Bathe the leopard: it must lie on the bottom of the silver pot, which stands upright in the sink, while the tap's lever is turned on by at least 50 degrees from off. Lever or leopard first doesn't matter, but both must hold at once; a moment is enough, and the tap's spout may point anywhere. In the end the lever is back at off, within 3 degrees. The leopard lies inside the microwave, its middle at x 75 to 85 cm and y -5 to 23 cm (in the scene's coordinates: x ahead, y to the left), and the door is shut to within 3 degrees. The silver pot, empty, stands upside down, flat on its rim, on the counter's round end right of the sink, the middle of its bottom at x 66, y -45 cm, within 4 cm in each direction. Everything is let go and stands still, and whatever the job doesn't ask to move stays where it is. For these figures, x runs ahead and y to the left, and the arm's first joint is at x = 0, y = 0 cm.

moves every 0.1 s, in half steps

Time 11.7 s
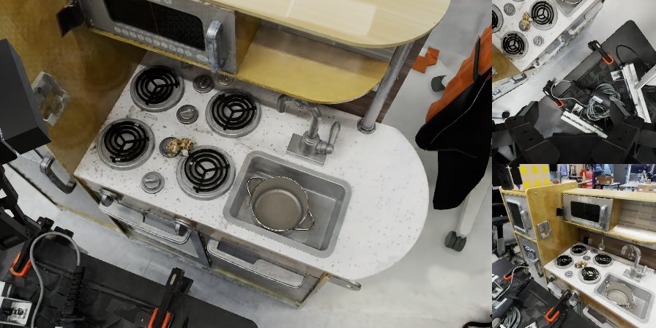C565 R440613290500600501545501411085

R505522516501500498500
R509544532502502494500
R515580557503502490500
R520600569504502489500
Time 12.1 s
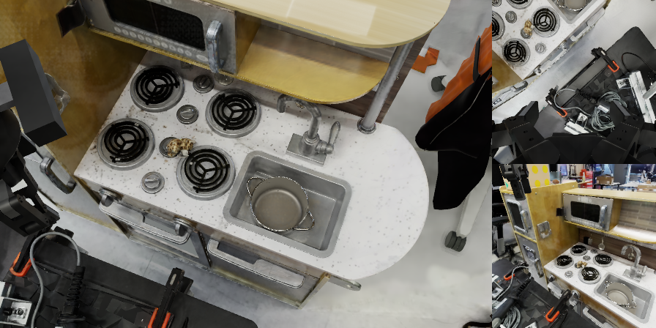C565 R442620295504600503544501410085

R522616581504502489500
R521616580506502489500
R519616579506502489500
R519616578504502489500
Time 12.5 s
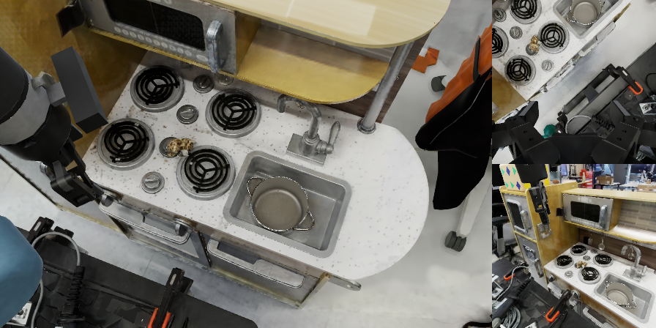C565 R447642312512599507543501410085

R519618578504504489500
R519618578503504490500
R515620576502506492500
R514618576502506494500
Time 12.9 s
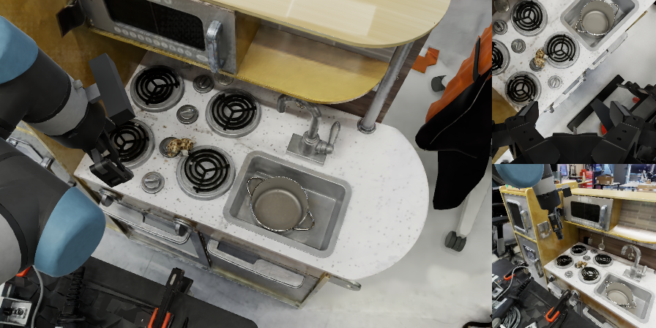C565 R451663327519598509540501408085

R509620576501508496500
R509618576503506499500
R507620576502508501500
R508620574502510501500
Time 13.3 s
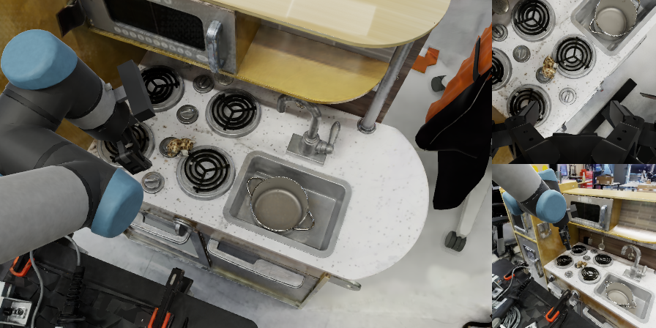C565 R453684341521597510536502407085

R503622575501510503500
R504622573501510504500
R503614570501510504500
R503608564499510504500
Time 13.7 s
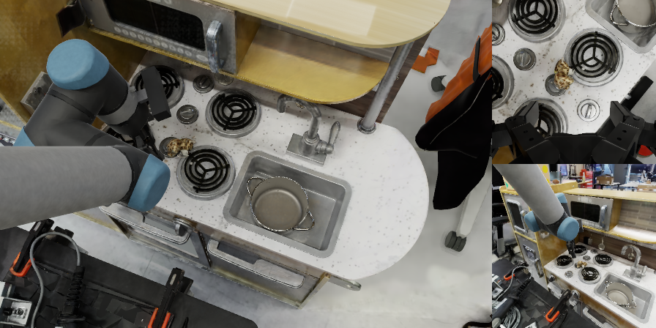C565 R454705355519598510529504404085

R499582548499506502500
R500562534499504502500
R498530514
R496516505
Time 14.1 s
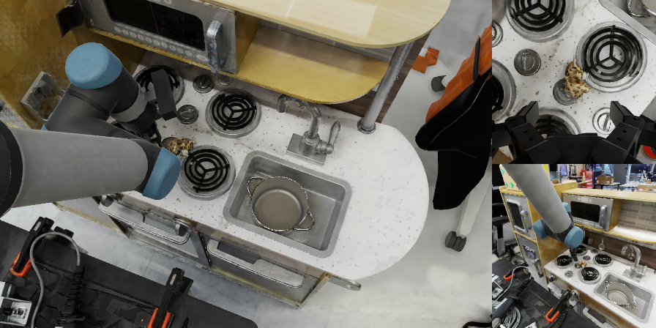C565 R455715361519598509526504404085

R496504499
R496504499
hold
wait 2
R514518496500494500473
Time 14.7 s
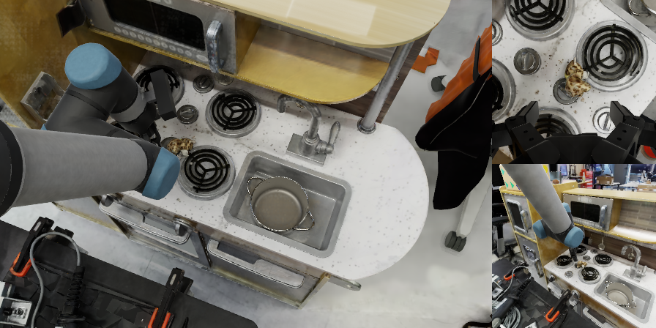C565 R454715361519598509527504404084

R529532495500488500473
R532550498500488500473
R522554503500494500487
R513548504
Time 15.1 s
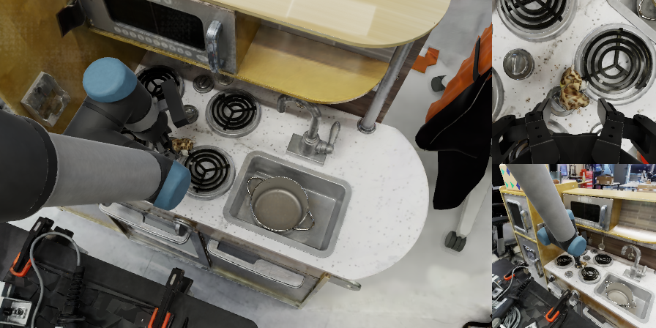C565 R458724361518598510532504405056

R511534504
R508516502500500500460
R506506502500500500460
R504500499500500500460
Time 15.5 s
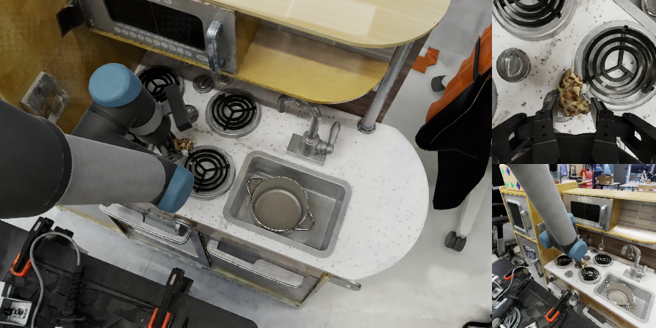C565 R459727361518598510532504405040

R504498499500502500460
R504498501500502500467
R502500501500500500469
R502498501501500498469
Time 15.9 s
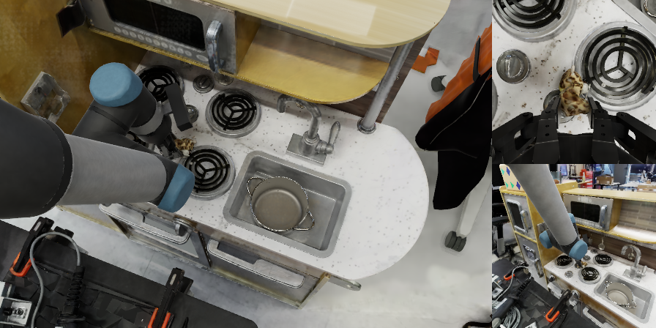C565 R459727361518598510532504405031

R501500498500500500470
hold
hold
hold
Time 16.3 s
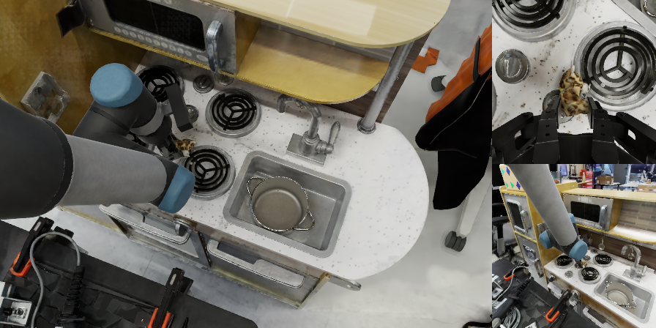C565 R460727361518598510532504405030

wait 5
R496474499
R491450495
R508428482501488498490
R529426469500476500490
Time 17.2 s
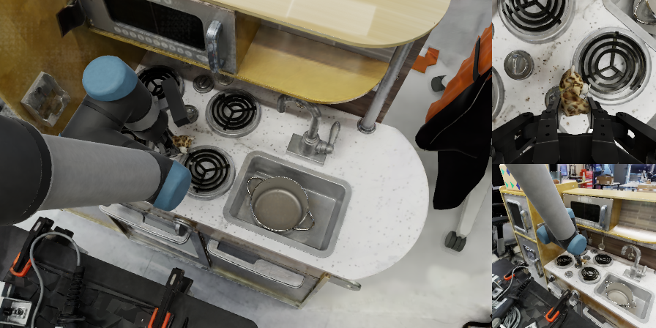C565 R460719359518598510536503407030

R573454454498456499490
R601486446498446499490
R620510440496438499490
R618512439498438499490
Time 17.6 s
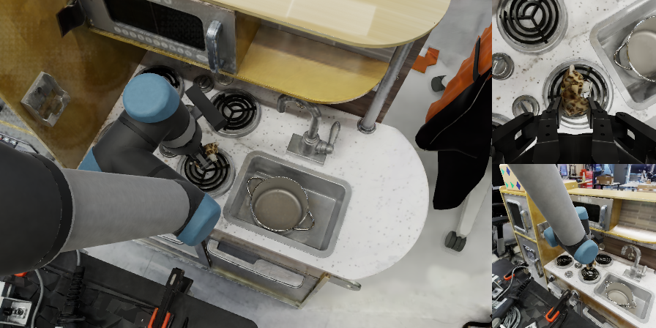C565 R478715349514598515565502424024

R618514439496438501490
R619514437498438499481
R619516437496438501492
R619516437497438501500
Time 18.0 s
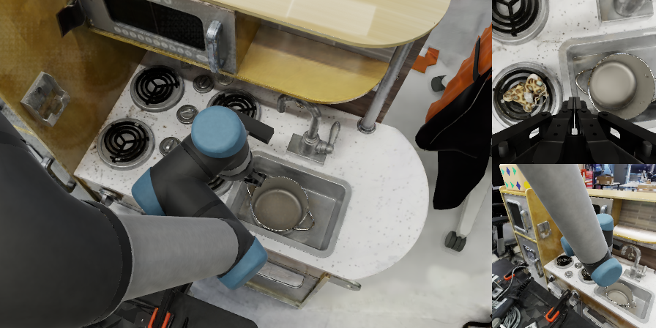C565 R499717338508598517589501455001

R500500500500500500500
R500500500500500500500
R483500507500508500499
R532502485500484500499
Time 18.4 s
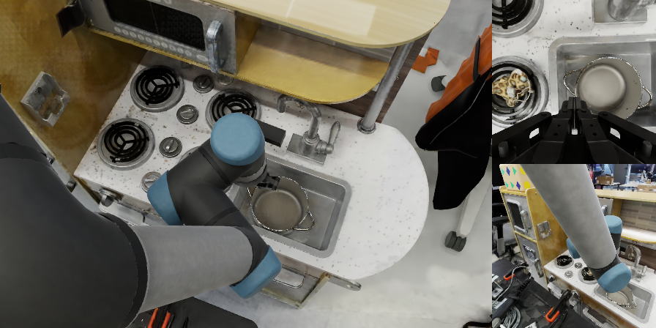C565 R502718337507598517591500460001

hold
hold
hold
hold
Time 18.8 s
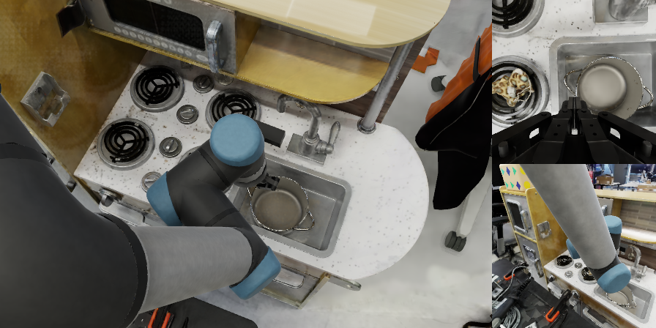C565 R502718336507598517592500460001

R485488508497516501528
R470476514497532501528
R451470522499552502540
R444474524502558501540
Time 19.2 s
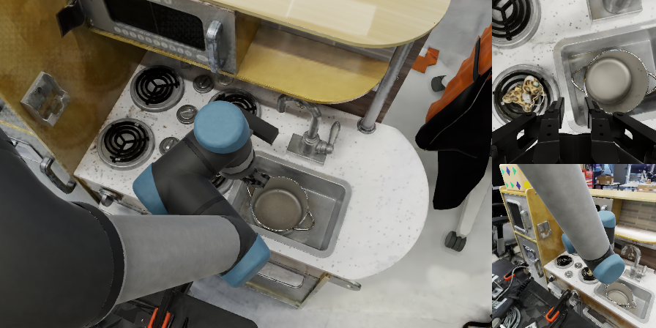C565 R498715338509598515584501445025

R436484528504564499538
R438494529506564500527
R436500528509564499523
R438502529509564499512
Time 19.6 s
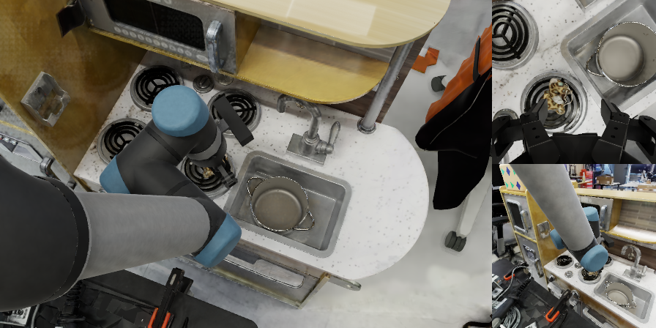C565 R485713344516598514550504414068

R437506526509564499517
R437508526508564501509
R448508519506552502512
R457506516504540501500
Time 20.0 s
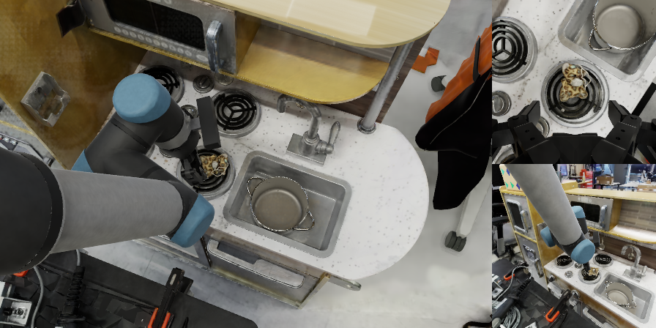C565 R475714348520597512515509402083

R479506508502520501500
R489504503502508501500
R498504499
hold
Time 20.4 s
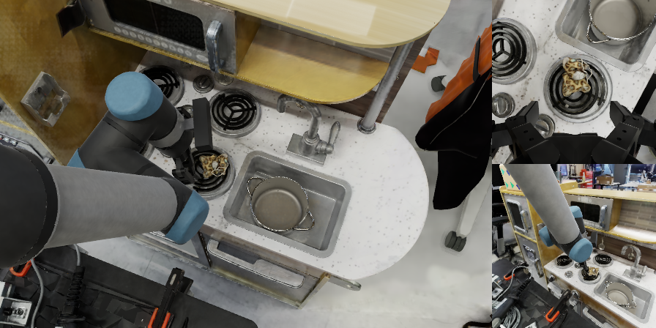C565 R473714349521597511509510401085

hold
hold
R520510502493500508487
R541520505486500517487
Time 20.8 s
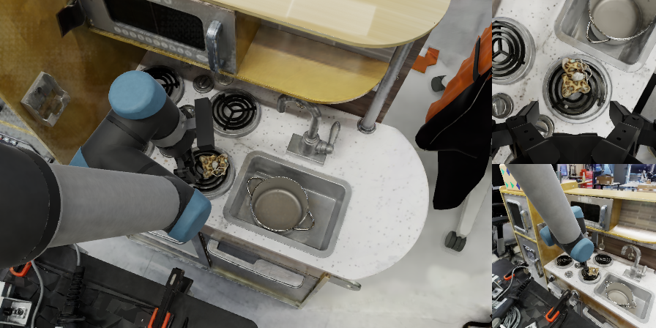C565 R473715349520597511509509401084

R554534509483500520479
R548544507484498518490
R532552506491500510491
R518554504496500505500
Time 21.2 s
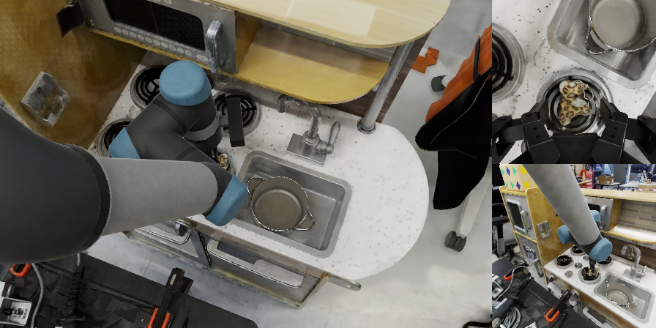C565 R482723351509600501509500400062

R506546502
R504534501
R503516499500500500460
R503508499500500500460
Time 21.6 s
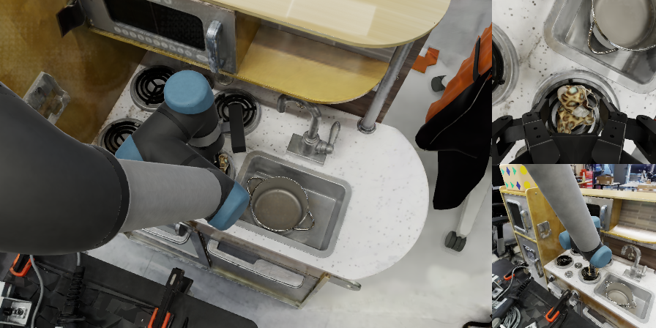C565 R483728351508600501509500400053

R503502499500500500460
R502502501500500500460
R502500501500500500469
R502500501500500500474
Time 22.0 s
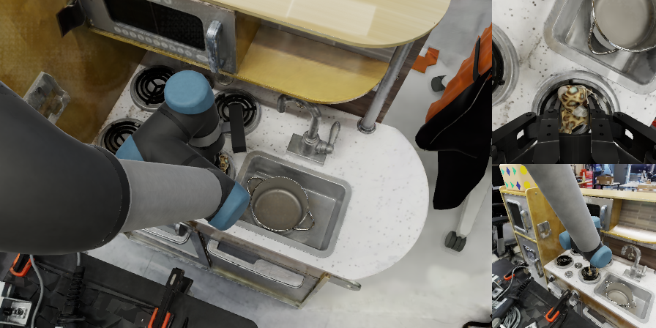C565 R483728351509600501509500400026

R501500498500500500474
R501500498500500500474
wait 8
R499476497
R497450495
R512432487500484500490
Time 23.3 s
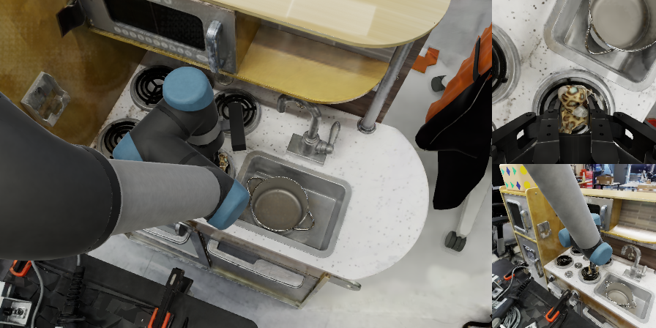C565 R483724350508600501510500401026

R529434482501468498490
R550460474503446499490
R558484470503438497490
R565504468503430499490
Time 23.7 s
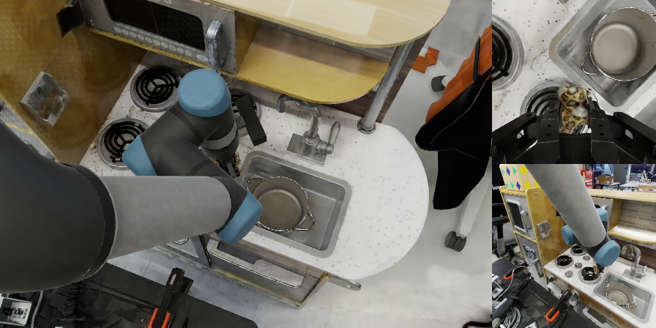C565 R491718345508600505542501409026

R564506470503430497490
R564510470503430499490
R564510470503432497490
R562512470501432498490
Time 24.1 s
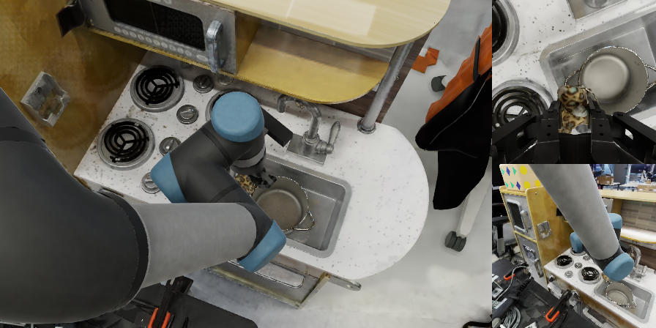C565 R503719339507599510576501436026

R562512470503430499490
R562512470503432499490
R560512469503434499490
R550510476501448498490
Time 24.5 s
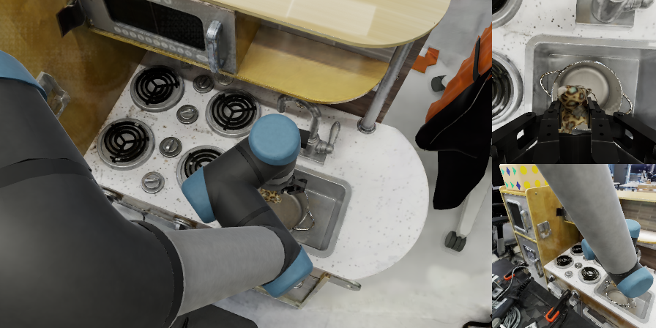C565 R514721334503599513596501473026

R537508482501458498490
R518506491500478500490
R508504496500490500490
hold
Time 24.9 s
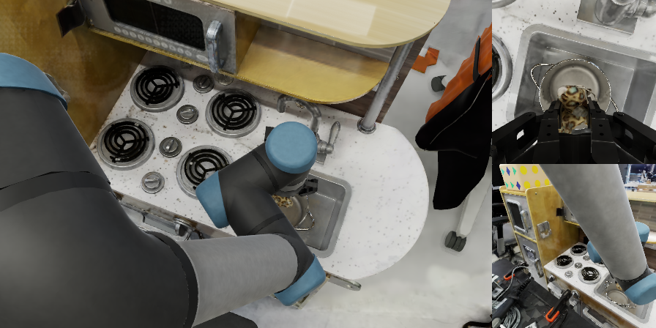C565 R518721332501599513599500487026

hold
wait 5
R501524504
R501548504
R502572507
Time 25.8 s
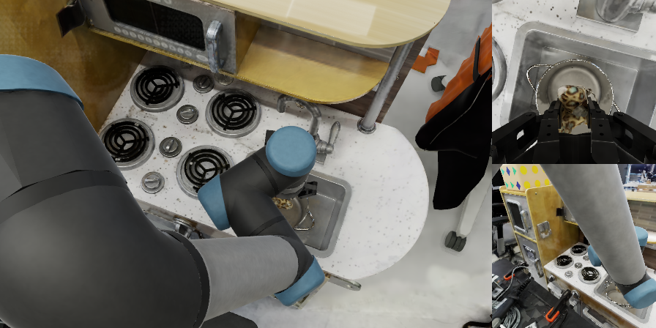C565 R518727332501599513599500487026

R500576506
R501578504
R499574502
R499560502
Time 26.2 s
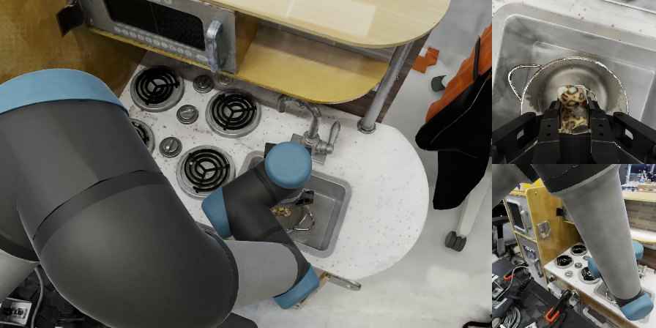C565 R518741333501599513599501487026

R499548502
R499532502
R499526502
R499514502500500500520
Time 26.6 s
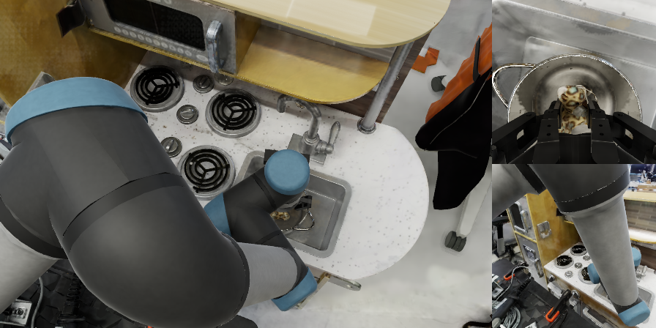C565 R518747333501599513599501486026

R499506502500500500520
R499500502500500500520
R500500500500500500513
hold
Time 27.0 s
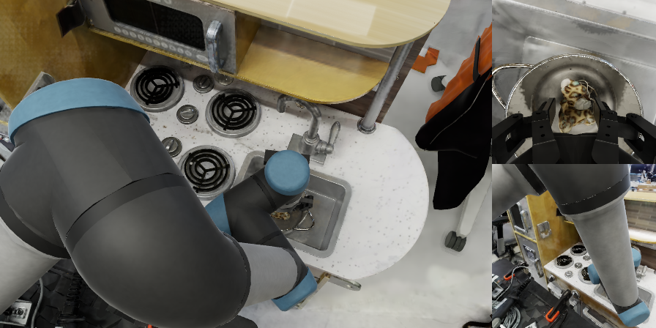C565 R518747333501599513599501486046

hold
hold
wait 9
R500472500
R500442500
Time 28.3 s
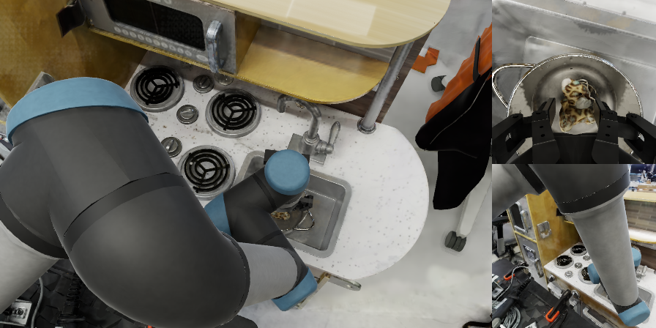C565 R518745333501599513599501486046

R501396503
R505370504504500499500
R536376520523506507500
R567400534541510517500
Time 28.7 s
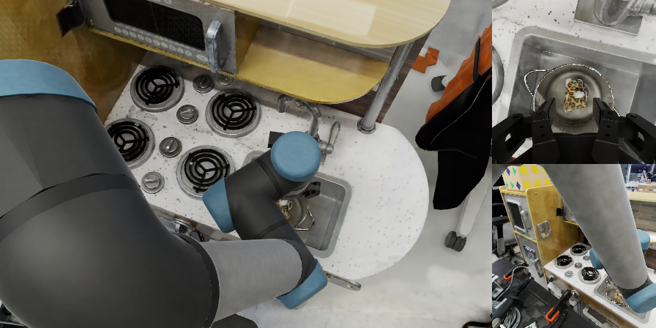C565 R521726335498598521599505485046

R594438547555516524491
R600456549557516525491
R596476554555520530488
R590482560552520535500
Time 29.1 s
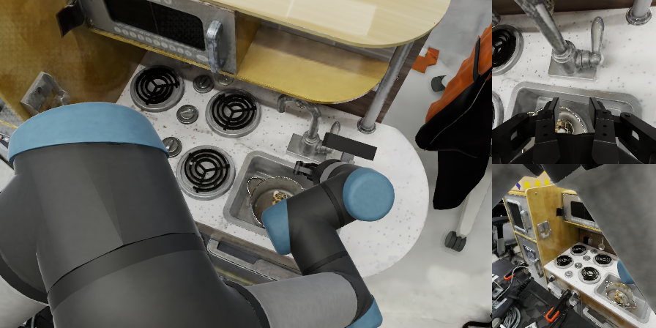C565 R538719344486583554594529480035

R575492568542520545500
R565498573534520551500
R551504575526518557500
R546508573523518558500
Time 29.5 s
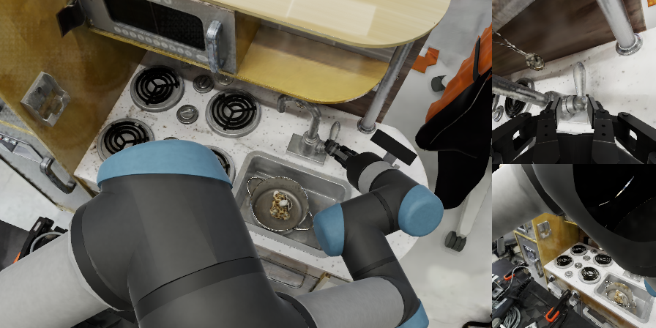C565 R549718358470562572576561479033

R534508559516512547500
R528506545514510536500
R514502521507504517500
R506502508504504508500
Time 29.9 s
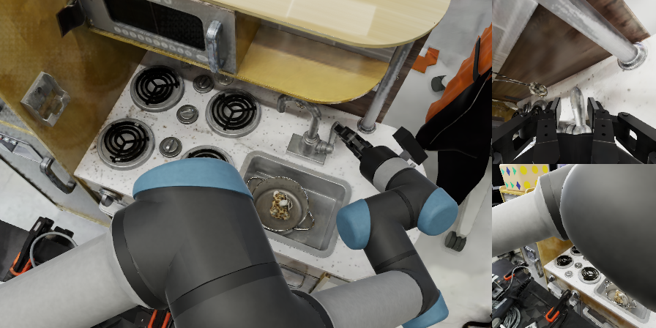C565 R553719366463550578561577481033

hold
hold
R504496499
R504496499
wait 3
R495510517
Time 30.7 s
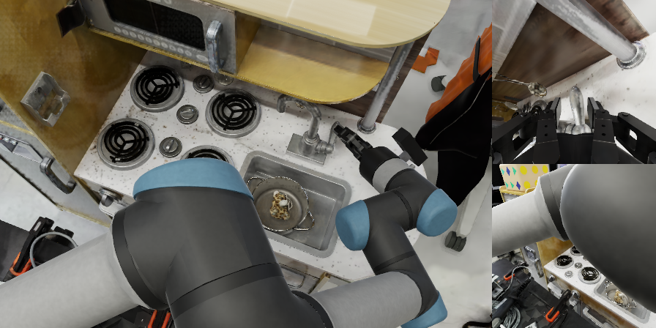C565 R553720365463550579561577480033

R489522534
R484528543
R483528541
R484510522507486485500
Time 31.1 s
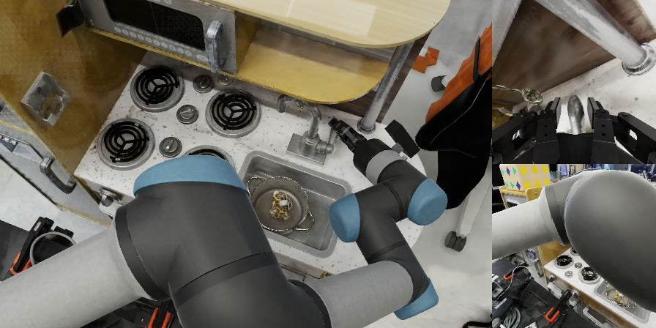C565 R551723372463550579562576481033

R487494508513474473500
R488476492520462458500
R492468487523460453500
R493466481527458450500
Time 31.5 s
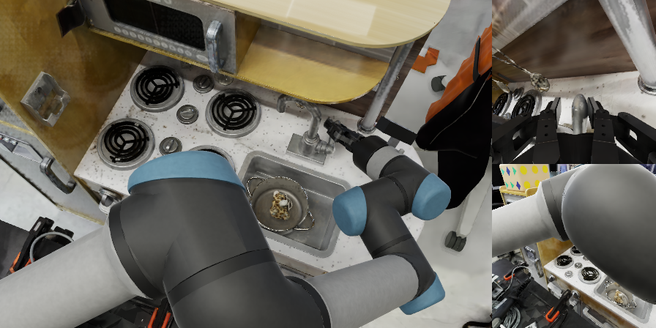C565 R549720371458550576581559505033

R493468477529458450500
R492472472528458452500
R491474468528458452500
R492480466523466461500
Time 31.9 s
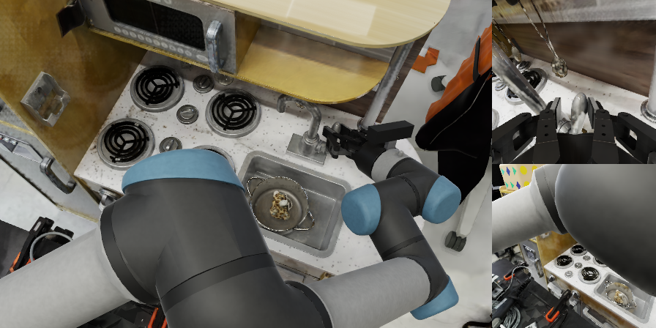C565 R547716366454550573589530536033

R490484465518474470500
R494490479509486484500
R499492491504494493500
R502494501
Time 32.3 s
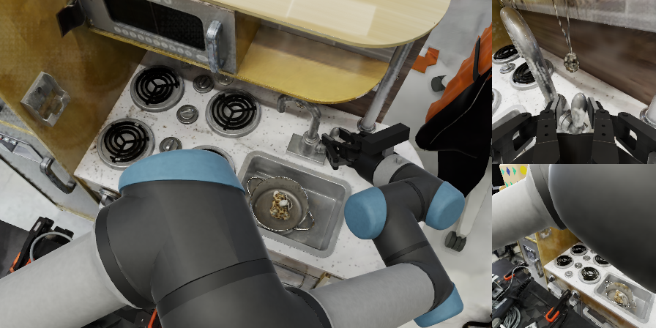C565 R546715362452550572587518545033

R500496500
R500496500
R500496500
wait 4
R504502514493510510500
R508506528486520523500
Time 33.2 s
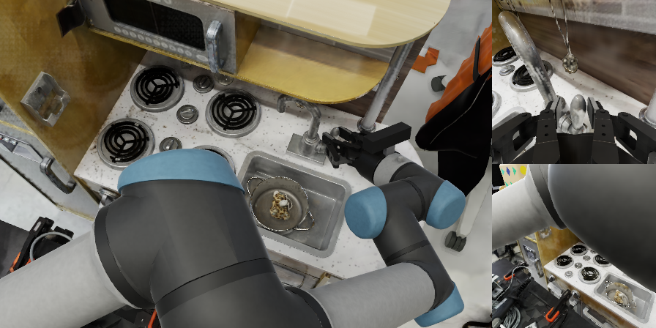C565 R547714363453550573588522542033

R509514537478532537500
R507522536476536543500
R505530531472540548500
R505534531472540548500
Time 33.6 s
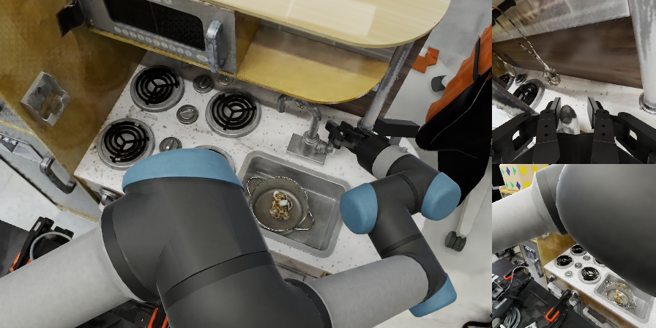C565 R549716369457550575585550515033

R502540526474540548500
R501542523476540549500
R499548516480538544500
R498548514481532538500
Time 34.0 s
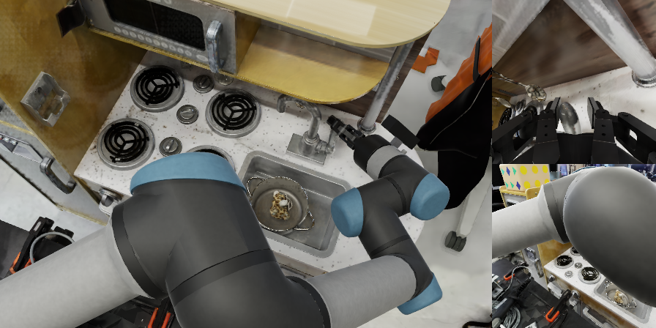C565 R550722373462550578568572487033

R497544510488518524500
R494536504494508513500
R495524503
R493518502
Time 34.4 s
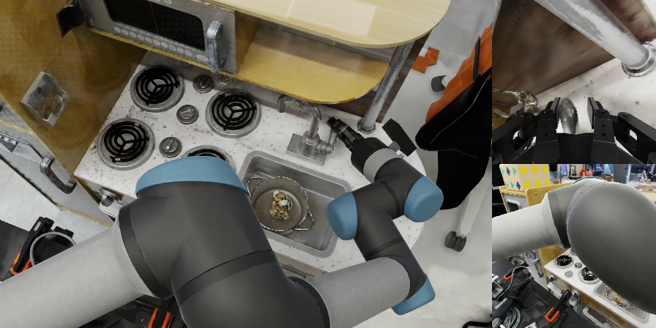C565 R551726374463550579561577480033

R494514500
R494514500
R494514500
R494514500
R496510501
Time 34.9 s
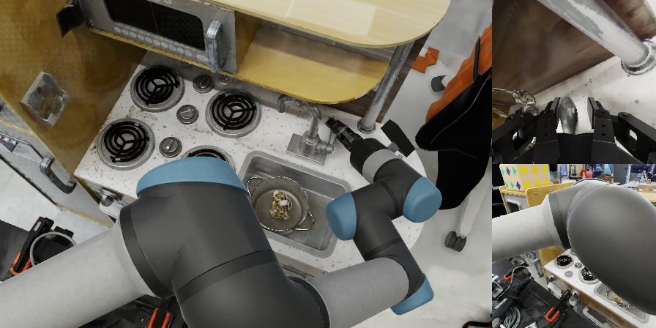C565 R550727374463550579561577480033

R497506501
R497504501
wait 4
R504486487
R508470475
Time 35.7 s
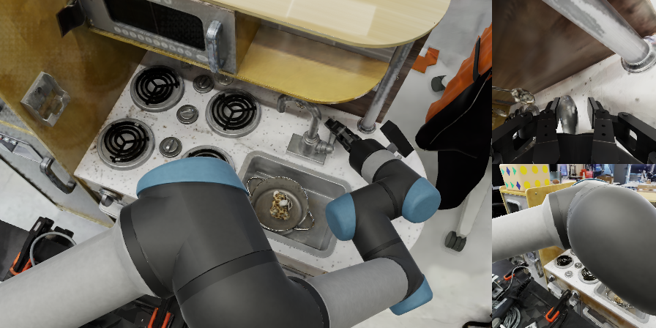C565 R550727373463550578561577480033

R515450452501498496500
R520440439502498492500
R491420422504494474500
R458406415507490458500
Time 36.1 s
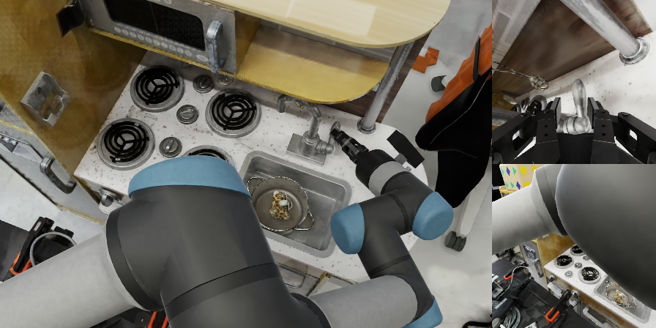C565 R551719363464551578564574482033

R431394415509486444500
R429392421512486443500
R420388435511492445500
R414386447510496449500
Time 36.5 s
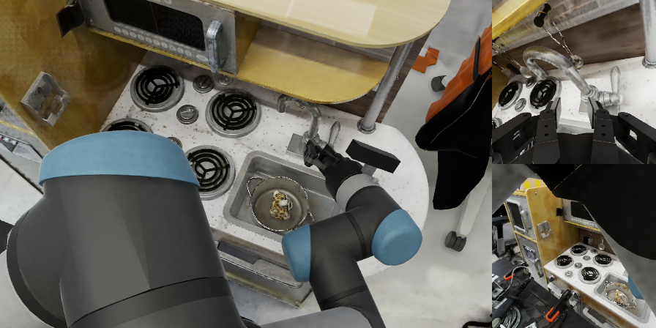C565 R534700348477557579588546492033

R406384472508502454500
R402386492508506461500
R395388515508512467500
R393392525509516473500
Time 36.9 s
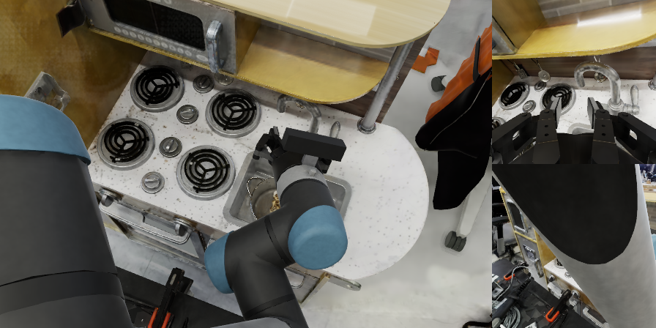C565 R515681347495556583596525490033

R393392533508518475500
R393394533508518475500
R392394535506518475506
R390394534508518475506
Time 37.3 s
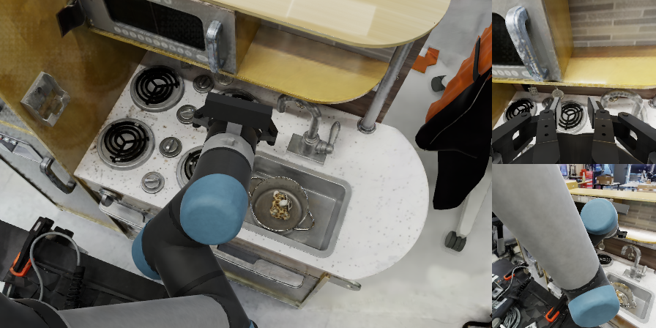C565 R495664353512553584597511479036

R398402537507518477507
R404410538507518477500
R449452542504518487500
R486486544502518492500
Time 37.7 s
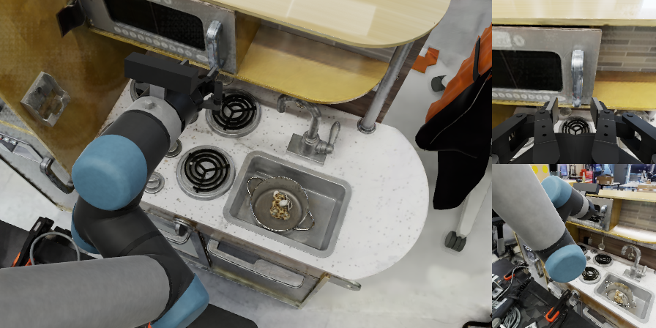C565 R481652359527548584595501469040

R510504528503512499500
R505498512
R500494500
R500496500
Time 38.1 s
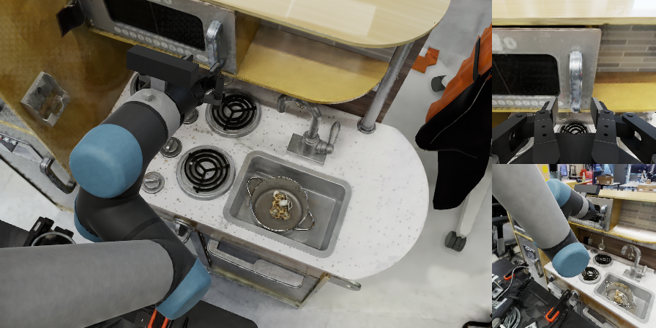C565 R482653362531547583593500464040

R502494501
R502494501
R500496500
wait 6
R508508515500500500495
R514518530500500500495
R518526542500500500490
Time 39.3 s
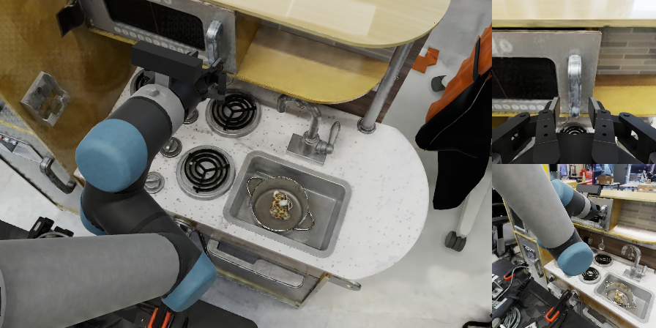C565 R484654366531547583593500464035

R516528543497500501494
R512524533497500501494
R509520526
R503514511
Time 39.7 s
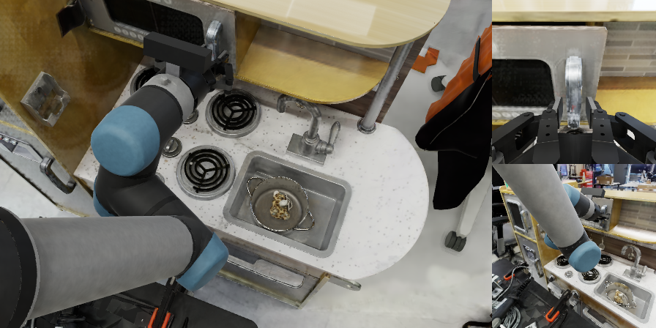C565 R486657371531547582593500464029

R500510506
R497508501
R497508501
R497508501
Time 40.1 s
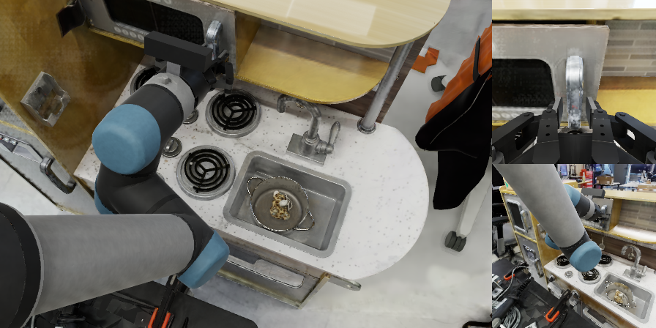C565 R486657371531547582593500464029

R500506500
hold
hold
hold
hold
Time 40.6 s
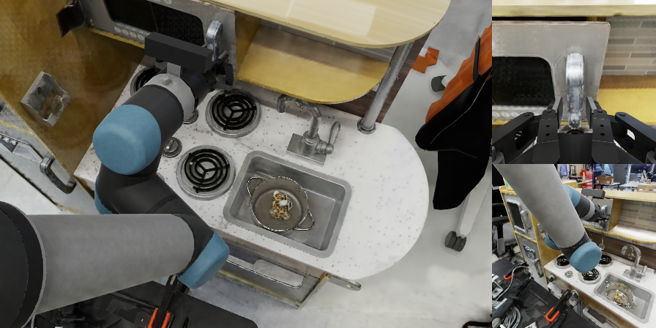C565 R486658371531548582593500464029

R500500500500500500471
R501500498500500500471
R499500497500500500472
R498498493500498500484
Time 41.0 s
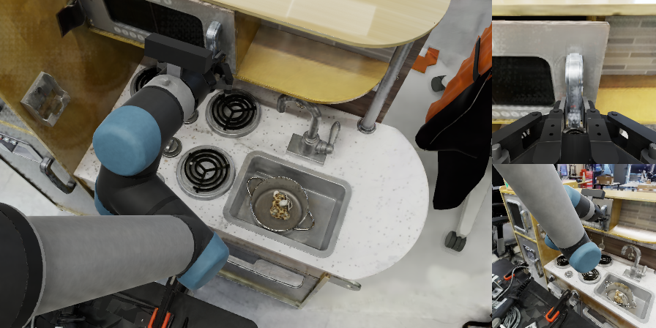C565 R486658371531548582593500464017

R492498480500506500484
R483498467500514500484
R470498448500526500490
R459498437500530500490
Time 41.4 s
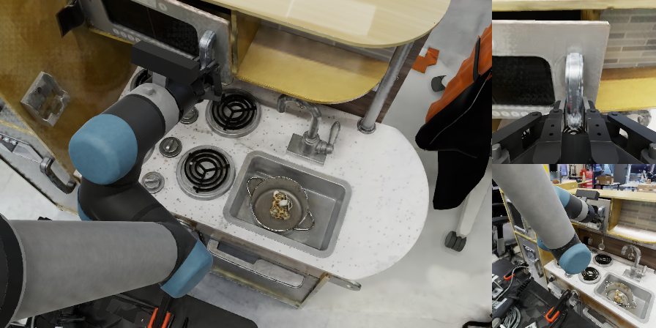C565 R482658365539547579589500455017

R450498432500534500490
R448498433500534500490
R442498437500534500490
R440498439500534500490
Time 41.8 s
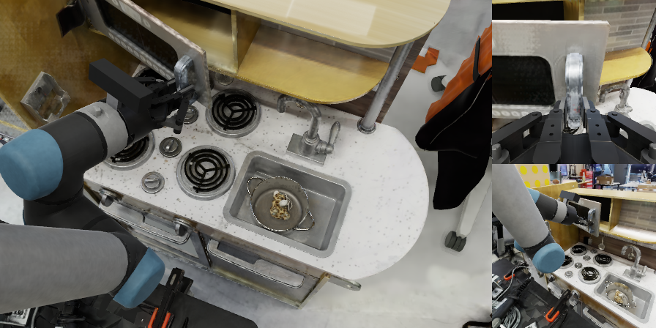C565 R474658354553547570580500439017

R437498442500536500490
R434498445500534500490
R430498450500534500490
R429498454500534500490
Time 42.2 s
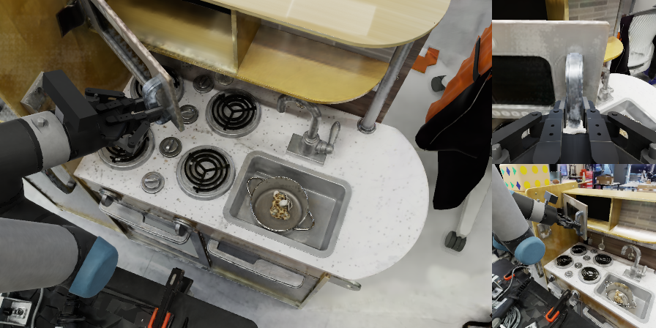C565 R461658344569547555562500422017

R425498457500534500490
R424498461500534500490
R421498466500534500490
R420498468500534500490
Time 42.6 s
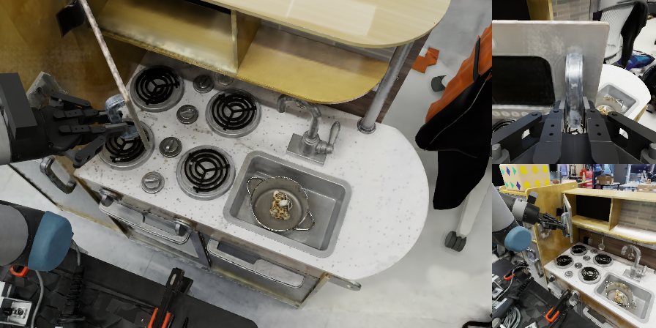C565 R447658337579547538543500410017

R430498476500528500490
R441500481500524500490
R468500490500514500490
R487500494
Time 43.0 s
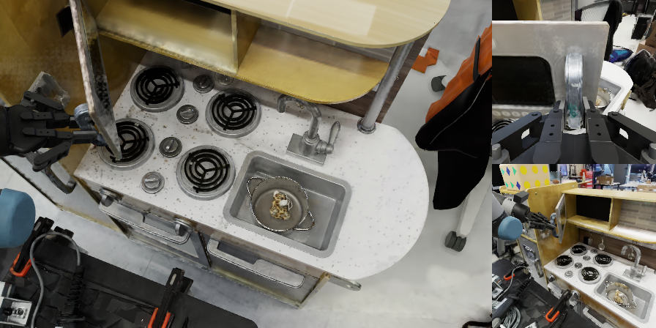C565 R438658335584547528531501405017

hold
hold
R499500496
R499500496
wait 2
R501500496498500499528
R501500496498500499528
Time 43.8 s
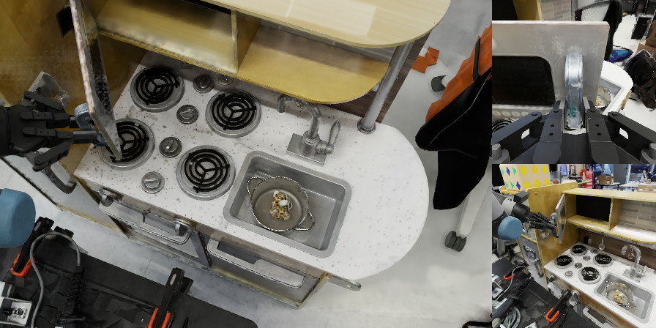C565 R438658335584547528531500405021

R501500496498500499528
R501500496500500500519
R501498498500500500508
hold
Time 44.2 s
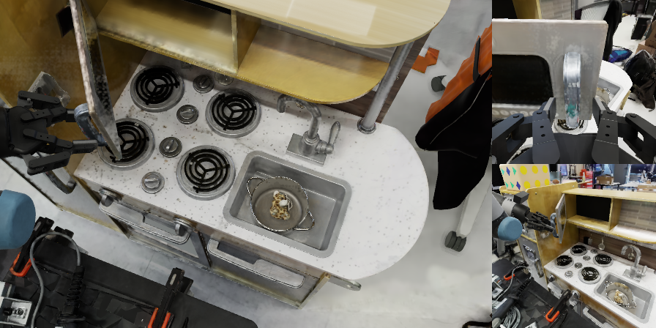C565 R438658334584547528531500405045

hold
hold
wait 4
R481488494
R462478488
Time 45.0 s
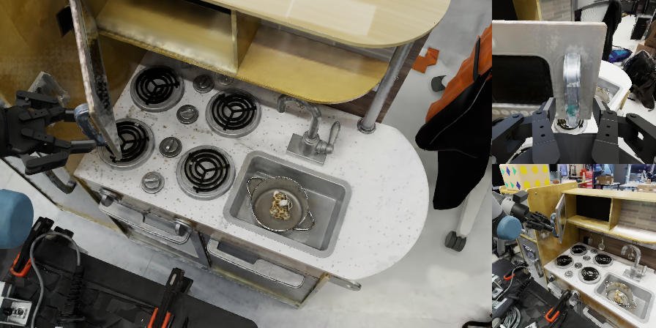C565 R436657334584547527531500405045

R455470469498492508500
R464470455494486513500
R509484433485472527500
R547500425480462536500
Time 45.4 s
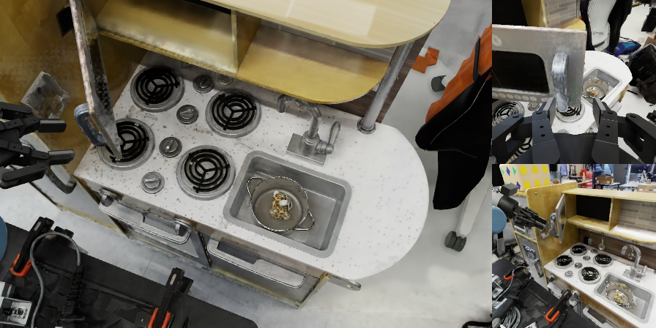C565 R433652325575557534542499409045

R586518427476456541500
R593526439477456539500
R609540468474458534500
R615550489474458529500
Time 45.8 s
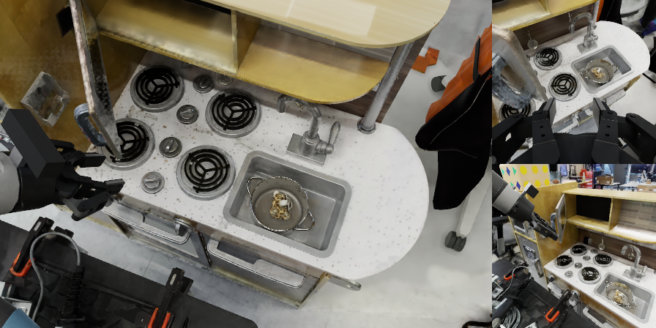C565 R451657315548578540566499425045

R622558512473462525500
R620562518474462521500
R617570523475466519500
R613576521477466520500
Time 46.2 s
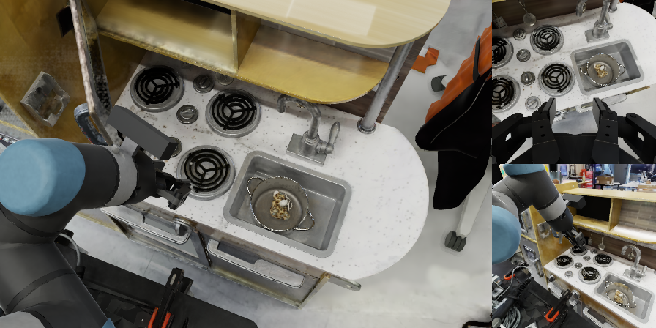C565 R473668319528589536582498442045

R608586524477468518500
R603590525481468515500
R595602526482472511500
R589606524482474511500
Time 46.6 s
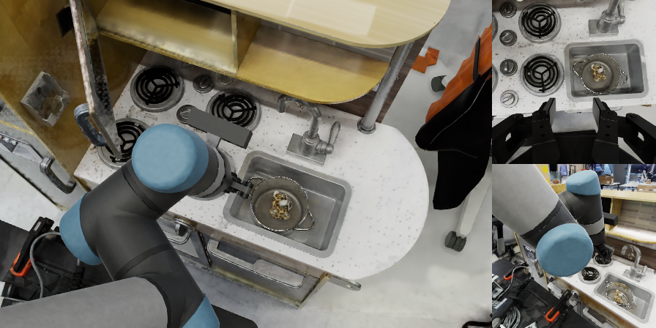C565 R492684324514595528591499459045

R580614526482476509500
R576616524485476508500
R572622525486476506500
R574620526486476506500
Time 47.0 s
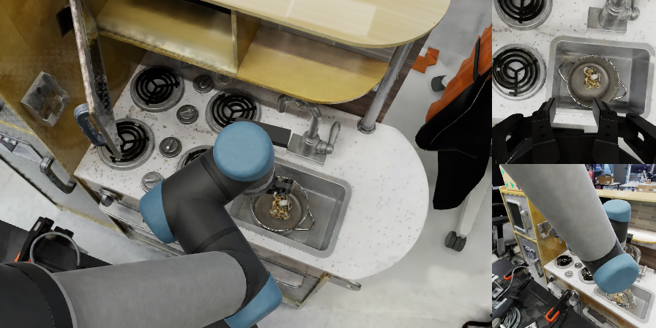C565 R506704329506598521597499474045

R568614524486478504500
R562606522488482505500
R546582515491486503500
R532564510492490504500
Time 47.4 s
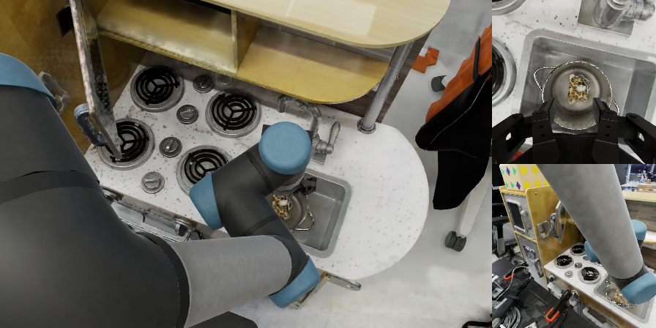C565 R517720333503599515599499485045

R514534502495494503500
R503520499
R495508496
R497508497
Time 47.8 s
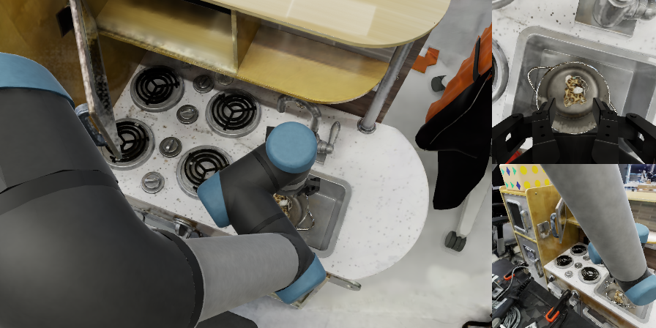C565 R519723333502599514599500487045

R497508497
R497508497
R498506499
R498504499
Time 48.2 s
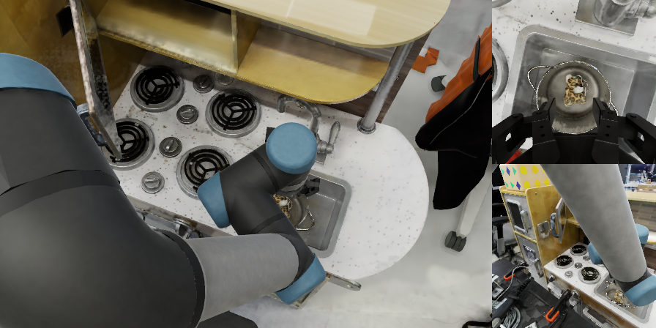C565 R519723333502599513599500487045

hold
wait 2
R501524498504502501500
R501548496506502500500
R501570496509502499500
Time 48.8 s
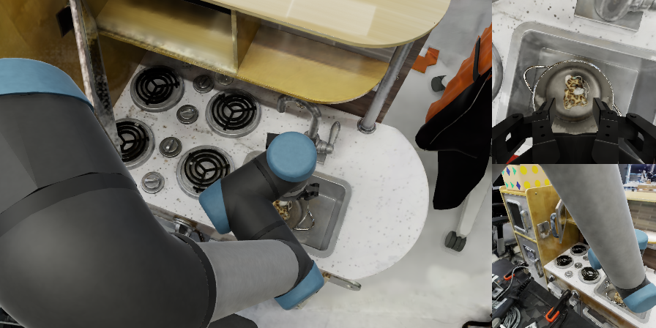C565 R519729333502599516599500486045

R503574499507502498500
R501572503
R503568505
R504556508
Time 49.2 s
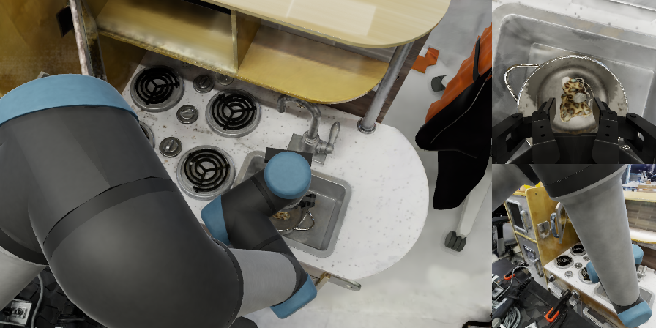C565 R519742333502598518599500485045

R503552509
R501538511
R501528509
R500512506502500501460
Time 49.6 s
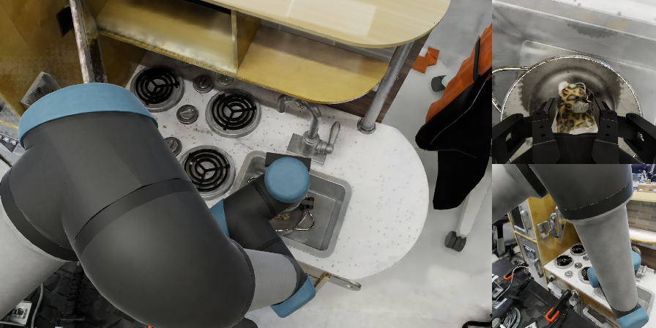C565 R519749334502598518599501485045

R501504504502500501460
R501500503502500501460
R502500501501500498470
R502500501501500498475
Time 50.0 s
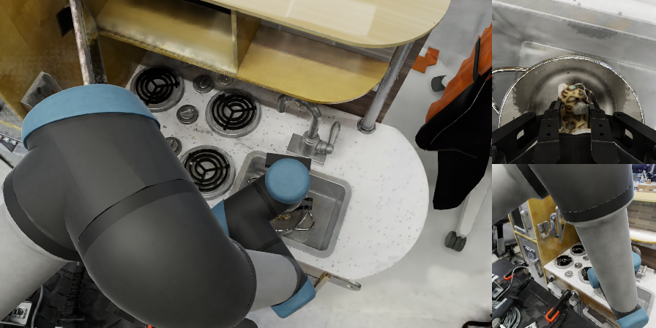C565 R519749334502598519599501485026

R501500503500500500475
R499500502500500500475
hold
hold
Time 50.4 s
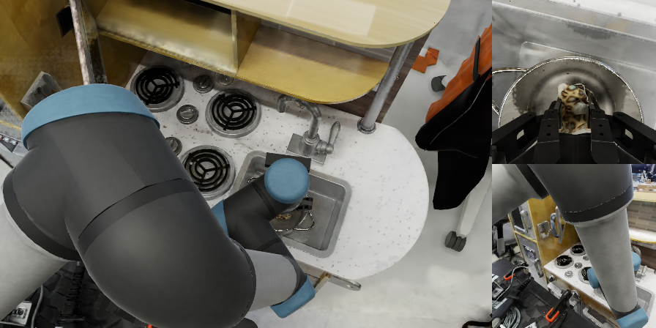C565 R519749334503598519599500485026

hold
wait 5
R499470497
R499440496
R499402496
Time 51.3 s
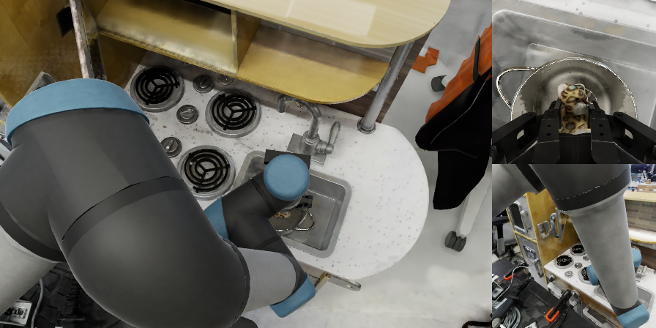C565 R519743334502598518599501485026

R502384494
R499370496503500499490
R497366495504500499490
R482364505517496499490
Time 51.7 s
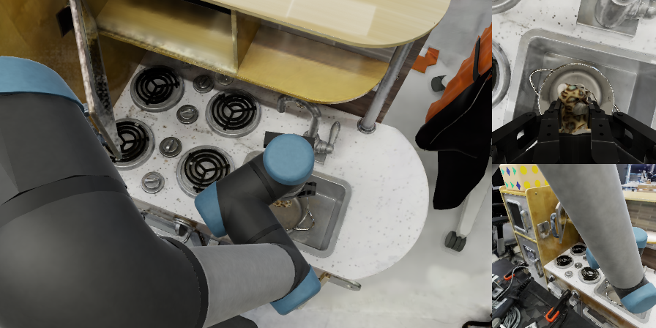C565 R517721333502598520599501485026

R470362509528494497490
R452360520544490495490
R444358524548488494490
R436358528552486496490
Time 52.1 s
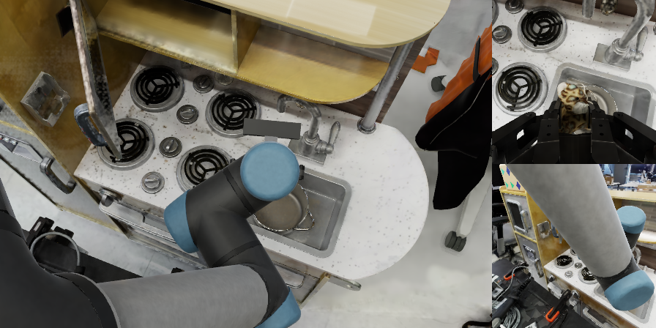C565 R508697337501590544600502492026

R439358527552486496490
R435368538554488496490
R432378550554490496490
R425402570550494495490
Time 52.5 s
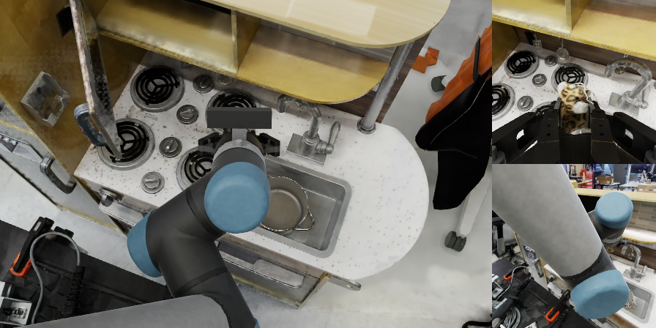C565 R495675345499570571600502500026

R423418583547494496490
R421442596542496499490
R423458601540498500490
R427472605535500501490
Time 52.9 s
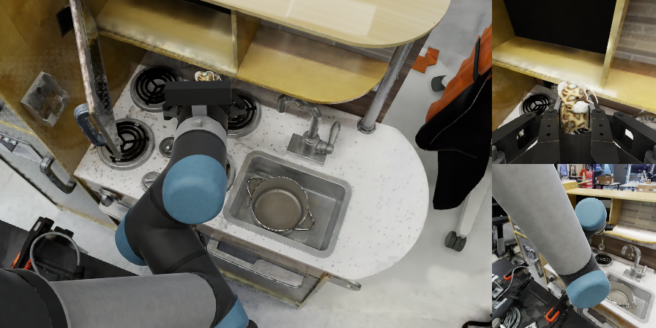C565 R481665362498549587600500502026

R433478605534500500490
R449486599525500502490
R465494596516500501490
R482500589508500501490
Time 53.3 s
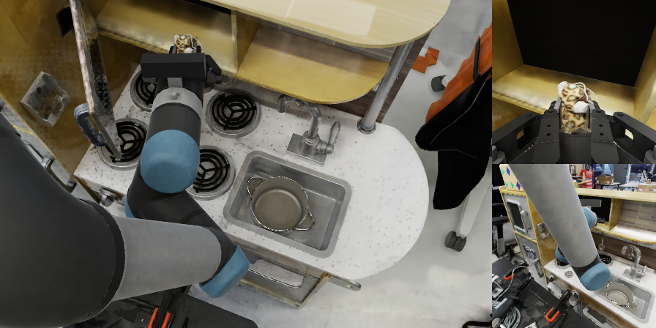C565 R472663380498535593600501502026

R492504585
R498508579
R499510575
R497516554
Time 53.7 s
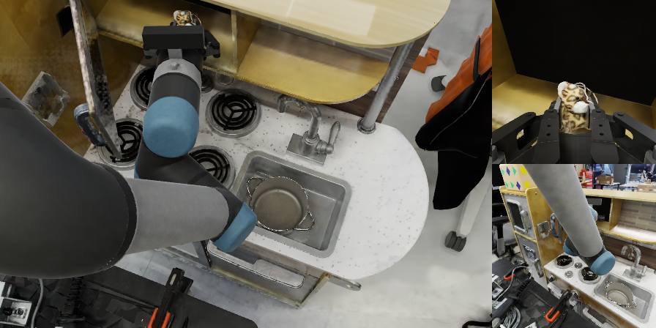C565 R472664393498534594600501502026

R499518535
R500514515
R500506506
R500500500500500500530
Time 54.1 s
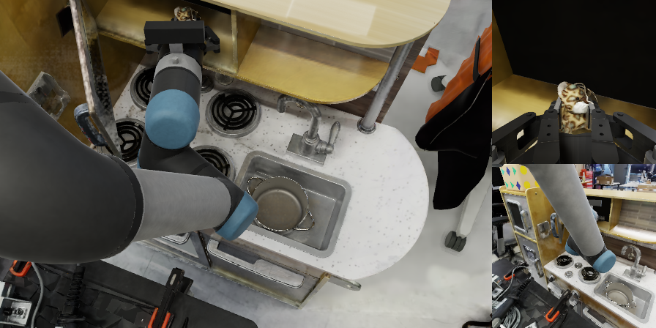C565 R471667398498534594600501502026

R500500500501500498530
R500500500501500498530
R500498500500500500522
R500498500500500500511
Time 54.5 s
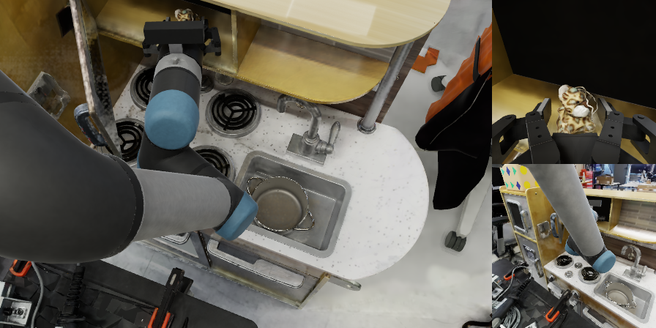C565 R471667398498534594600500502056

hold
hold
hold
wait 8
R502494475
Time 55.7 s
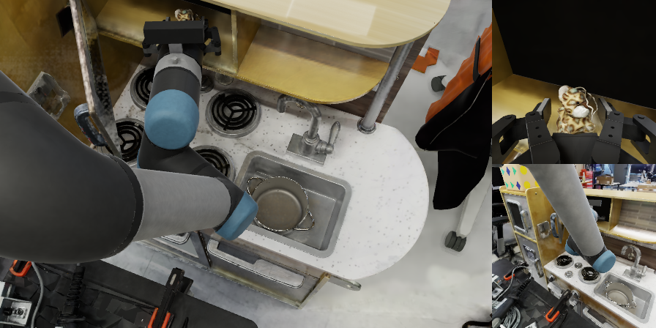C565 R471667397498534594600500502056

R501488450
R503480425
R503478417
R506474409
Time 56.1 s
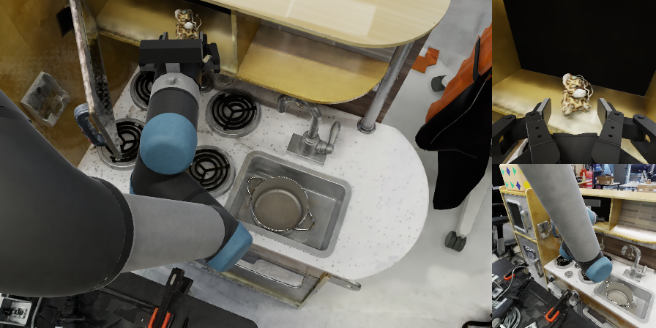C565 R471664384498535594600500502056

R505472405498500499500
R509464392492502499500
R511460380485504500500
R512452371481506500500
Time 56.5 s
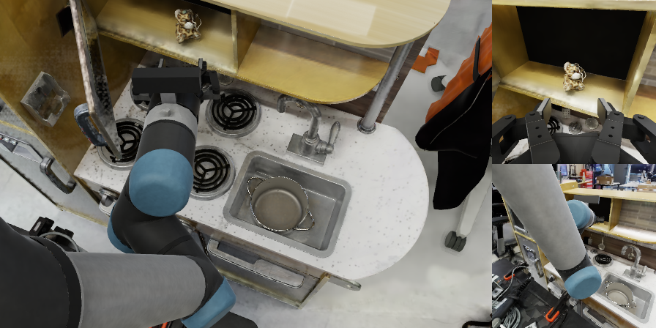C565 R473658364499540591600500501056

R509450368481506500500
R493442372483512501490
R479438376485516501490
R454432389487526500475
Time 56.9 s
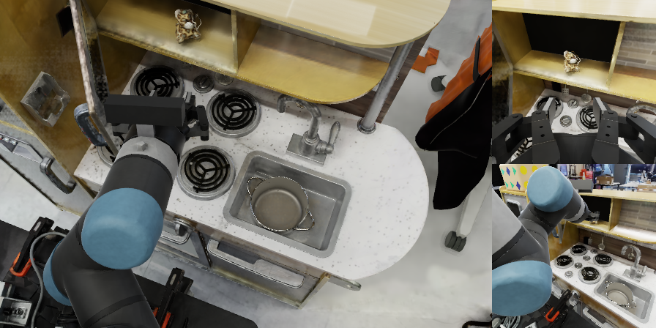C565 R470647341506550586600501493046

R441430397489530501484
R425430407491536501468
R422430410491538501482
R411444444493544502472
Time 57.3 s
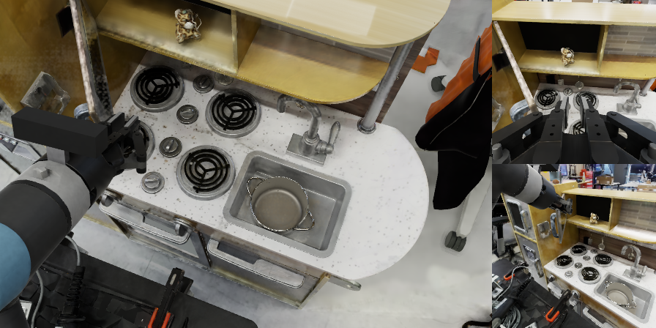C565 R457634324525555580595500470014

R402456477496548501486
R404484532500546500488
R415502561503542499500
R426520586505538497500
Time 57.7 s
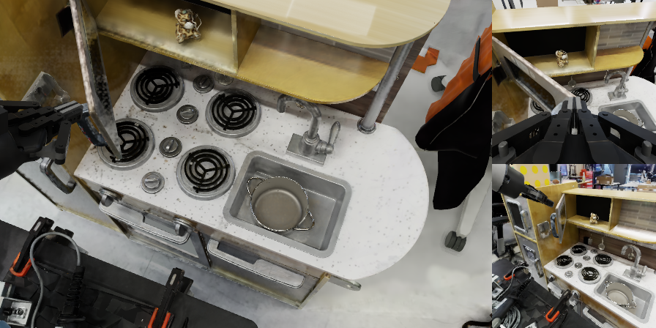C565 R441631329546555569583500445001

R428520586505536497500
R455532576503528497499
R478542562503522499499
R511550537500512500499
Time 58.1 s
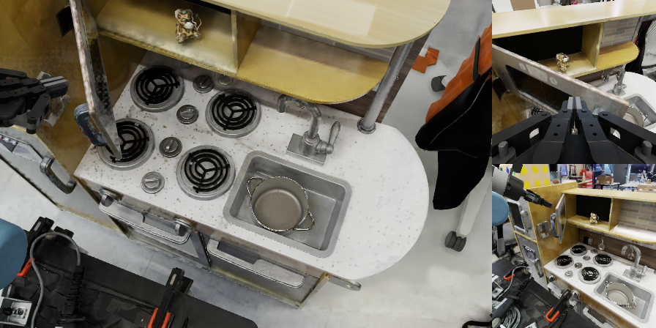C565 R433637342559553561572500431001

R520544521
R520528509
R509514505
R501506503
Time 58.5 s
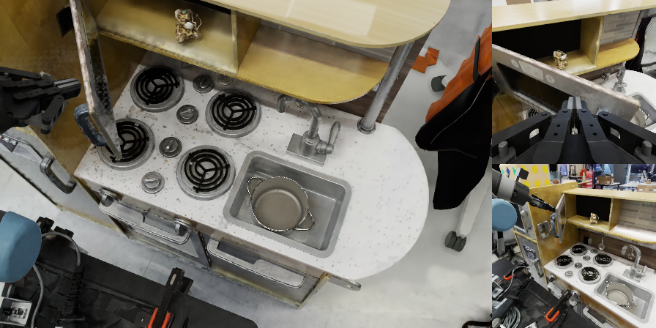C565 R436641343559553561572500430001

R502504501
R502504501
R502504501
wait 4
R513500506500498500499
R525500508
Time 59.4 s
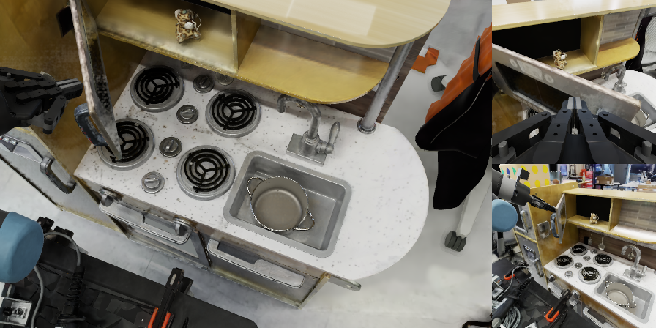C565 R437641344559553561572500431001

R545500517500492500499
R555500520500488500499
R569500528500484500499
R572500531500482500499
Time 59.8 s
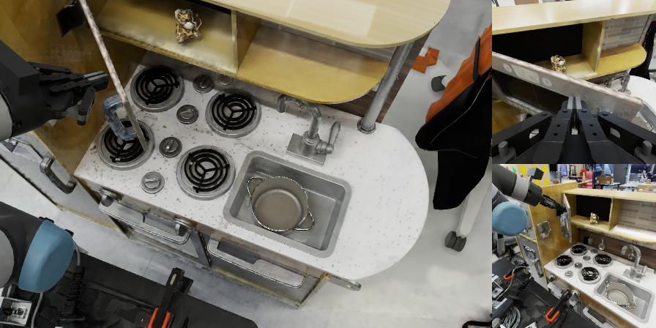C565 R447641348554553565577500436001

R574500538500480500499
R573500542500480500499
R569500547500480500499
R568502551500480500499
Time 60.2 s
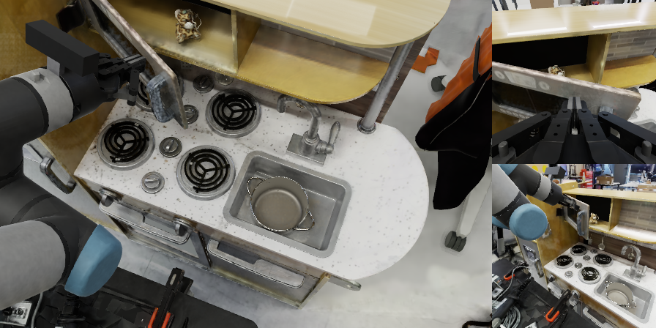C565 R460641356545553572585500447001

R562502556500480500499
R559502559500480500499
R550502560500480500499
R544502558500482500499
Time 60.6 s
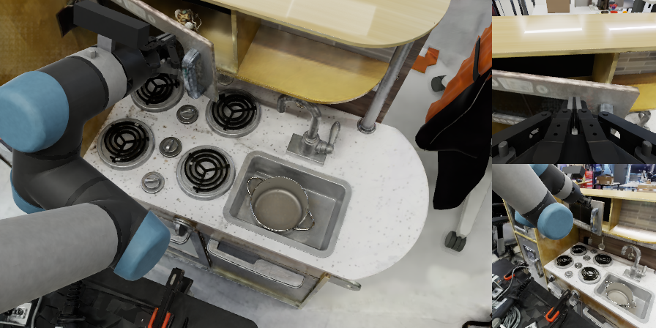C565 R470641365537553576590500457001

R532502552500486500499
R523502545500488500499
R512502533499490502499
R509502524499492502499
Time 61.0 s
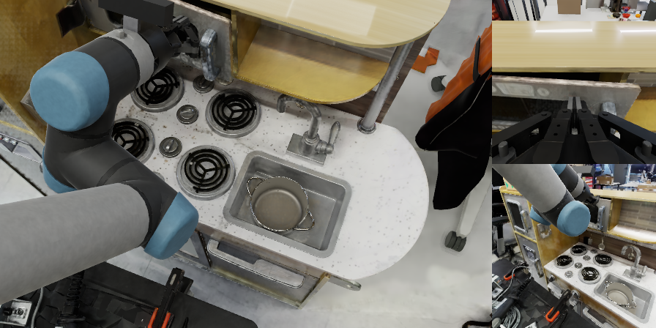C565 R475641374530553580594500465001

R505502516
R506502514498496499499
R503502509
R501502504
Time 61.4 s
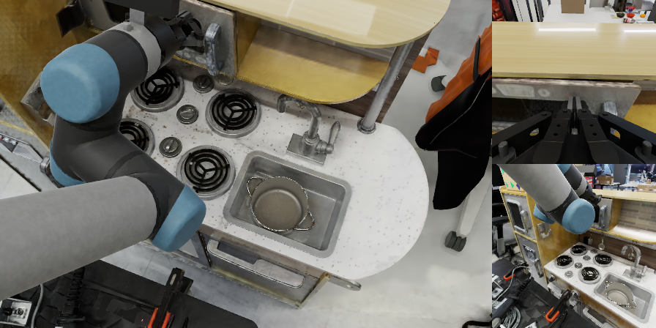C565 R475641376528553580594500467001

hold
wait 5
R494502473
R487502443
R503518411491498501499
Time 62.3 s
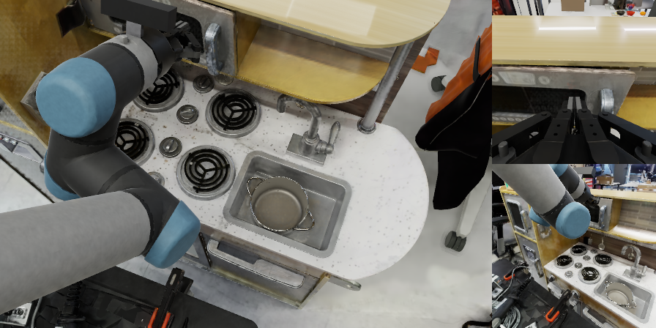C565 R474643370527554579594500467001

R524532399482494503499
R558558399470490507499
R574570406463488509499
R589580413457486509499
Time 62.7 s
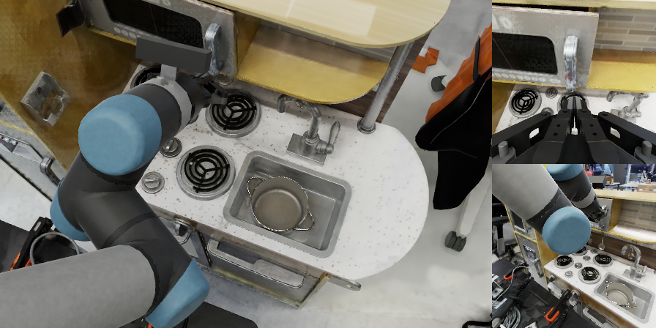C565 R484654352519570569596499473001

R589580413457486509499
R589582417459484510499
R588588421462484509499
R586598433465482505514
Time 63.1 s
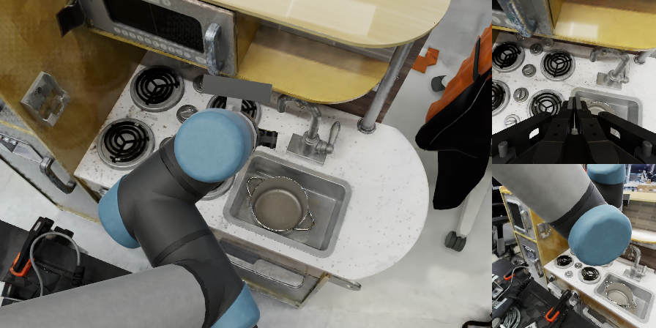C565 R498668339510585552598500482001

R584606441467484504505
R580616459473482504513
R577622468479482502500
R576628480485480501516
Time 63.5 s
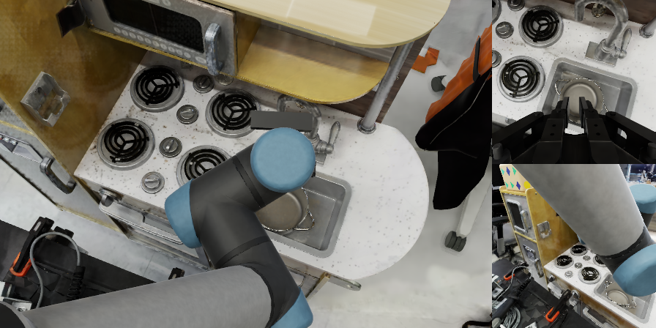C565 R515692330502594535600500495014

R573630483485480500509
R571630487487478500517
R571630487485478500509
R559614506471486499511
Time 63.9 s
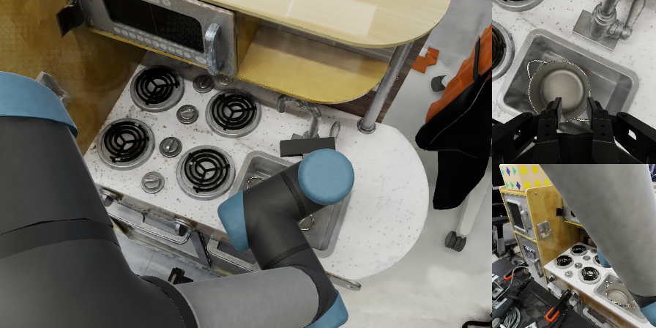C565 R527715328498597526600500508031

R547600523457492497500
R529568533455498496500
R519548527463498497500
R507520517480500498500
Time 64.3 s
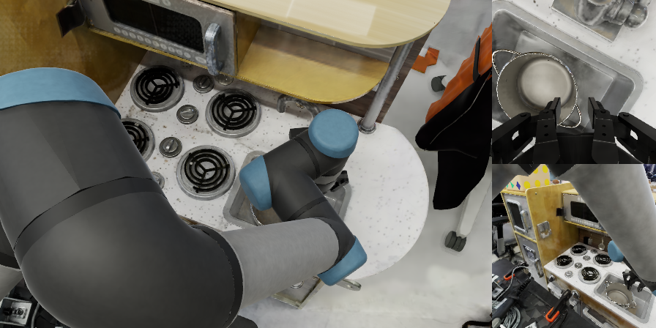C565 R533727333499600501599501511034

R499510508492500499500
hold
hold
hold
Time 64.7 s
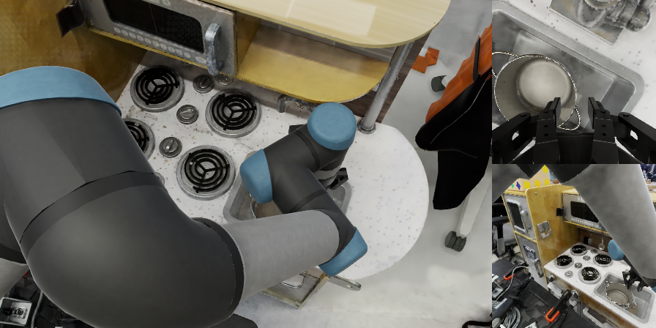C565 R533728334499600500599501511034

hold
R501522498
R501544498
R500560500
R502560501
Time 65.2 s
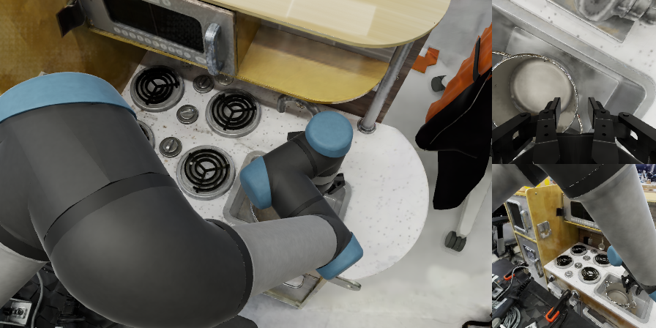C565 R533735334499600500599501510034

R502548501
R502538501
R502520501501500498466
R502508501501500498466
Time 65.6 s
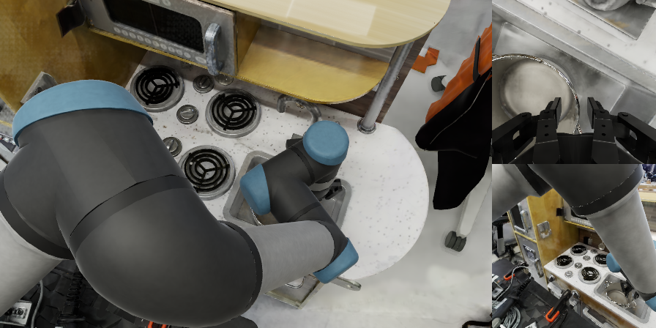C565 R533742334499600500599501510025

R502500501501500498467
R502500501500500500482
R502500501500500500493
R502500501500500500493
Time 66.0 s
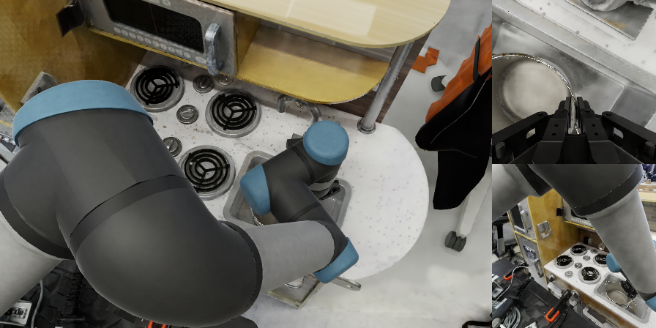C565 R533742334500600500599500510007

R500500500500500500493
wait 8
R500476500
R500450500
R504406493512500508493
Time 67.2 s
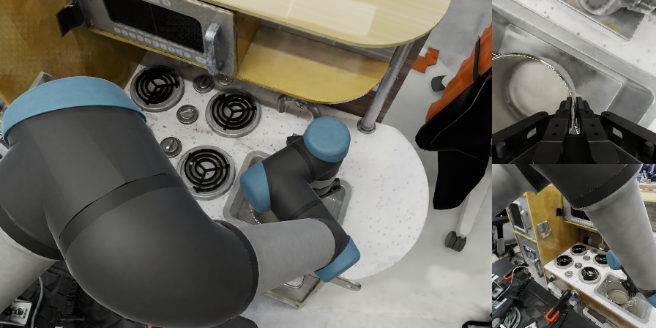C565 R533737333499600500599501510006

R511380487524500516494
R540376475526498519494
R565390468520494515494
R602436457504488506494
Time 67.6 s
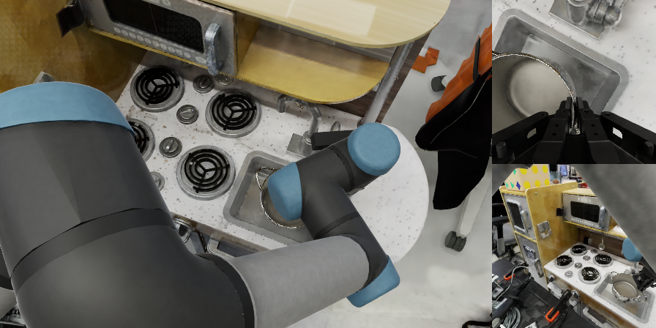C565 R540718329488598513599510513006

R623470451494484500494
R640494448485482495494
R639498446482482496494
R627502450484482497494
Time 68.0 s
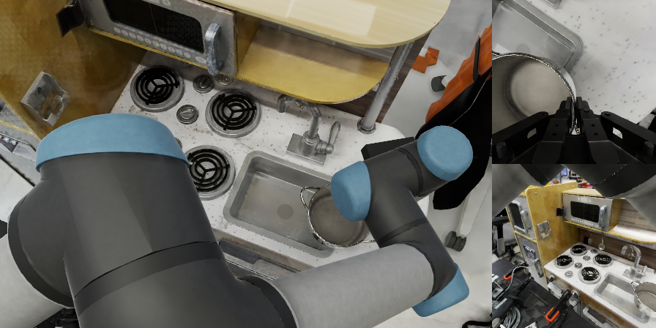C565 R564716320489599503597510524006

R620506452484482497494
R575528469490488497494
R539546483496494499494
R508546496
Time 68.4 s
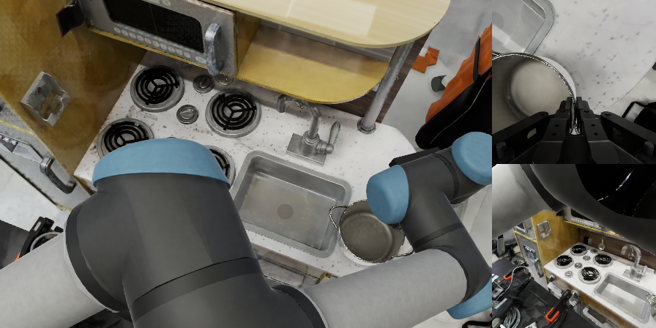C565 R577722315490599497595511530006

R505532497
R503514499
R503504499
R503500499500500500526
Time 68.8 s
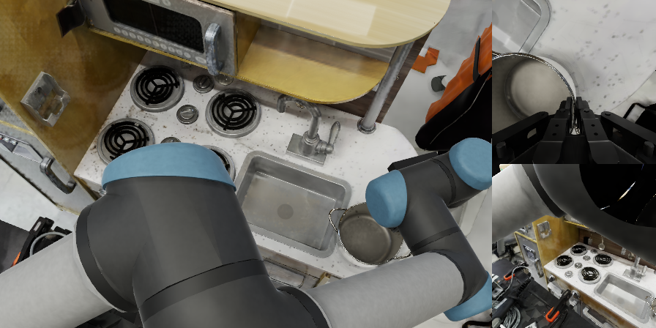C565 R577725315490599497595511530006

R503500499500500500526
R503500499500500500526
R501498498500502500515
hold
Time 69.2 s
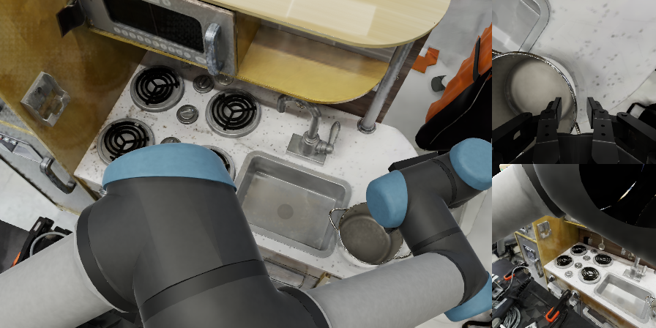C565 R577725314490599497595511529032

hold
hold
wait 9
R502474501
R502448501
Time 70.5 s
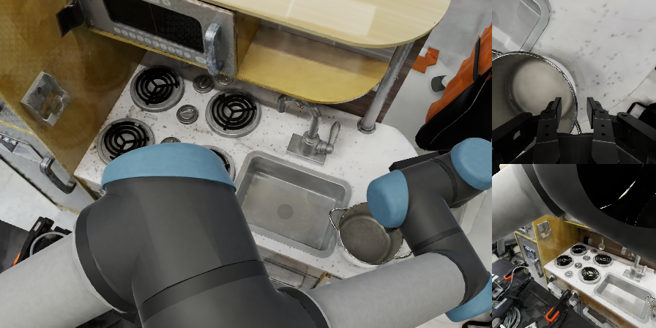C565 R577722314490599497595511529032

R485426500497508489500
R469422498495516475500
R446446497489526461500
R439470499488532452500
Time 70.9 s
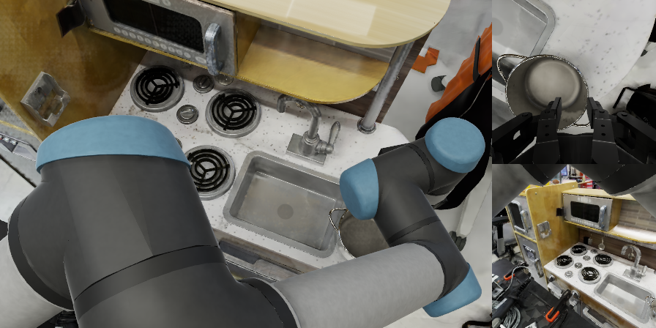C565 R571711314505600493598496518032

R430492501487536448500
R430492501490536446500
R433496506492532447500
R432500510492532445500
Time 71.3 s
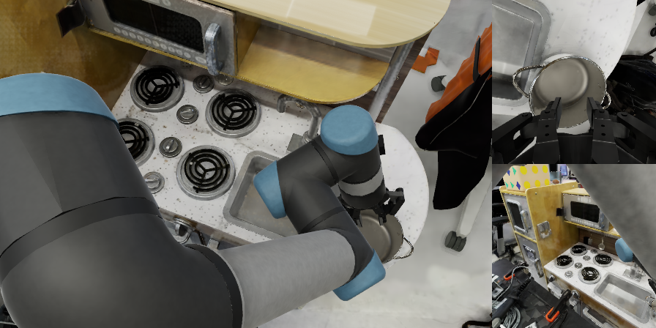C565 R558710313535592482593464497032

R433508519492530445500
R431514524493528443500
R433524531493524443500
R432528535494522441500
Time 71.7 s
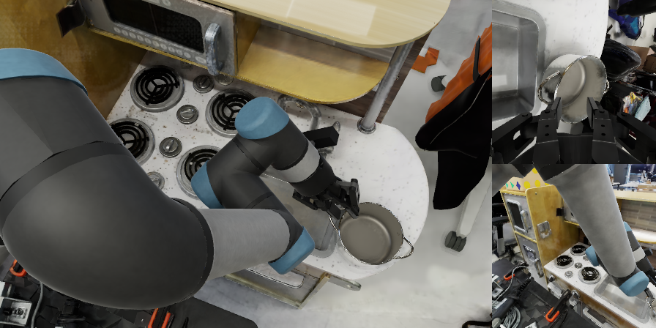C565 R547712318562573470572432485032

R433532537493522443500
R435534540495520444500
R447530534496516455500
R459526525496512465500
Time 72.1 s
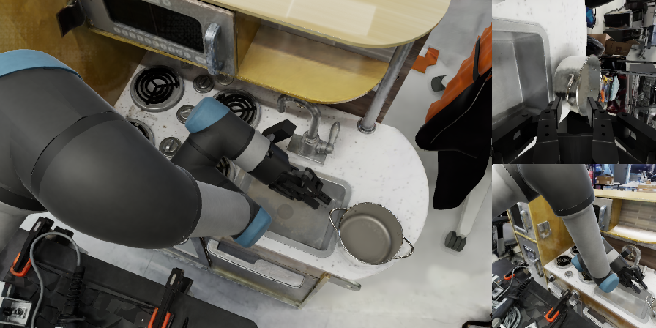C565 R537716324578548460544412480032

R477516512497506484500
R488512505500502494500
R496508501
R497506501
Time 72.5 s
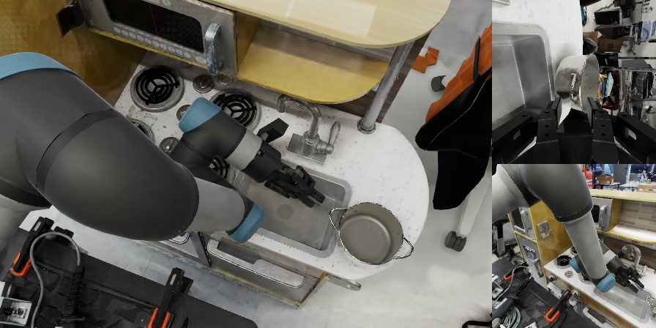C565 R535717325579544458539410479032

R497506501
R497506501
R498506499
R498504499
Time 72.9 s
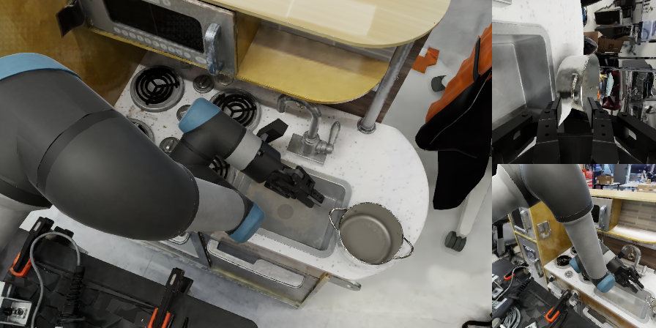C565 R535717325579544458539410479032

hold
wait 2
R515510492
R531518483
R545526477
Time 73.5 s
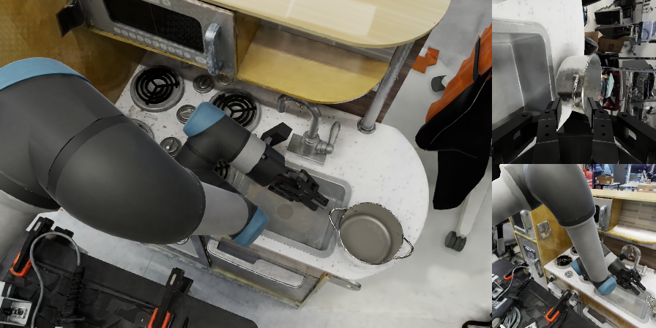C565 R538719324579544458539410479032

R546526475
R538522481
R528516484
R515508492
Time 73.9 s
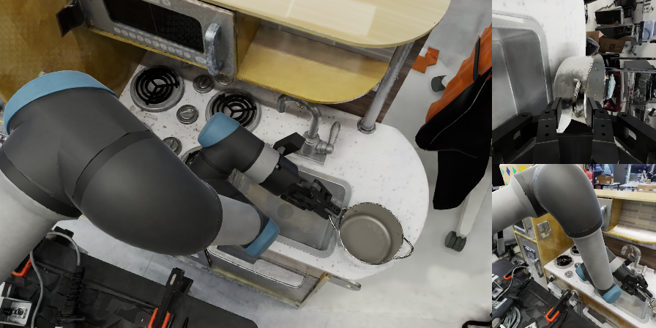C565 R544723321579544458539410479032

R508504494
R501500498500500500468
R501500498500500500468
R501500498500500500470
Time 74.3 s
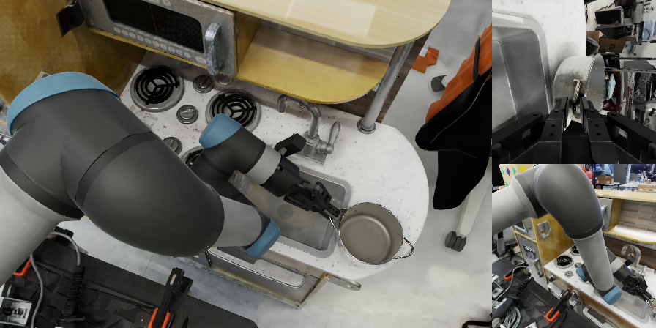C565 R545723320579544458539410479011

R501500498500500500484
R501500498500500500494
R501500498500500500494
R501500498500500500494
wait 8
R504482495513508492494
R507462490528514484494
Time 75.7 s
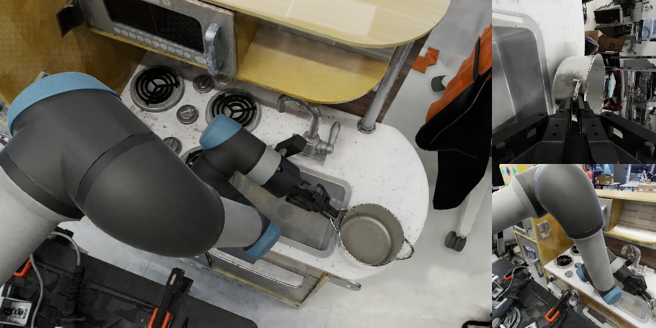C565 R545722319579544458536410475006

R512436483547524471494
R516422482557528466494
R518426483565534460494
R517438487569534461495
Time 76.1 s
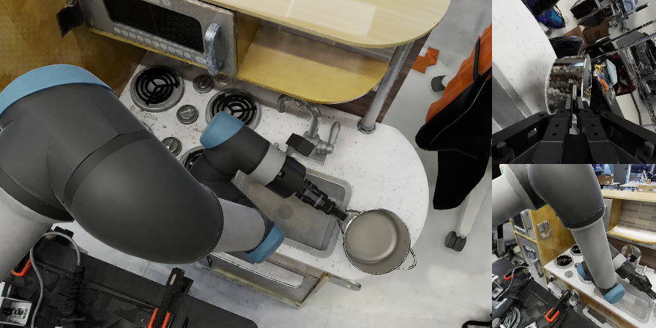C565 R547711316581542459510421440005

R515458492574536461495
R514470494578536460495
R515480499580538459495
R515482499580538459495
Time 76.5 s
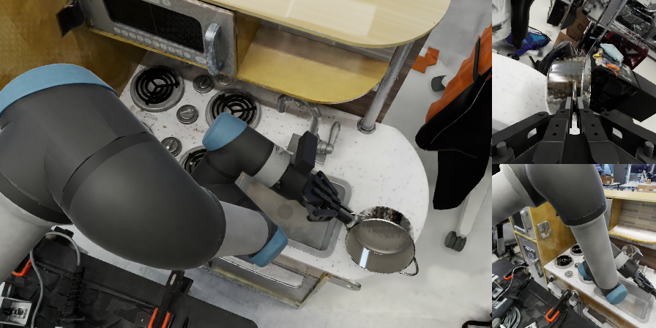C565 R549708314582542460477459412005

R516482503580538460495
R518482504580540460495
R520480511580540460495
R521478513580540460495
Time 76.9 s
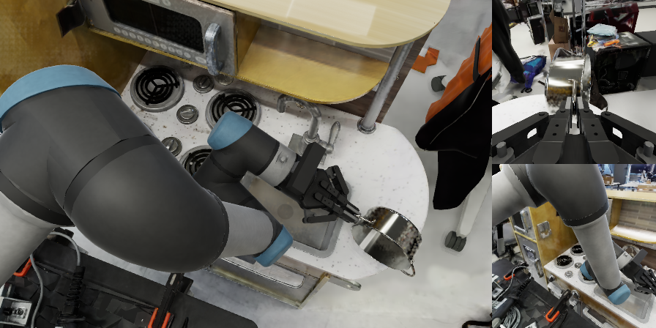C565 R552707315582542460451513414005

R524474518580540460495
R525474521580540460495
R524472522579540462495
R524474522577538462495
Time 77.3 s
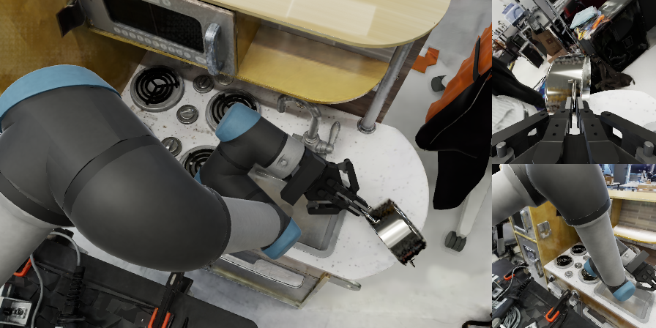C565 R555705318581542460442562447005

R520480521574536467495
R520484523569536468495
R515494524565534473495
R515496526564534472495
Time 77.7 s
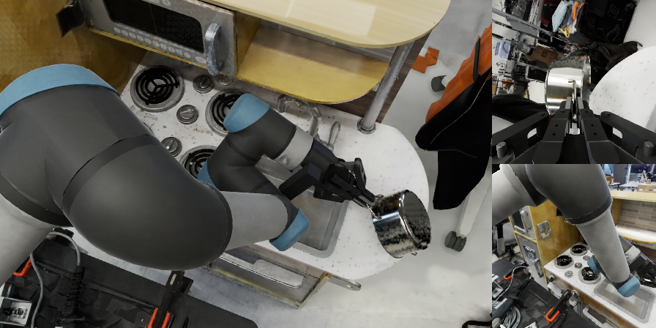C565 R558703320581544460448584487005

R509502524553528477495
R506504521543522482495
R504502514524512491495
R501500509510504495495
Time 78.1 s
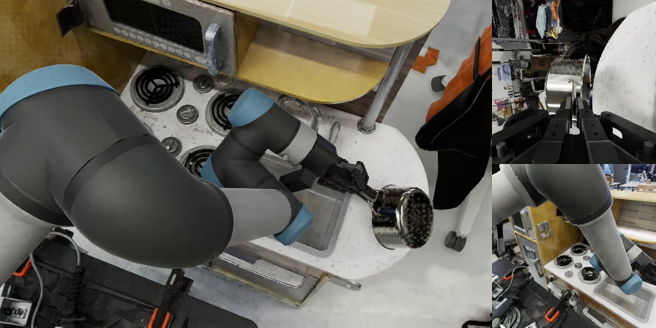C565 R560704323580546461459589520005

R500498506
R498498506
R498496506
R499496504
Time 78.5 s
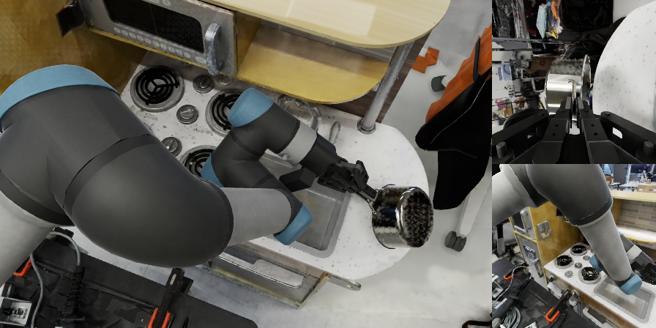C565 R560705324580545461459589519005

R499496502
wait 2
R497510503
R492522506
R484534510
R478536510
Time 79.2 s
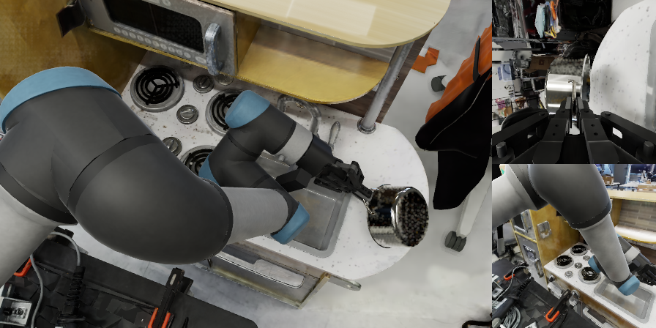C565 R558707325580545461459589519005

R475538511
R475538511
R478540510
R478544510501500503495
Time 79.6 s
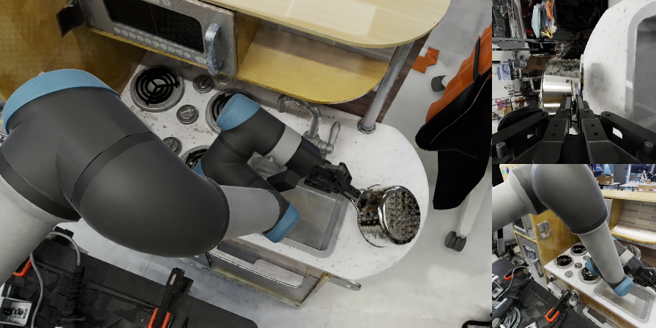C565 R554714327581545461460589520006

R480546508502500507494
R480548508503500509494
R486548504503500509494
R489548503502500507494
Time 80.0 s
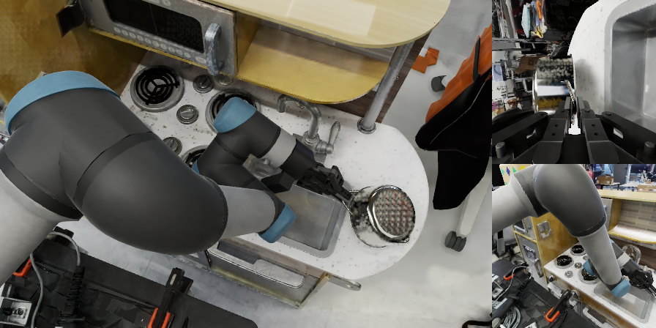C565 R551721329579549462456587522007

R494544498
R499542497
R504536495
R506532494
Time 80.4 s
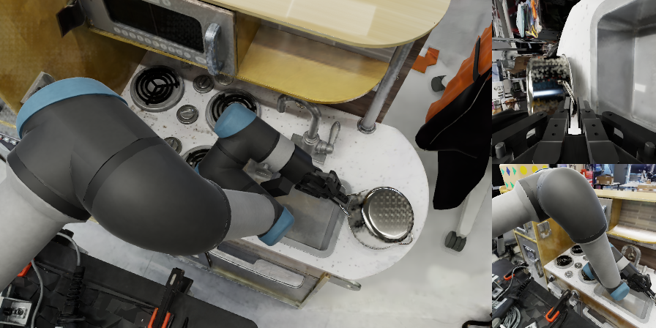C565 R551727329578550462455587522008

R504522493
R502514494
R501508496
R501508496
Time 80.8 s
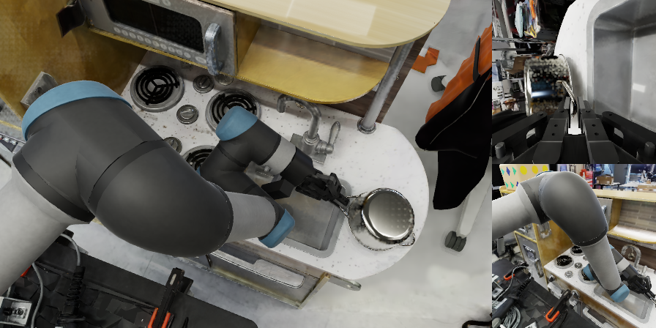C565 R551729328578550462455587522008

R501506498
R501504498
hold
hold
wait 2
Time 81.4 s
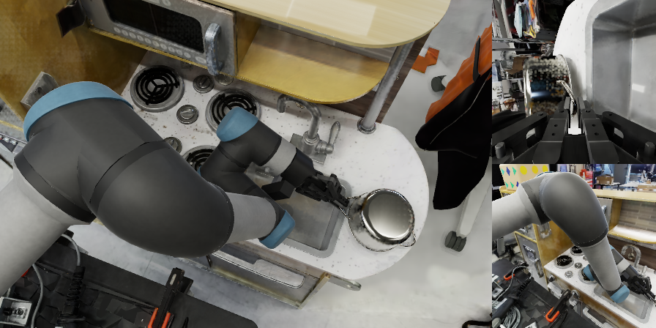C565 R552729328578550462455587522008

R500500500500500500514
R500500500500500500508
R500500500500500500508
hold
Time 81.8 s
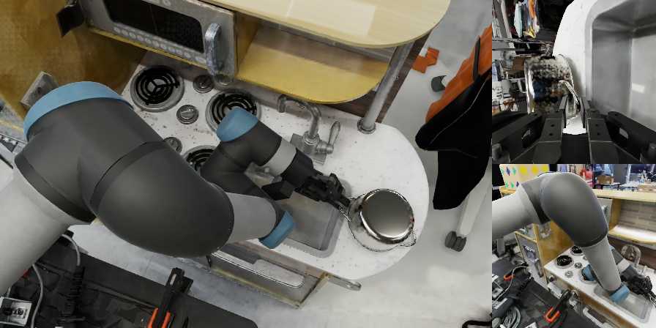C565 R552730328578550462455586522016

hold
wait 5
R492498504
R483498507
R472496514
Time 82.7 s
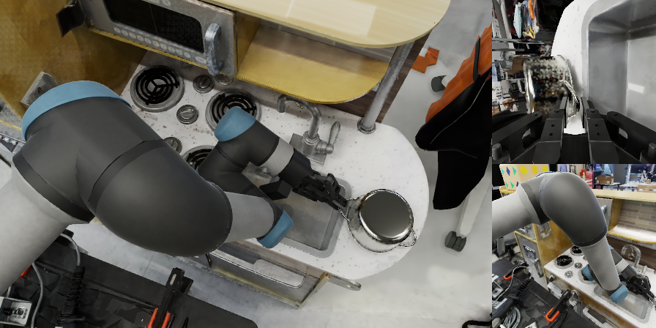C565 R550730328578550462454586521016

R467492519
R458474518501500498517
R454458513501500498517
R453436502501500498540
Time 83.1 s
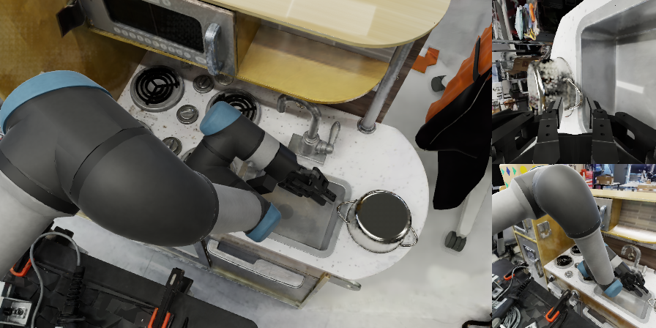C565 R542727330578550462455587521031

R456428494501500498539
R463432492501500498540
R472444495503498499540
R485466501503498499528
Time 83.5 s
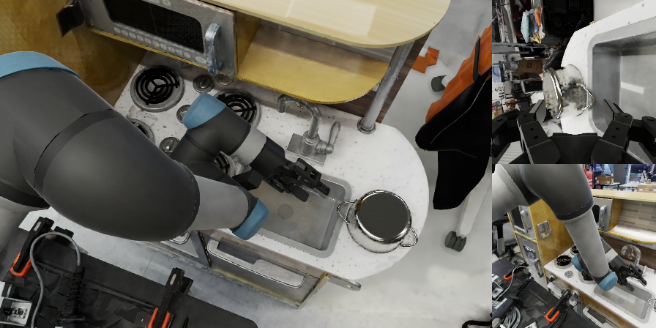C565 R536718328578550462455587521074

R494480504503498499516
R498490506500500500506
R499492504
R499492504
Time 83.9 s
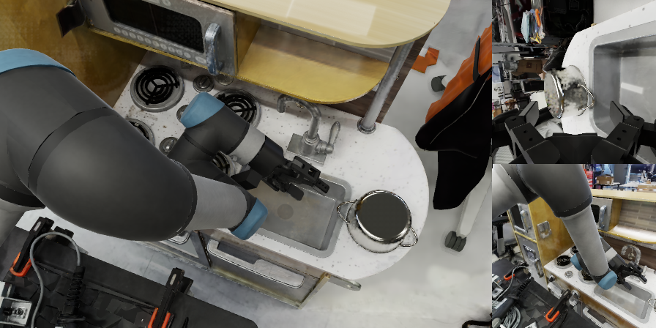C565 R536717328578550462454587521085

R501490504
R501492504
R499496502
hold
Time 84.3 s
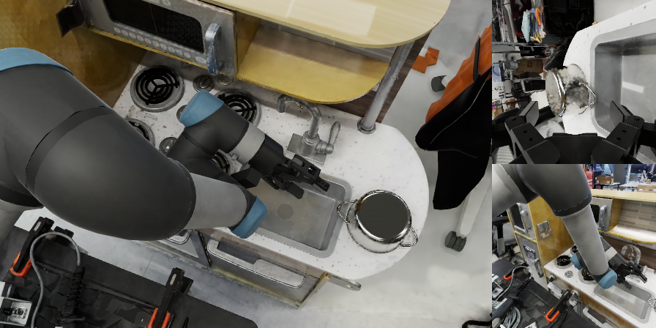C565 R536716329578550462455587521085

hold
hold
hold
hold
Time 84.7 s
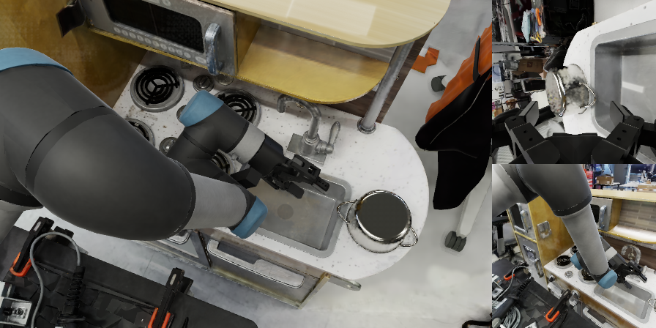C565 R536716329578550462455587521085

hold
hold
hold
hold
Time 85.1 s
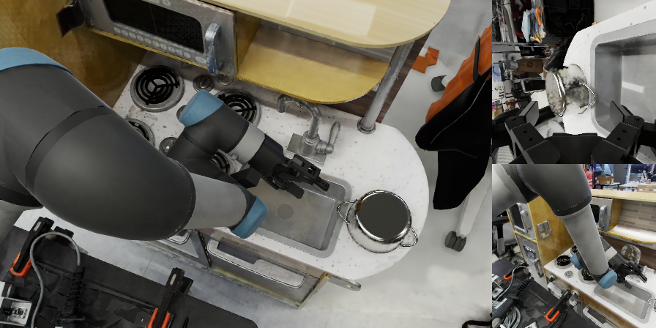C565 R536716329578550462455587521085

hold
hold
hold
hold
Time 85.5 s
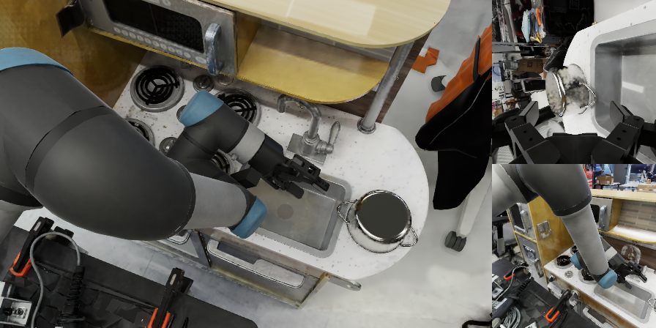C565 R536716329578550462455587521085

done
